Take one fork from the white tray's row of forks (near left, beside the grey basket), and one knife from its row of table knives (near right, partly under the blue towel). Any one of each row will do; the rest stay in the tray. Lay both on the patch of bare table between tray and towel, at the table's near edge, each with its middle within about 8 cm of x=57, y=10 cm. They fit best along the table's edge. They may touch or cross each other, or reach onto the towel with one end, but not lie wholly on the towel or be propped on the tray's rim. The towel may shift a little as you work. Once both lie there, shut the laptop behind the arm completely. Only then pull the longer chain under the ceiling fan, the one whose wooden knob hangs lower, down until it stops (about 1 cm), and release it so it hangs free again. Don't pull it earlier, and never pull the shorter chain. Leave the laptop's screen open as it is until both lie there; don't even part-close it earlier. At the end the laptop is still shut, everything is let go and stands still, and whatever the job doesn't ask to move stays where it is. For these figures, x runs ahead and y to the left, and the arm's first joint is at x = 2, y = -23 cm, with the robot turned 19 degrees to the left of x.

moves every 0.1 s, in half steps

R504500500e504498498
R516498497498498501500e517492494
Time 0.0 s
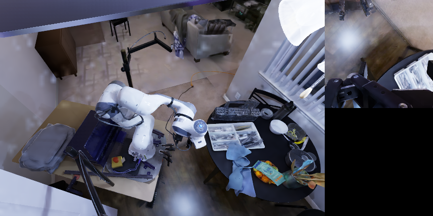C552 R548751373502596528538474589088e435654383

R536498497496498500500e538482487
R563496493492496502500e565472479
R592498493489494501500e598462473
R617504492486492502500e631456469
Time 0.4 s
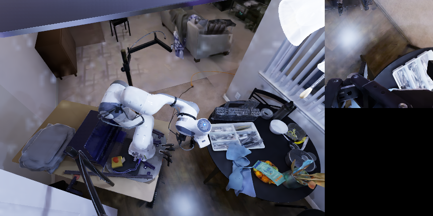C552 R555751373502597526536475590088e441652381

R642516498483490506500e663456467
R664530506481488507500e691464470
R683546519480486505500e713476475
R698566532480484505500e731494484
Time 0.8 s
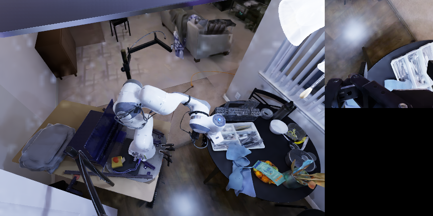C552 R572753374501598519531481593088e459647377

R707588548479482503500e742516495
R710610564481480502500e746540508
R709630582482478499500e745564520
R702650599484478499500e737588532
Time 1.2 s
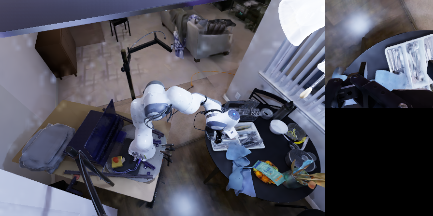C552 R599766384500599511520489597088e490649377

R688668612483478497500e722612548
R635624579488486499500e658590537
R622632583489486496500e644602544
R614640591490484493500e630614548
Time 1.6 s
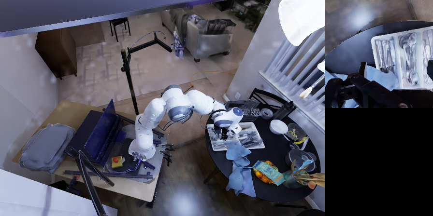C552 R619788399499600506510495599088e517663383

R609658608490482492500e626632559
R596678623492482493500e620648564
R580684626492482493500e605656566
R564674616495484494500e587652559
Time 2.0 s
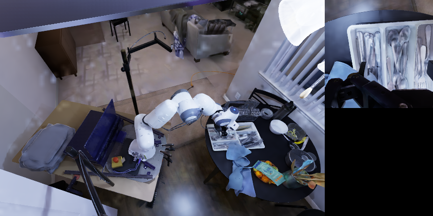C552 R630812416501600502500498600088e533680392

R551654597497486493500e565640551
R541626580498490492500e548620542
R534594559498492492500e534594531
R529560539497496495500e522566519
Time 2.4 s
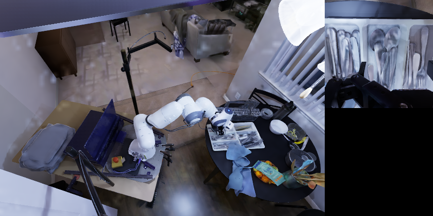C552 R633835431503600501492499600088e541698400

R525528521e512540508
R525508511
R520498504
R514496502
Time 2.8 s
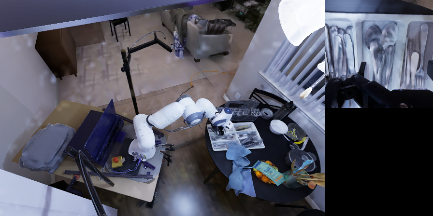C552 R635838433504600501491500600088e542702401

R511496499
R509498500
R506500499
hold
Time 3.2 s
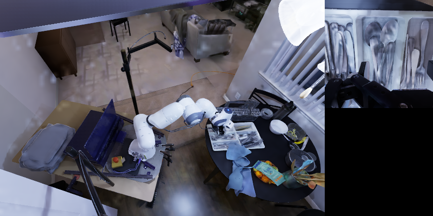C552 R636837433505600500491501600088e542703401

hold
hold
hold
hold
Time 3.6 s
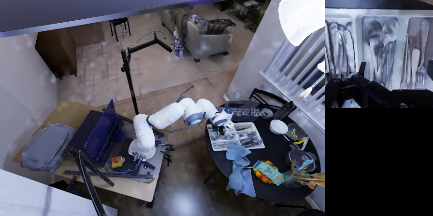C552 R636838433505600500492500600088e543703401

hold
hold
hold
hold
hold
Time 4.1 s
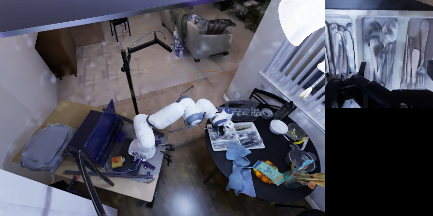C552 R636838433505600500492500600088e543703401

R495510522502498499481
R492520545502496499481
R492532565504494500460
R495538571504494498467
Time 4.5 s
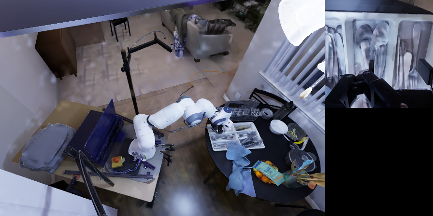C552 R634840439504600502490498599061e543705402

R497538565502496499476
R501534555501498497486
R505522535
R506518528501498497481
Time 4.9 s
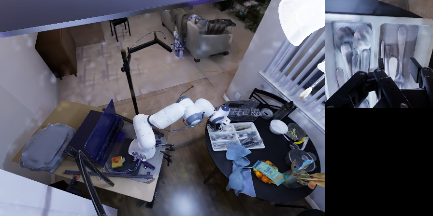C552 R633844446504600503488497599041e543710405

R506514523501498497481
R504514522501498497484
R502514523499498498495
R502514523
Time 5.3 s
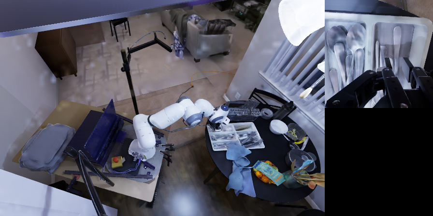C552 R633845449504600504487497599023e543712406

R502514523
R501514522
R501512517
R503510512
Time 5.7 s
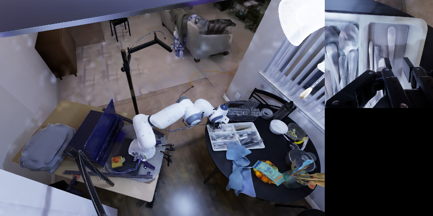C552 R633847452504600504487496599024e543713407

R503506507
R502504504
R501504502
R501504502
R501504502
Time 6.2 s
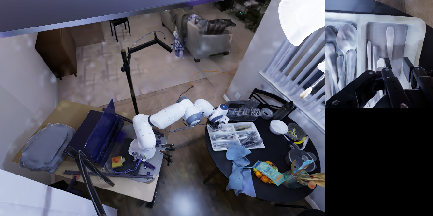C552 R633847453504600504487496599024e543714407

hold
hold
R503500497
R503500497
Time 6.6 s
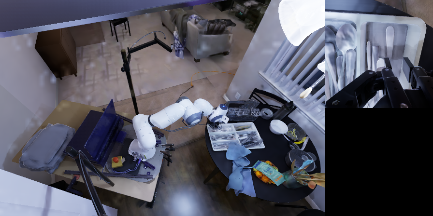C552 R633847453505600503487497599024e543715408

hold
hold
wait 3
R498514501
R498528501
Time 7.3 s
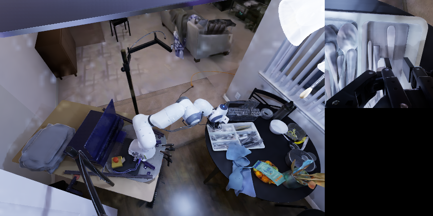C552 R633848452505600503487498599024e543715408

R500544500
R501552502
R505550502
R508544503
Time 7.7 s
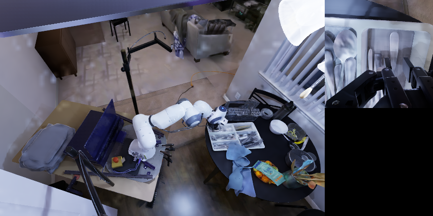C552 R632855452503600502487498599024e544720408

R511534504
R511524506
R511518506
R511516504
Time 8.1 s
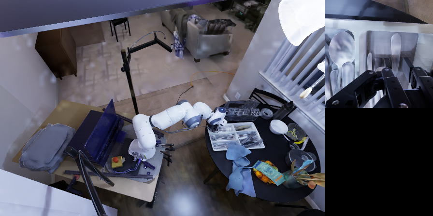C552 R632859452503600502487498599024e544724409

R509516505
R508516503
R508516503
R508514503
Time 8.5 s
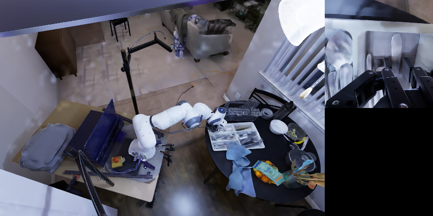C552 R633860452503600503487498599024e544726409

R507512501
R505512502
R503512501504498498477
R503512501504498498477
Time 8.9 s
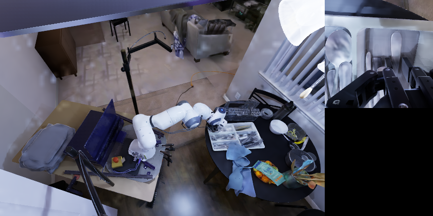C552 R633860452504600503487498599017e544727409

R502512499504498498479
R499512503504498498488
R498512501504498498488
R498512501504498498488
R498512501
R498512501
R498512501
R498512501
R498512501
R498512501
R498512501
R498512501
R498512501
R498512501
R498512501
R498512501
R498512501
R498512501
R498512501
R498512501
R498512501
R499492503
R499474503
R498436501
R497398499
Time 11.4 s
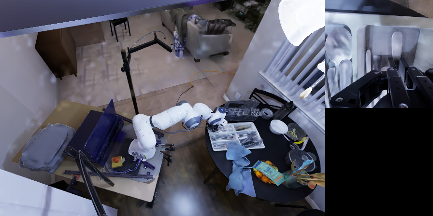C552 R634859453505600503487498599012e544725409

R494378478503506501490
R487370458501514502490
R478398424502526504490
R468430402501534506490
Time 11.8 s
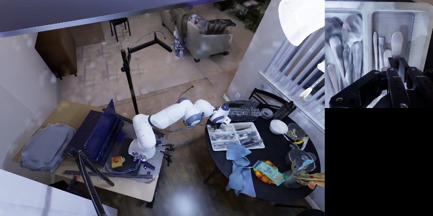C552 R638846448507600503494498600012e544715407

R465456404501534506490
R467470403502536504490
R468476407503540503490
R472474414503538501490
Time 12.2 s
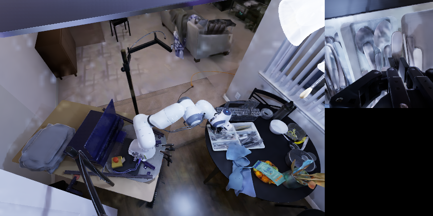C552 R636845433505600501511499599012e544709403

R474472411504540500490
R476472410504540500490
R476470414504538500490
R475472412504540500490
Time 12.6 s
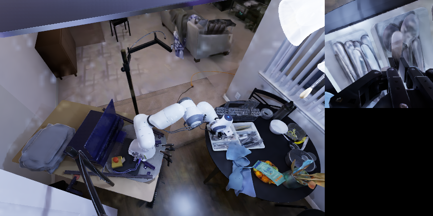C552 R636846420506600499529499596012e544706399

R476472410504542500490
R477472416504540500490
R476472414503540501490
R477472412504540500490
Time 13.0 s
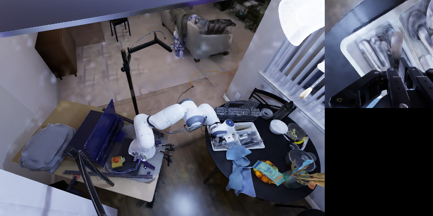C552 R636846406505600498547500588012e545704395

R478472418504538500490
R479474415504540500490
R480474413504542498490
R480474419504540498490
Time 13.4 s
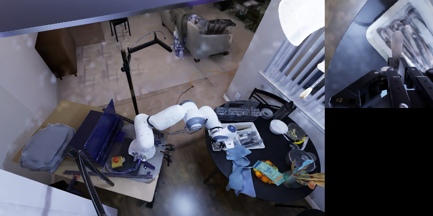C552 R636846392505600496562500578012e545703392

R480478419504540498490
R479480417504540498490
R480480428504536498490
R482500436504532498490
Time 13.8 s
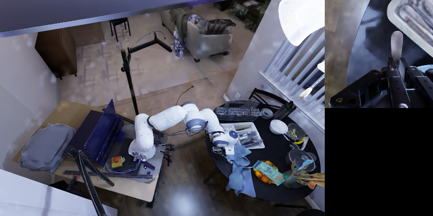C552 R635847379504600495575500566012e546703388

R483518448506530499490
R485520467505522497490
R490532483504514498490
R497536497504510498490
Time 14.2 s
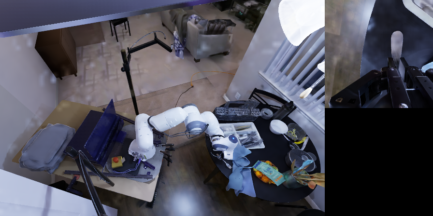C552 R632851373503600495581501559012e547706386

R500536504505506497490
R505532506505506496490
R508520507505506496490
R509514509505506496490
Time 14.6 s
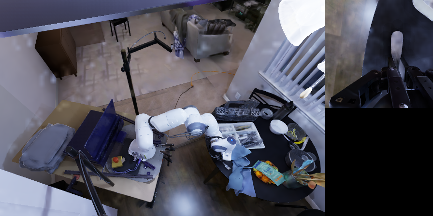C552 R632857372503600494581501558012e548710386

R509508509505504496490
R509508509507504497490
R509508509507504497490
R507506510507504497490
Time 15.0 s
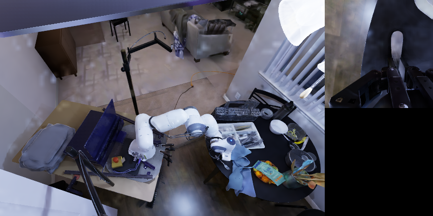C552 R632860372503600494581501559012e548713386

R506506508507504497490
R508506507507504497490
R508502507507504497514
R506500508507504497511
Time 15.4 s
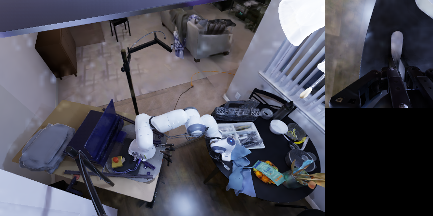C552 R632861372503600494581501559012e549714386

R503500507505504497511
R503498507505504497500
R503498507505504497500
R502498508505504497500
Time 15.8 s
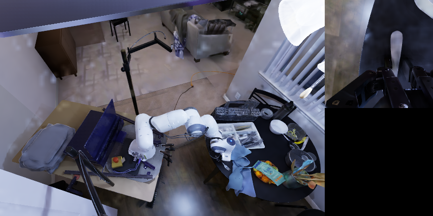C552 R633861372503600494581501558023e549714386

R502498508505504497500
R500498504
R500498504
R497498503
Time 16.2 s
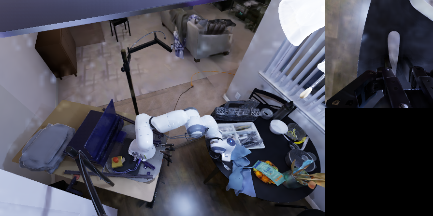C552 R633861373504600496582499557023e549714385

R497498503
R497498503
R496498502
R496498502
R496498500
R496498500
R496498500
R496498500
R496498500
R496498500
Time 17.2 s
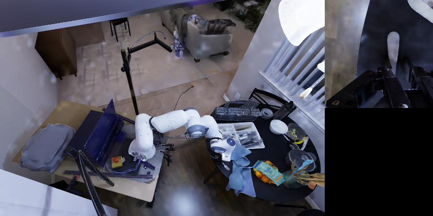C552 R633861373504600497582498557023e549714385

R496498500
R496498500
R496498500
R496498500
R497482499
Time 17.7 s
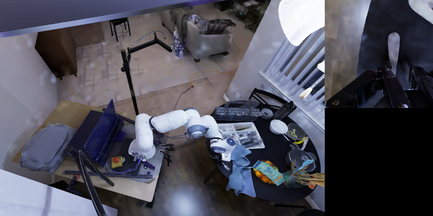C552 R633861373504600497582498557023e549713385

R497464499
R502434499500492500500
R505406502500484500500
R510400513500474500512
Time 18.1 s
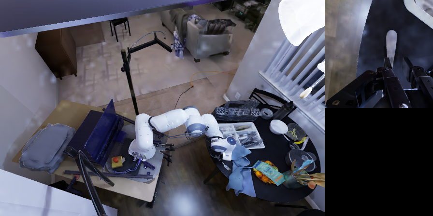C552 R634855374506600497580497561024e548709385

R511404524500464500512
R515432537501458502509
R520458548501452502500
R526480552501450502500
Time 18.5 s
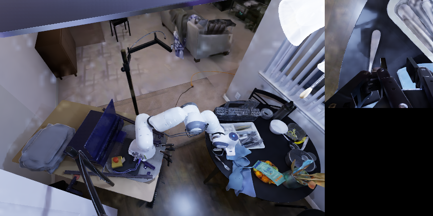C552 R637845382508600501565494576035e546702385

R531492554501450502500
R542496553501450502500
R551498554500450500500
R557504553500450500500
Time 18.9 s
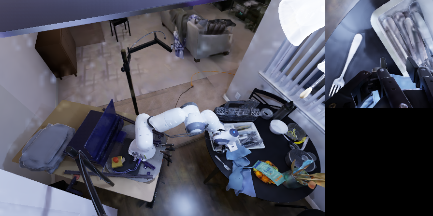C552 R639843391508600505546492588035e546702384

R557510547499452498500
R549514530499464498500
R547514520497470499500
R542514514498474501500
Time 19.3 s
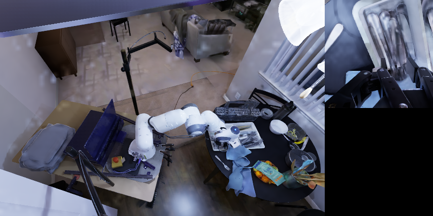C552 R644843400509599509525489596035e547706384

R541512512496476502500
R538510511496478502500
R533510505496484502500
R529510502496486502500
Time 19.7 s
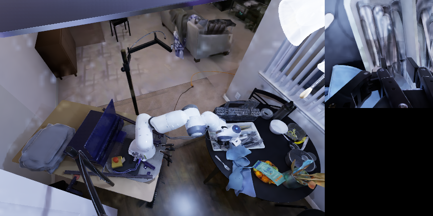C552 R646843404508599510516488598035e548708384

R529510500496488502500
R529510500496486502500
R529510500496486502500
R525510497496488502500
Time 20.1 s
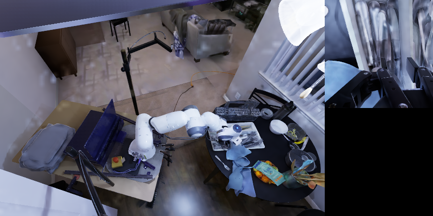C552 R648843407508599512509487599035e548710384

R523510492494492501500
R521510488494496501500
R517510485495498503500
R517510485
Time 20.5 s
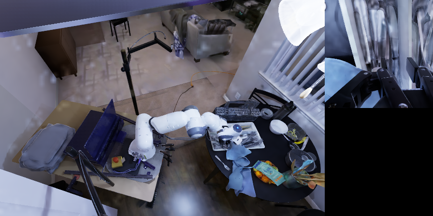C552 R649844407508599512507487599035e548711384

R516510486
R515510484
R517506485
R517500490
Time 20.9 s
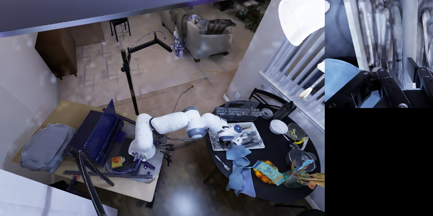C552 R649845406507599511506489599035e549713384

R515496495
R511494499
R505494502
R501496502
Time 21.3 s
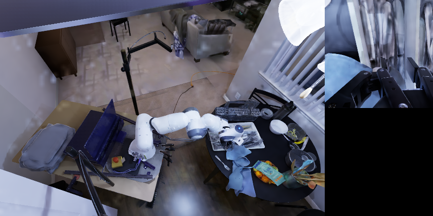C552 R651845405507599510506489599035e549715383

R497498503
R495500503
R495500503
R496500502
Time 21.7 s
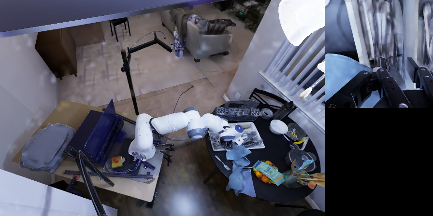C552 R651845406507599510507489599035e549715384

R496500500
R497500497
R497500497
R497500497
R497500497
R494516496
R492530497
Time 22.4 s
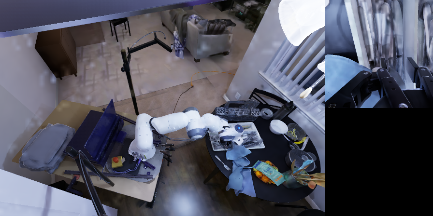C552 R651846406507599510507489599035e549715384

R493546499
R496552500
R503548501
R512536501499502494500
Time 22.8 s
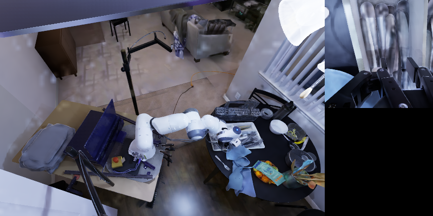C552 R647852405504599510507490599035e550718384

R519528502500502491500
R521524503500502491500
R521522503501502493500
R521518503499500494500
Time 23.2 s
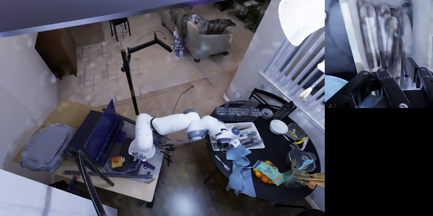C552 R646856405504599510508490599035e550720384

R523518503501500493500
R523518503501500493500
R523518503501500493500
R523518503501500493500
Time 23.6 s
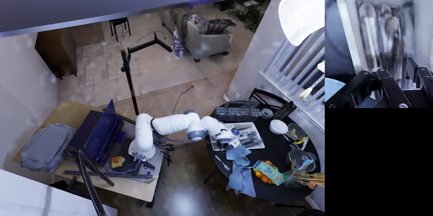C552 R646857406505599510508490599035e550722384

R521516502501500493500
R520514500499500494500
R522510499499502494500
R521510497499502494500
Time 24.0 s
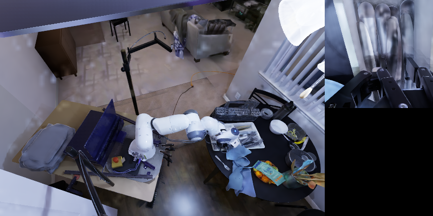C552 R647858406505599510508490599035e550723385

R519508498499502494500
R518508496499500494500
R518508496
R513506494
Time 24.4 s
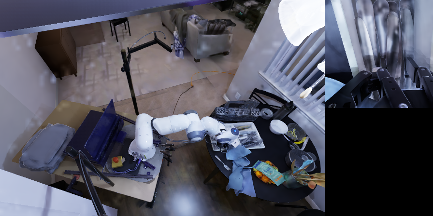C552 R648859406507599510508490599035e550724385

R508506494
R502506495
R499506494
R497506495
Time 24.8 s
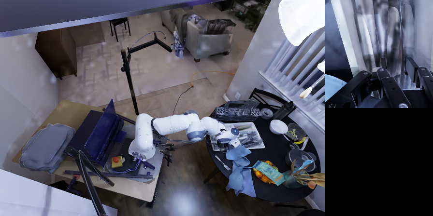C552 R650859406508599510508490599035e550725385

R497504495
R497504495
R496504495
R496504495
R496504495
R496504495
R496504495
R496504495500500500466
R496504495500500500466
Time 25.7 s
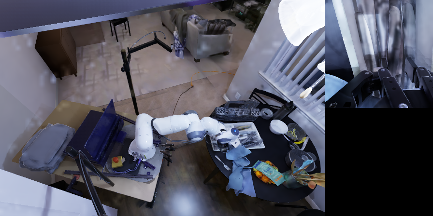C552 R650859405508599509508490599027e550725385

R497504497500500500469
R493504508503500501479
R491506509503500503485
R491506509503500503485
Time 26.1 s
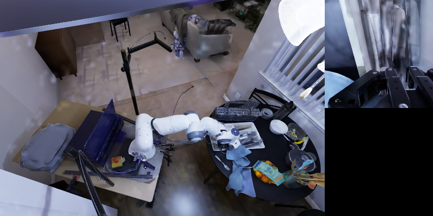C552 R650859404509599509508491599016e550725385

R491506509503500503485
R491504509
R491504509
R491504509
R491504509
R491498509
R491490509
R489480509
R489468509
R484458509503500507490
R478446510503500512490
R467436511504500518490
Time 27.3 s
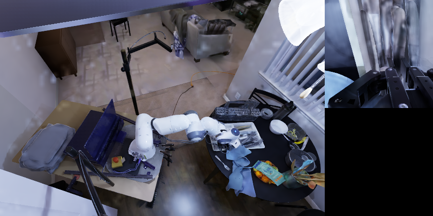C552 R650858404508599509508491599015e550725385

R458426510505500524490
R441426511505500526490
R428426511505500524490
R409434513505500520490
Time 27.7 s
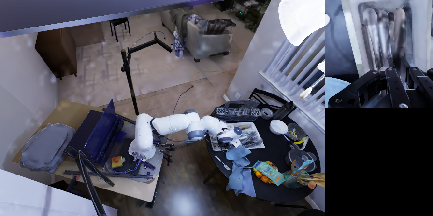C552 R644854405498600509508491599015e550720384

R392440514504502518490
R403444514504502514490
R400442513505502511490
R391442513504502509490
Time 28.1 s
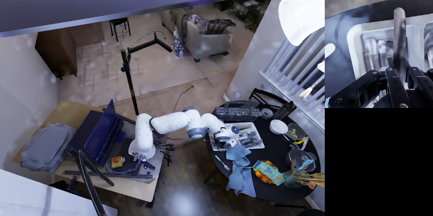C552 R633853406492599509508491599015e548712384

R404442511505504506490
R407436512504504505490
R415432511
R424432511504504500490
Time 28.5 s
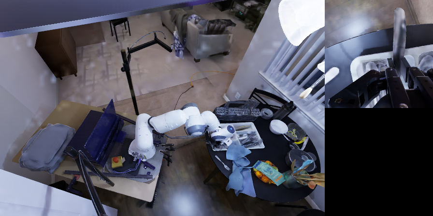C552 R623851407490599510508491599015e547704384

R433432509
R439440506
R445430505503504497490
R448418506503504492490
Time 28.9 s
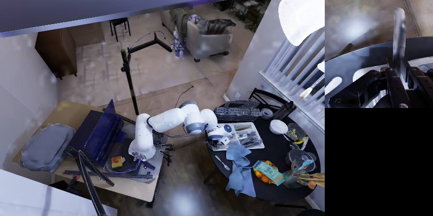C552 R616848408491599510508491599015e544697384

R457422507503504492490
R466430507502504495490
R476442505
R482454504
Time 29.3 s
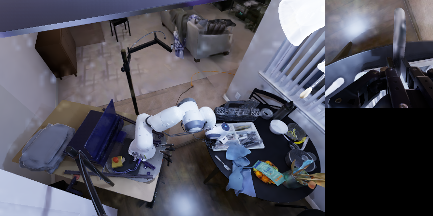C552 R613843408493599510508491599015e541691384

R486460504
R489462505
R491464504
R495470504
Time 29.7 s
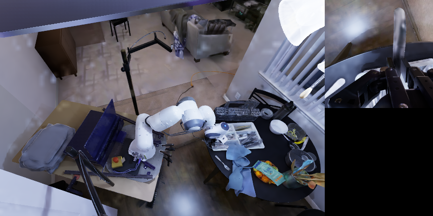C552 R612840408494599510509490599015e540689384

R498480501
R500492500
hold
R502508499
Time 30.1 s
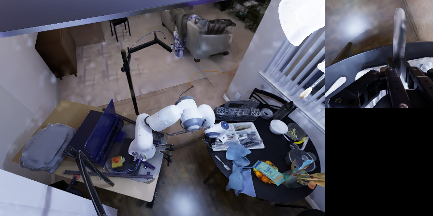C552 R611837408494599511509490599015e539686383

R503508501
R504506500
R505506502
R505506502
R505506502
R505506502
R505506502
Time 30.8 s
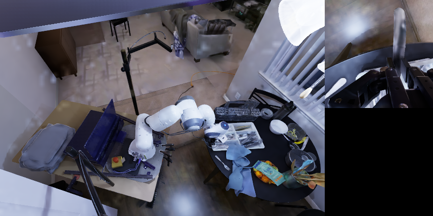C552 R611838408494599511509490599015e539686383

R507504501
R507502501
R506502499
hold
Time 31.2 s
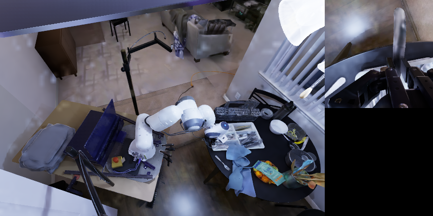C552 R611838409494599511510490599015e539687383

hold
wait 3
R505500487498508501490
R512502473497518499490
R519504450495532498490
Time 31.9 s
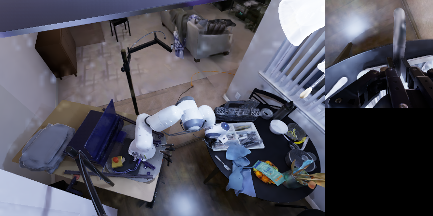C552 R612838407495599511514490599015e539687383

R526508433494544496490
R531510424491550495490
R532512421491554495490
R533512423491556495490
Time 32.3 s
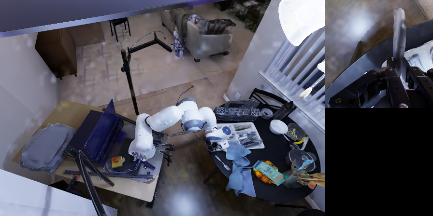C552 R616840395498600509537492593015e540688382

R536510424490556493490
R536510426489556494490
R536510426489556494490
R537510428489556494490
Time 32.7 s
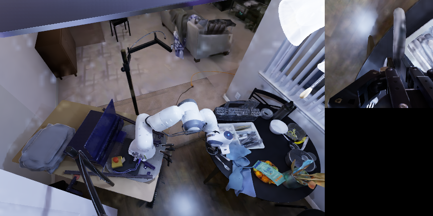C552 R620841385502600505558495581015e541690381

R537510428489556494490
R537514428489554494490
R537516428490554493490
R534534440491544495490
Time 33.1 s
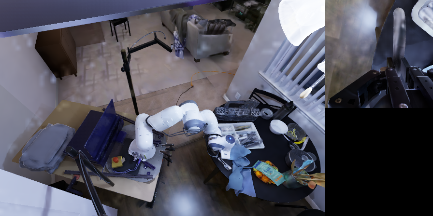C552 R625843373504600500578496563015e543694382

R528550452491536495490
R522562472494524496490
R517564485494514496490
R515556495497508497490
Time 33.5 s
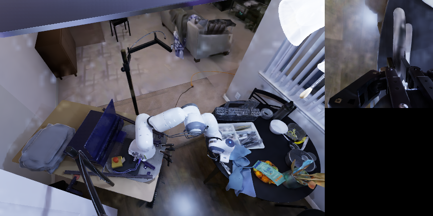C552 R626851368505600497586497551015e546701382

R514546498497504497490
R514528498
R513520500
R512514501
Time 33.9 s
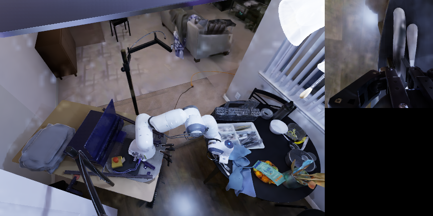C552 R627857367505600497586497551015e547707383

R511514499
R509516500
R509514500
R507514501
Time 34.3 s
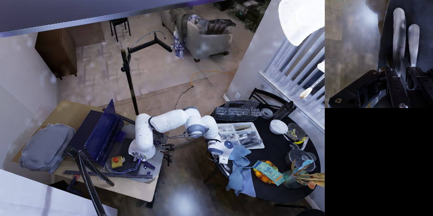C552 R627859367505600497586497551015e548709383

R507514501
R507510501498504496514
R508504503498504496511
R508502503499502498511
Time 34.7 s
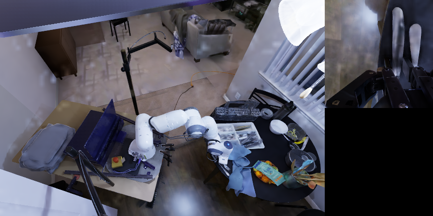C552 R628861367506600496586497550025e548710383

R506500504
R505500502
R503500503
hold
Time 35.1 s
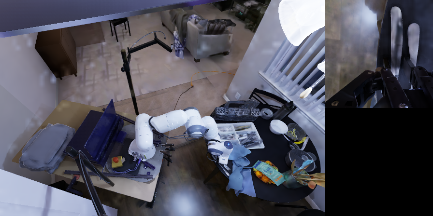C552 R628861367506600496586497550026e548710383

hold
hold
hold
hold
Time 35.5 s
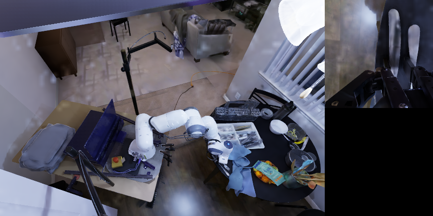C552 R628861368506600497587496550026e548711383

R500500496
R500500496
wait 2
R497480499
R497462499
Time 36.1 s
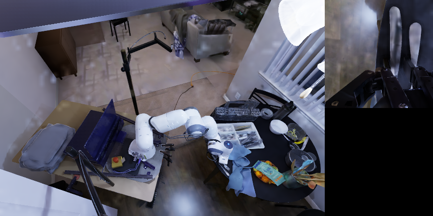C552 R629861367506600496587497550026e548710384

R491424500
R482390499
R457360498
R431342494
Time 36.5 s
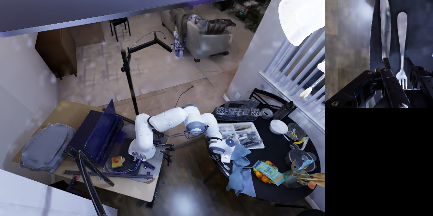C552 R631849366510599494587494549026e546702384

R427376498502502508500
R403378496502502510500
R388378490502502510500
R372370484502502510495
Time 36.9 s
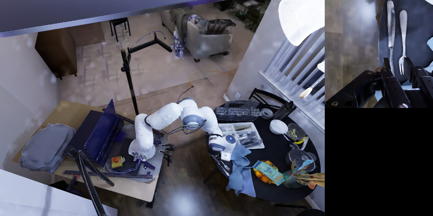C552 R625832363510599494588494547026e539687385

R390396491502500510495
R384388492502500510500
R379382490502498508500
R370370485502498508500
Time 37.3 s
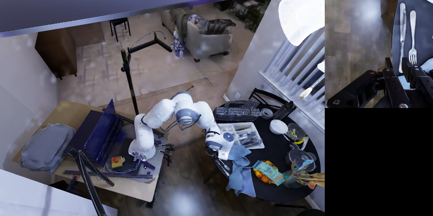C552 R614818360509599493589495546021e528673384

R391398493503498507500
R387392494503500507500
R382386493503500507500
R373374488502500508494
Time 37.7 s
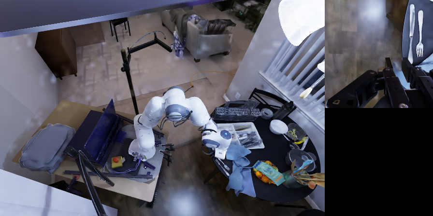C552 R604803356508599492590497544021e515661382

R395400496503500507494
R391394497504500505495
R386390495504500505500
R377378491503500505500
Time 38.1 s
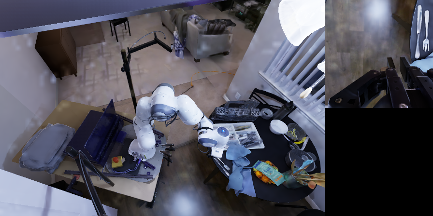C552 R593789353506599492590498543015e497652376

R370366489504502505495
R395398497503500503495
R396396493
R390394487501500502500
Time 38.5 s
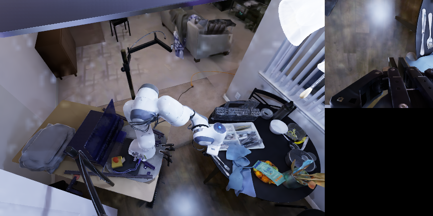C552 R582774351505600494591498541010e478647369

R383382479
R376370475498502501500
R402400483
R401400482
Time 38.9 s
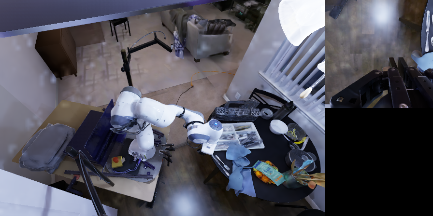C552 R569756348504600495592498539010e454649364

R396400480494502501494
R386388473492502502494
R382378468492502502493
R383372466491502500500
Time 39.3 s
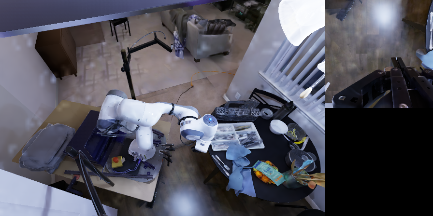C552 R557741346503600496593499537003e437654363

R395384467491502500500
R408398467492500502500
R433436474492498502500
R455466479491496504500
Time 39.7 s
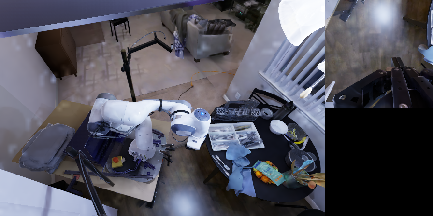C552 R547727343506600496594496535001e424661364

R470486483491494504499
R477496484490494507499
R479498483490494507499
R479498483490494507499
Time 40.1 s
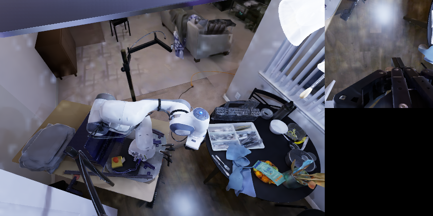C552 R545726343505600495593497536001e423662365

R482498484494496505499
R488498488495498503499
R492498493
R497498497
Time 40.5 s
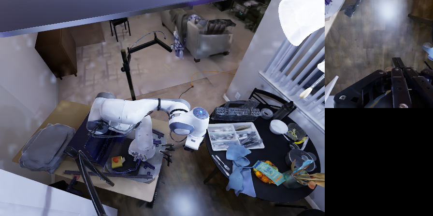C552 R543726341503600492593500537001e423662366

hold
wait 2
R498498501e497502499
R497496493502504499499e500500504
R492490482500508500499e500498513
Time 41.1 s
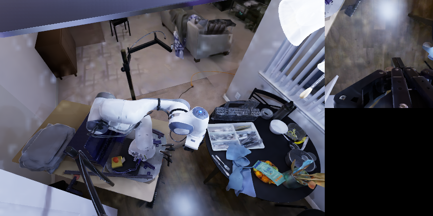C552 R543726340503600491593500536001e422662367

R486480465500512500499e502496523
R480470452500518500499e505494535
R473458437498522501499e507490545
R467450427498526501499e513488553
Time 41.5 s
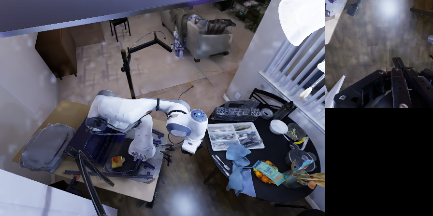C552 R539722333503599490596500528001e422662372

R460442422498530501499e519484561
R452436414500534500499e529482568
R444432411501538502499e538478573
R435428411501542502499e548474577
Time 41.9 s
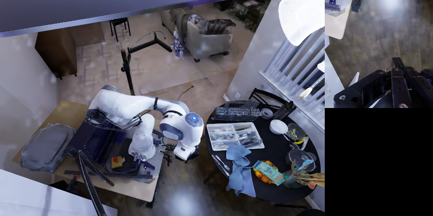C552 R529713319501599487599500510001e422661382

R427424413503544501499e559472576
R417420415503546501499e568472577
R408416419503548501499e577470572
R399412423504550500499e586470568
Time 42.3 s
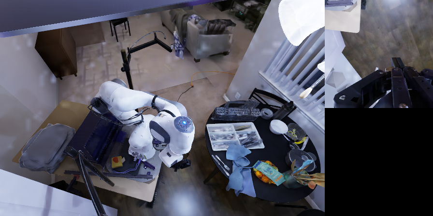C552 R513701306497599485599500486001e429660395

R391410431504550500499e596470560
R384408439504552500499e603470552
R379408448504552500499e610470542
R377406457504552498499e614470531
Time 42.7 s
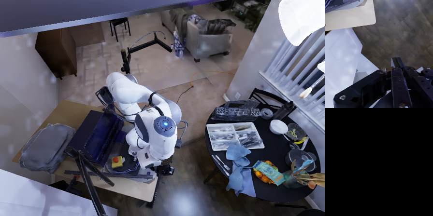C552 R492688298493599485592501460001e440658406

R375406467504552498499e617470519
R374408479505554497499e617472506
R373408488505554497499e616472493
R376410498505552496499e614472481
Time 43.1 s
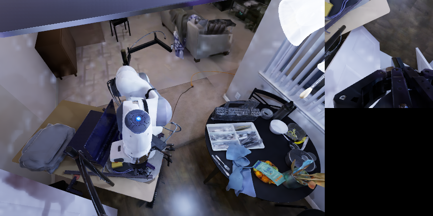C552 R469674297488599488577501436001e456655411

R380412507503552497499e609474470
R383414514502550495499e603476457
R389418522502550495499e595476448
R394420529504548494499e585478437
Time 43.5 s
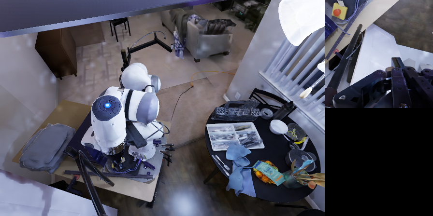C552 R449662303485598491556501417001e471653409

R401424534503546492499e575478428
R407426536501546493499e565478422
R413430540501544493499e555480418
R420434541499542494499e543482416
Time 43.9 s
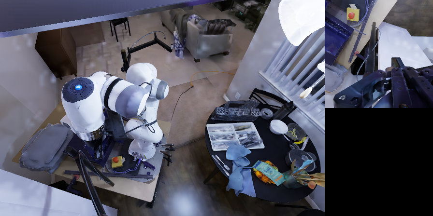C552 R434652312484599496534501406001e482652402

R425438543499540494499e532482417
R432440544499536494499e520484418
R437444544499534494499e512484420
R443448544497532493499e502486422
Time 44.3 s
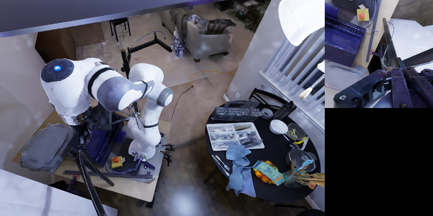C552 R424644323484599499514502401001e487650393

R447452542497530493499e495486427
R452456540497528493499e489488433
R458460537497526495499e482488438
R462464533497524495499e479490444
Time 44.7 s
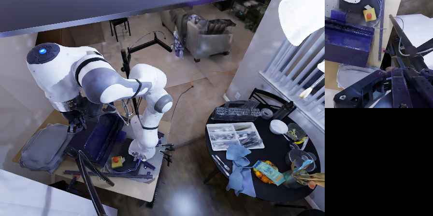C552 R419639331485599502500502400001e489650386

R465468529496520495499e477490451
R470472525496518495499e476492458
R473476519496514495499e474492463
R477480513496510495499e475494470
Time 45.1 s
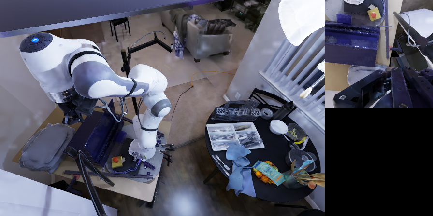C552 R415635338487599503488502401001e488649380

R478484506496508495499e476494476
R482488499497504497499e478494481
R484490494e481496487
R487494491
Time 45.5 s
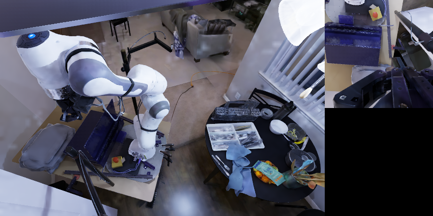C552 R414634340487599504485502401001e487649379

R489494490
R489496490
R489496490
R489498490
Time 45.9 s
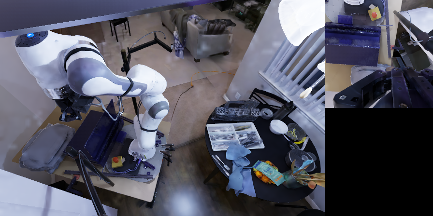C552 R414634339487599503485501401001e486648378

R492498493
R496498495
hold
hold
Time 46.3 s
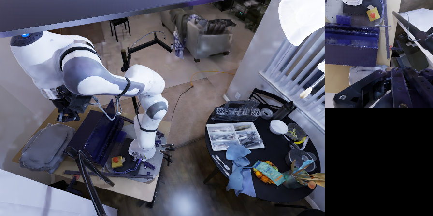C552 R413633338488599502486500401001e485648377

hold
hold
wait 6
R495518522
R487534543
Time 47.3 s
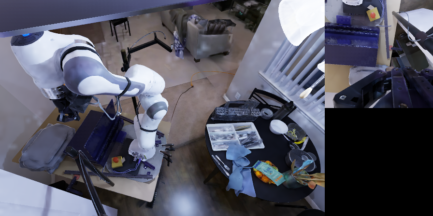C552 R413634339489599502486501401001e485648378

R480550566
R472560579e561520556
R470564582e562522559
R468568583
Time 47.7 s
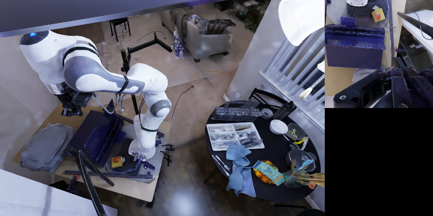C552 R410640349491600502485500401001e491650382

R469572580501498506499
R467574581501498506499
R473560561501498506499
R472562559501498506499
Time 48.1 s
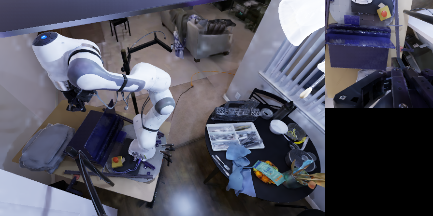C552 R407648360491600501484500401001e497652387

R470564560501496506499
R467570568503496505499
R471556553503498505499
R473566547
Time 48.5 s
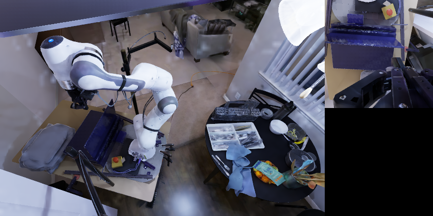C552 R405655368492600501484499401001e502655390

R475576542502500504499
R474586543
R476598539501500502499e534528541
R477606532500502500499e534528541
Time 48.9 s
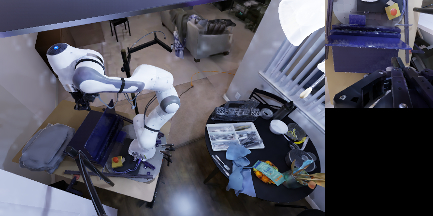C552 R403666374494600500482499402002e505657392

R481610526502502499499
R483586516
R484586514501502502499
R483590512500502500499
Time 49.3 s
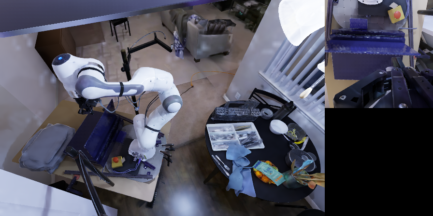C552 R402678376498600500481500402002e509659394

R483600515500504500499
R482582513
R484586514501506502499
R484590514500506500499
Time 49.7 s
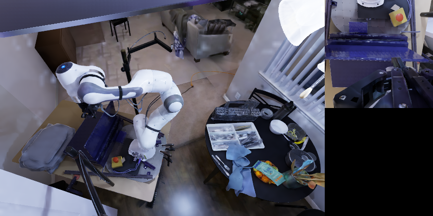C552 R401690378501600499480499402002e510661396

R483600516502508499499e513518529
R484582514503508501499e509516529
R483584512501508502499
R484588509501506502499
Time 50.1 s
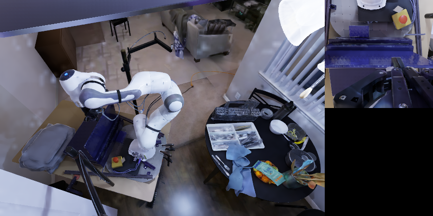C552 R400702380505600498477500403002e511662397

R484598509501506502499
R485582507501506502499
R486584504502506504499
R486588504503506505499
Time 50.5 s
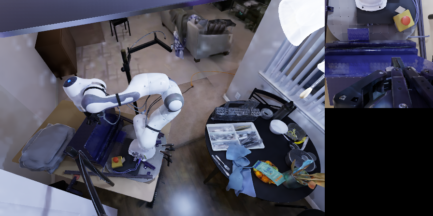C552 R400713381507600497476499403002e512662398

R486600504503504505499
R489580505503504505499e509516529
R485582505503504505499e503512530
R476584505503502507499
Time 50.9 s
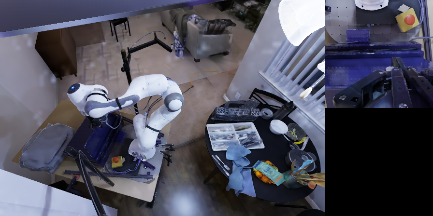C552 R399724382508600498475500403002e512663399

R476568500502502508499
R461556500503502507499
R445540505503502507499
R419526511503500507499
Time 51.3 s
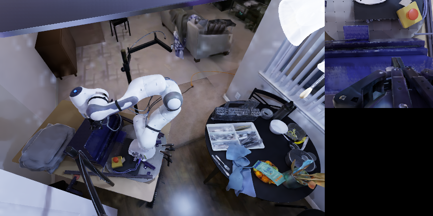C552 R395732384506600497474499403002e510662399

R402518516504500505499
R408508516
R399504520506498504499
R386504524506496508499
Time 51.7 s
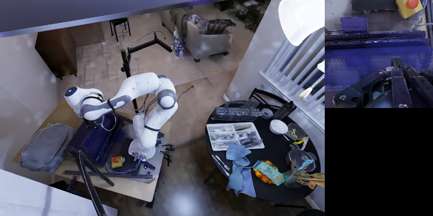C552 R386734386506600497472498404002e502657399

R376506526506496508499
R372514528506496508499
R370522529508496507499
R368526530508496507499
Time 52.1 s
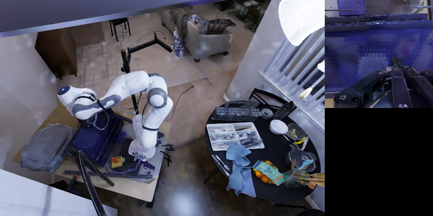C552 R373735389503600497472498404002e491652397

R395522522507496506499
R398528518505496506499
R397534516503496507499
R389540518503496507499
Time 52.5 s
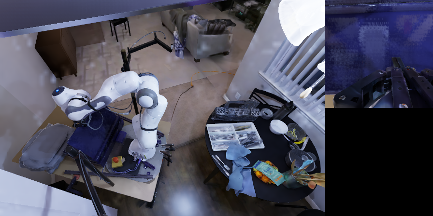C552 R362739393501600499473499404002e479649393

R389550518503496507499
R389558516505498506499
R390564515505498506499
R397572514505496506499
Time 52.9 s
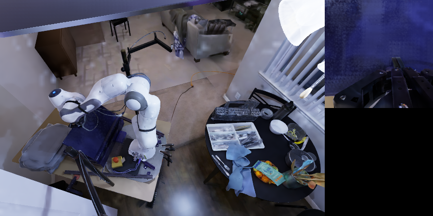C552 R350747396499600499472498404002e466648389

R402576512505496506499
R408580511505496506499
R416584510507496506499
R422588507507496506499
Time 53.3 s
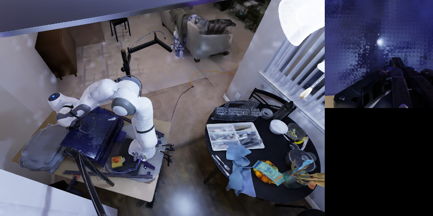C552 R340759399497600499472498404002e453649382

R426590507508496507499
R434594506508496507499
R443592504508496507499
R450582505507496506499
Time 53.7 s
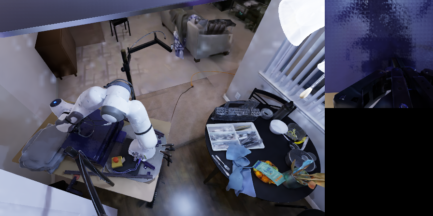C552 R334772400495600500472499404002e441652376

R459560501505494506499
R464548499505494506499
R467540495503496507499
R471534494503496505499
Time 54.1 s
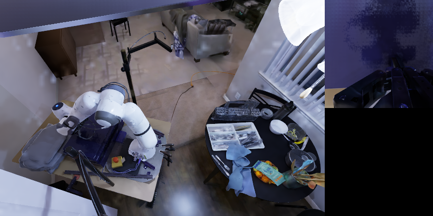C552 R332780401495600501472499404002e434654373

R472532493503496505499
R474526492503494505499
R476520491504494505499
R476518491504496505499
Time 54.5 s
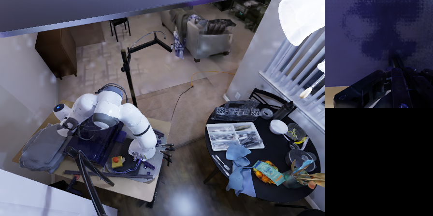C552 R331784402495600501472499404002e431656372

R478516490503496507499
R478518490503496507499
R480520489503496505499
R482514489503496505499
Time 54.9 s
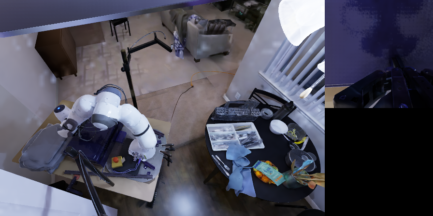C552 R330787402494600501472500404002e429657371

R482510489503496505499
R482506489503494505499
R483506488503494505499
R483506488503494505499
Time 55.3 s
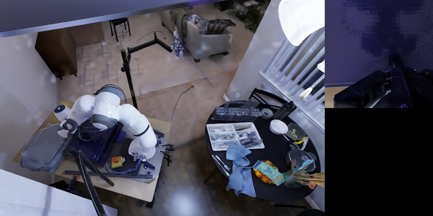C552 R330787402494600501472499404002e429657371

R483506488503496505499
R489506490
R492506493
R498506496
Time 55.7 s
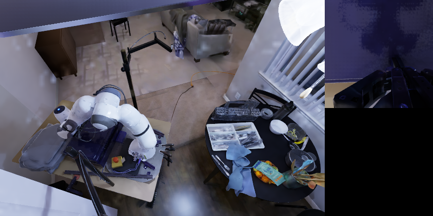C552 R328787401491600502474499404002e429657371

R501506497
R502506499
R502506499
R502506499
R502506499
R502506499
R502506499
R502506499
R504506498
R506480495
R511452491
R522412481502496499499
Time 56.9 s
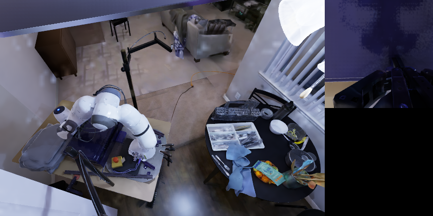C552 R328786400491600502475500403002e430657371

R535374475502492499499
R556344463497490499514
R557372471495494498506
R573370467495494498500
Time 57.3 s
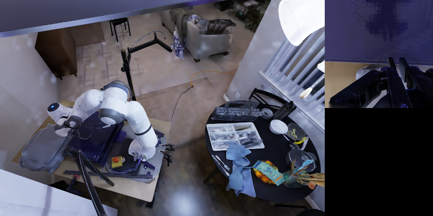C552 R328771396490599503481501402013e439652374

R584372463497492497500
R591362454497488497500
R593350448497488499508
R578386464497492499508
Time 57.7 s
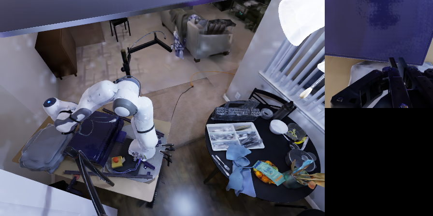C552 R336752388489599501490500400013e456648383

R580386468498492501506
R583386471500490500500
R587372464502488499500
R590358461502488499508
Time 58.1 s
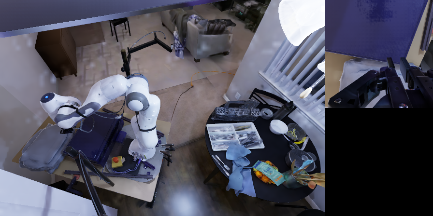C552 R343738382489599499498499400016e468647388

R591350463502488499508
R587346469503488501511
R584346472504488500500
R581350476504488500508
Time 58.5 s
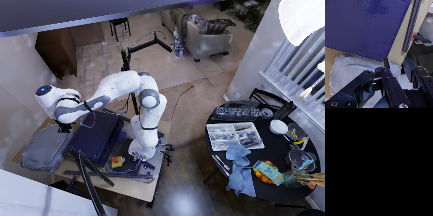C552 R353718372488599496509497400028e480649394

R580352477504488500500
R578354478506488499507
R576354478506488499500e532510512
R575354477504488500508
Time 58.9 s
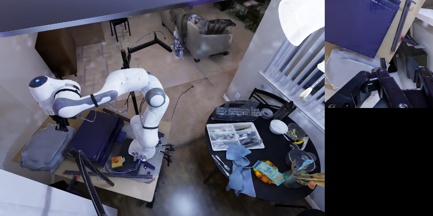C552 R363694363486599496519499402036e486651397

R574354475504486498505
R576356474502484499507
R580358472502482499500
R588366471502478499500
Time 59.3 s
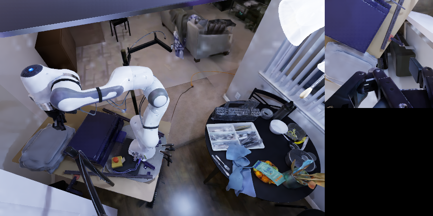C552 R372674355485599495529499404044e487651396

R597372471502474499500
R605380469500470500500
R609386470500468500500
R614388470500466500500
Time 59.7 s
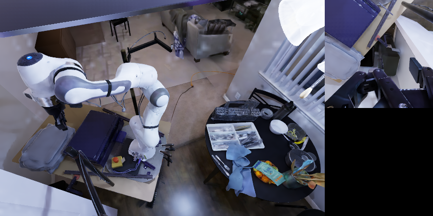C552 R386658345484598491546499411044e487651396

R615390472500466500500
R613390472501466502500
R610390471501466502500
R607396470499466503500
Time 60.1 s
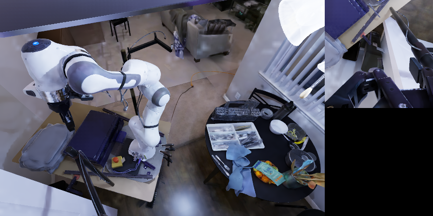C552 R403643335484598486564500423044e486651396

R604402468498464501500
R592422471496466502500
R585440474496468502500
R570458485496474502500
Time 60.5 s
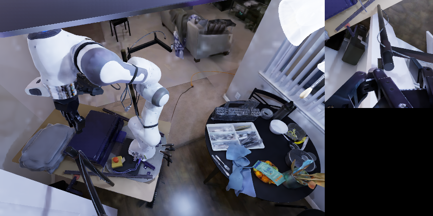C552 R417632325485597479579499438044e484650394

R571468487495474503500
R574474488493472503500
R569480492493474503500
R571480492491472504500
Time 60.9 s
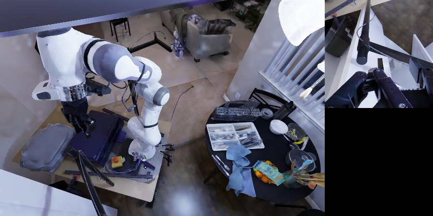C552 R428629318488596474588498453044e484650395

R571480487489470505500
R563482489489474505500
R563484484487474506500
R566484481487472506500
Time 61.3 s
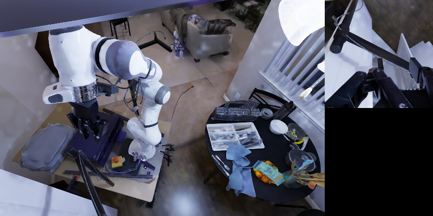C552 R439626311492594466595497469044e484651397

R559488484487474506500
R558492487489476505500
R551494492489478505500
R544496495491482504500
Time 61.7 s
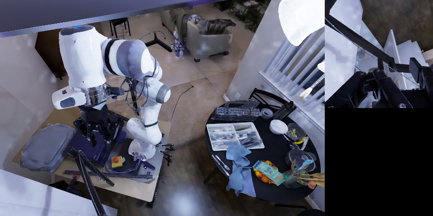C552 R447624305496592461599498483044e484651398

R536496501491486504500
R522498510493492503500
R517498512495494503500
R514500516495496503500
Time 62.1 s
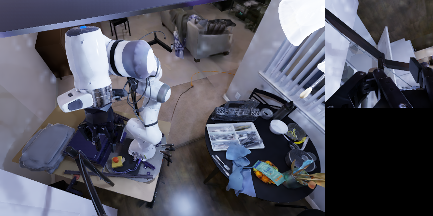C552 R453624301498590457600498493044e484651399

R511500515495496503500e515510519
R510500517496496502500e517510518
R510500517497498503500
R506498517495500504500
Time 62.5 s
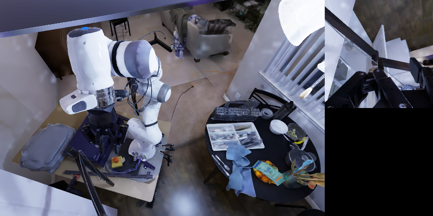C552 R456623299501590456600498498044e484651399

R504498518495500504500
R498500521
R494502525
R492502526498506501500
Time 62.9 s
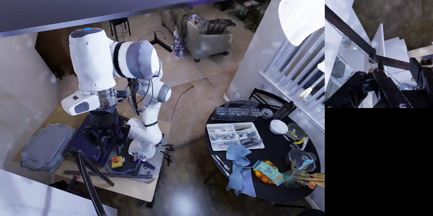C552 R458623298501589455600499501044e485651399

R491502528498506501500
R491500528498508501500
R489500529499508503500
R490500527499506503500
R492502521
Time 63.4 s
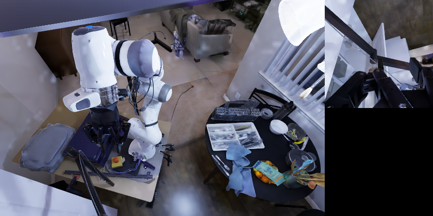C552 R458623300500589454600500499044e486652400

R493504514
R492504506
R492504502
R493502499
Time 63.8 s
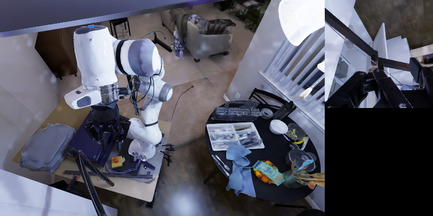C552 R457623302499589454600500498044e487653402

R497500497
R498498496
R498496496
R501496497
R501496497
R501496497
R501496497
R501496497
R501496497
R502496499
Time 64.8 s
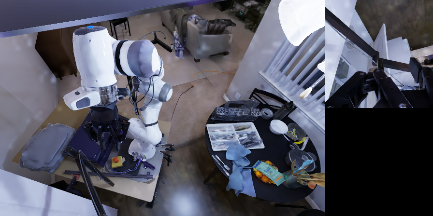C552 R456624302499589455600500498044e486652401

R505496496e497498499
R513494485496496500500e493500503
R526492470491490500500e488500508
R543488454487482500500e481502515
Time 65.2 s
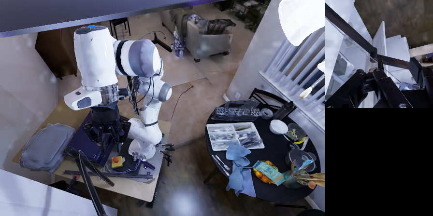C552 R457622300499588453600501500044e486652402

R563488440482476499500e473502523
R585488430478470499500e465504529
R606488425472464497500e459506534
R629486425469460494500e450508539
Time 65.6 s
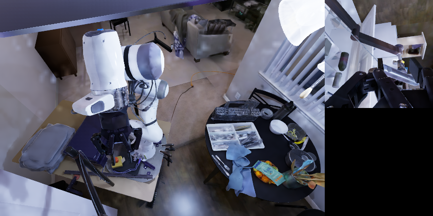C552 R471617287508581442598504518044e480652403

R650484433467456491500e441510540
R670482448466454487500e432510540
R687480467466452483500e425512537
R703480486464450479500e416512532
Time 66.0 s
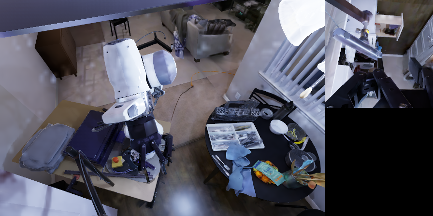C552 R499611277527568432590506543044e470652406

R712478511466448474500e411514526
R717480537469448470500e405514517
R714480563472448467500e402514508
R707480587474448463500e402514497
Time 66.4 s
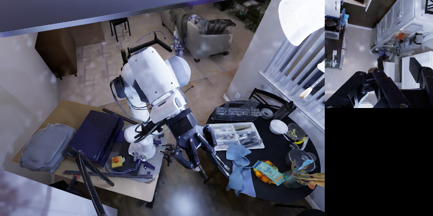C552 R534604281555549432574508566044e459652405

R695482608478448462500e402514488
R677486628482450460500e404514478
R657488641486452460500e410514471
R635492649491454462500e415514464
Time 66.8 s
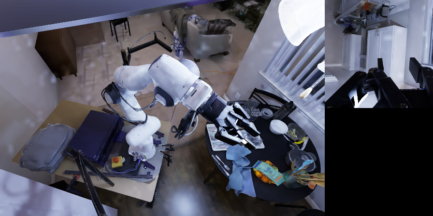C552 R565598299579528446554508584044e447653400

R611496651497458464500e424514460
R586500645499462465500e432514457
R565502633503466468500e439514458
R547506617505470473500e447512461
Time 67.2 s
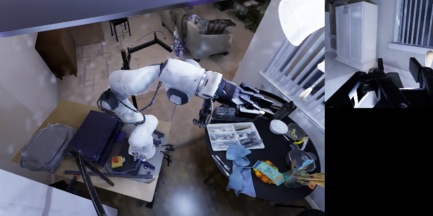C552 R581594320591513461538506592044e440654394

R529510597507476477500e456512465
R516512572508482483500e463512473
R503516545509488487500e470510483
R493520519510494493500e476510491
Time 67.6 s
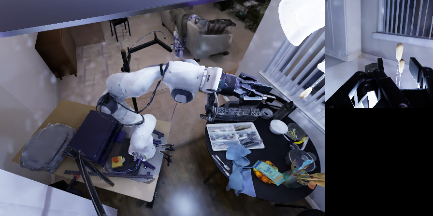C552 R587593334596504473527505596044e437654389

R488520503511498495500
R485520496512500497500
R487520495512500497500
R487520495510500498500
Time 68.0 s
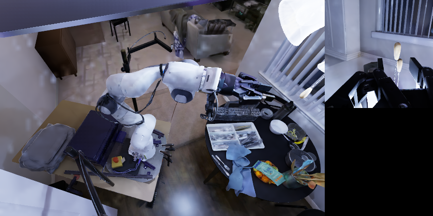C552 R587593335596503473527505596044e436654389

R487520495510500498500
R489516496510500498500
R491512500508500498500
R496506500
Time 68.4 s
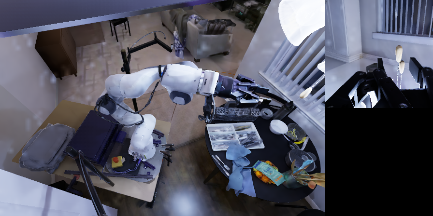C552 R585595334596504473527500596044e435655389

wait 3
R502498499
R502498499
R502498499
R502498499
R502498499
R502498499
R502498499
R522494499
R539490500
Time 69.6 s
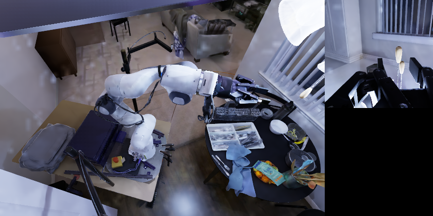C552 R586596334596504473527499596044e435655389

R564482501
R585474503
R597468501
R602466497
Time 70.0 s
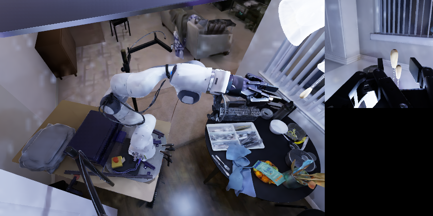C552 R594595336597504475526500597044e441652388

R596468489
R587470484
R577474480
R567478478
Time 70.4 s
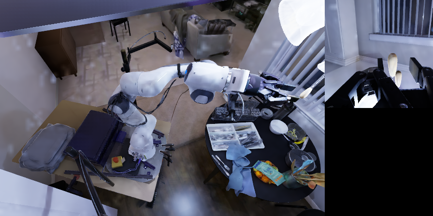C552 R607593335597504475525499597044e452649385

R547480483
R541482483
R534484487
R526484490
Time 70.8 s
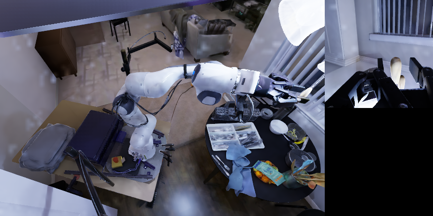C552 R613593333597504475525499597044e458648383

R518486492
R512486492
R506488495497502499460
R505488496497502499460
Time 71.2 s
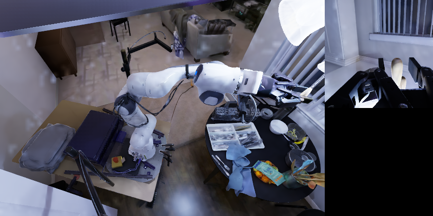C552 R615592333597504475525499597041e460647383

R503490497497502499460
R503490497497502499470
R503492497498502501480
R503492497498502501484
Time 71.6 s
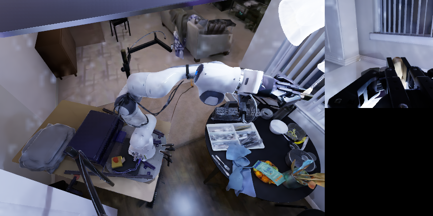C552 R615592333597504474526499597017e460647383

R501492497498502501484
R500492500498500501484
R498492501
R496492502
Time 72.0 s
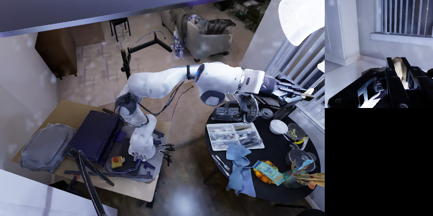C552 R616592332596504473527500596017e461647382

R496492502
R496492502
R496498502
R496502502
R496508502
R496514502
R496516502
R496522502
R496526502
R496526502
R496526502
R496526502
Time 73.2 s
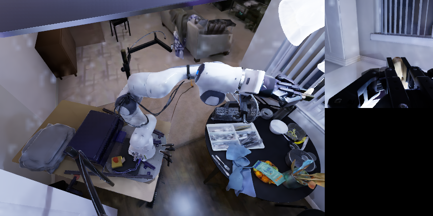C552 R616592332596504474526500596017e461647382

R496526502
R496526502
R496526502
R496526502
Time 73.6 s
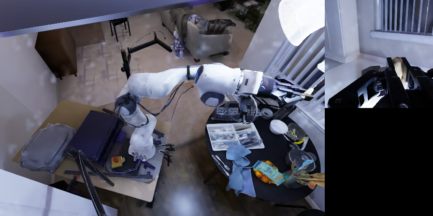C552 R615592332596502473527500596017e460647382

R498526501
R501526502
R503520501
R505516502
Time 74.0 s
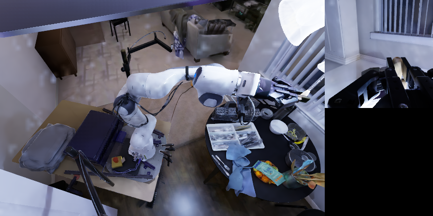C552 R614594332596503474526500596017e459647383

R506510499
R506506499
R506502499
R506502499
R506502499
R506502499
R506502499
R505502497
R505502497
R505502497
R505502497
R505502497
R505504497
R505506497
R505508497
R505510497
R505510497
R505510497
R505510497
R505510497
R505510497
R505510497
R505510497
R505510497
R505510497
R505510497
R505510497
R505510497
R505510497
R505504497
R505500497
R505492497
R505484497
R505480497
R505474497
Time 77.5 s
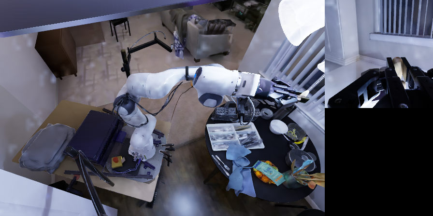C552 R615595333596503474526500597016e459647383

R505474497500500500514
R505476497
R505478496
R503474497499502498492
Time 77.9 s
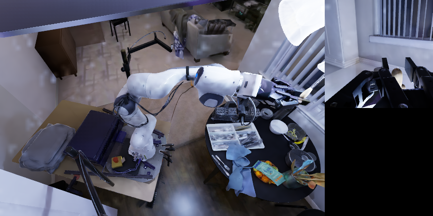C552 R616596333597505474526500597029e459647383

R497466497498502496485
R495462498500502496488
R497470497
R497470497
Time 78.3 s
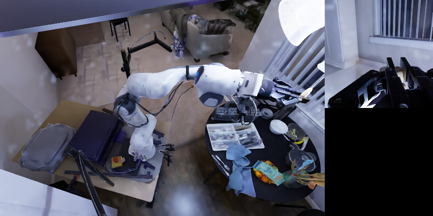C552 R616595332596506474526500597016e460647383

R497470499499502494500
R496472502499502494500
R496472502499502494500
R495474503499502494500
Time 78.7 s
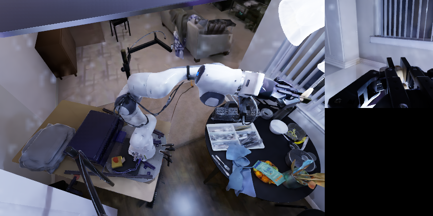C552 R616595332596506474526500596016e461647383

R495474503499500494500
R494476501
R492476502499500494521
R488478503499500494521
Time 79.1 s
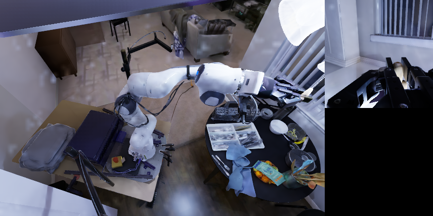C552 R616594332596505473527500596018e461647383

R467486509498500496526
R457538511502500508516
R448574511504500514507
R443592511506500517500
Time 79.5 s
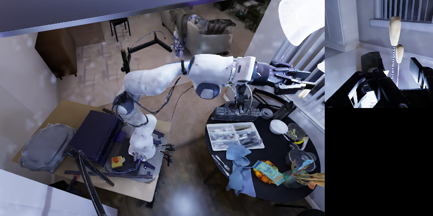C552 R607578336596494473527501596045e457648384

R446608507507500519500
R452616506507498521500
R472620502508498523500
R480620500508498523500
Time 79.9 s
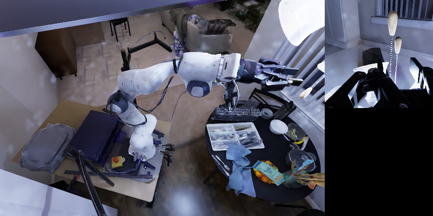C552 R598577337596493472528501596045e451649387

R487620500508498523500
R488618499508498523500
R490616498508498523500
R490614498510496522500
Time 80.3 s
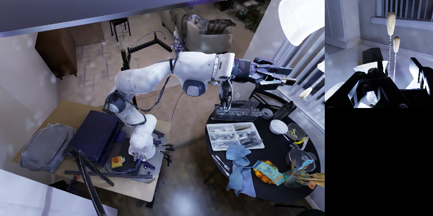C552 R595578339596493472528501596045e447650388

R492614497510496522500
R492614497510496522500
R498614496510496522500
R503614497510496522500
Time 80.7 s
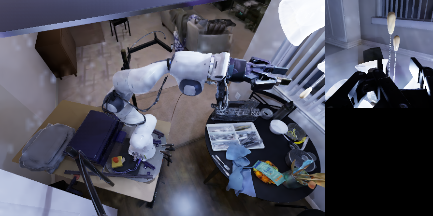C552 R592578339596493472528501596045e445651389

R509614496510496522500
R513612494510496522500
R515612493509496520500
R515612493509496520500
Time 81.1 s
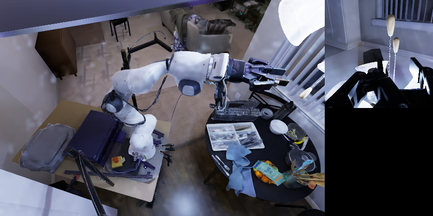C552 R592580339596495472528501596045e444652389

R515604493508496518500
R515592493506498517500
R517576494502498514500
R517558494501500511500
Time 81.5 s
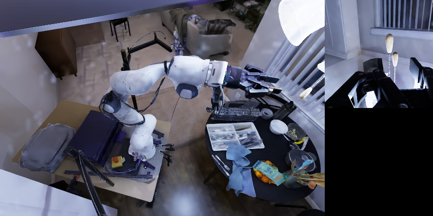C552 R592588339596501473527499596045e441652390

R515536493499500507500
R511516495
R505500497
R504492498
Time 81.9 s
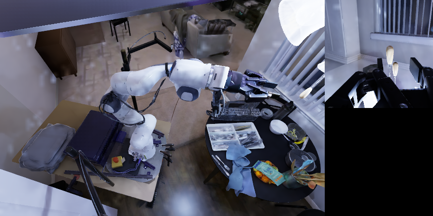C552 R593593339596504474526500596045e441653390

R502492499
R502492499
R502492499
R502492499
R502492499
R502492499
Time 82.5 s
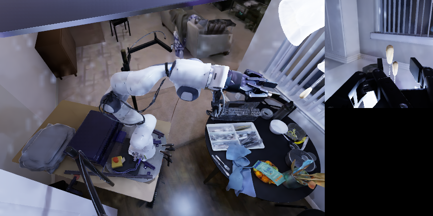C552 R593593339596504474526500596045e441653390

R504494498
R504496498
R505498497
R505500497
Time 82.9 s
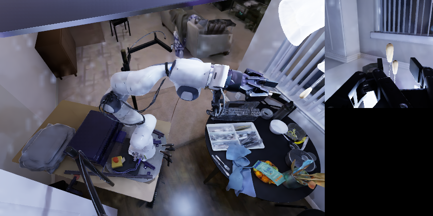C552 R593592339596504474526500596045e441653390

R504500498
hold
hold
hold
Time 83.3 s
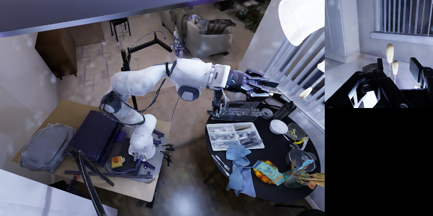C552 R594592338596504474526500596045e441652389

hold
hold
hold
hold
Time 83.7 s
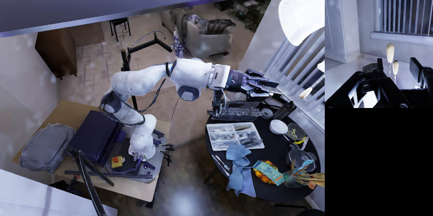C552 R594592338596504474526500596045e442652389

hold
hold
hold
hold
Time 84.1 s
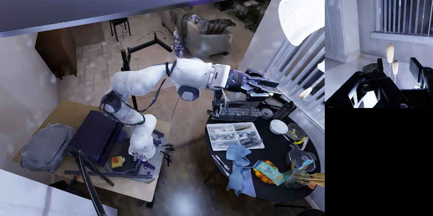C552 R594592338596504473527500596045e442652389

hold
hold
hold
hold
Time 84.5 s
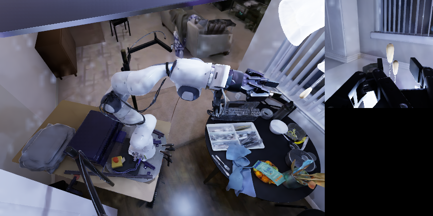C552 R594592338596504473527500596045e442652390

done
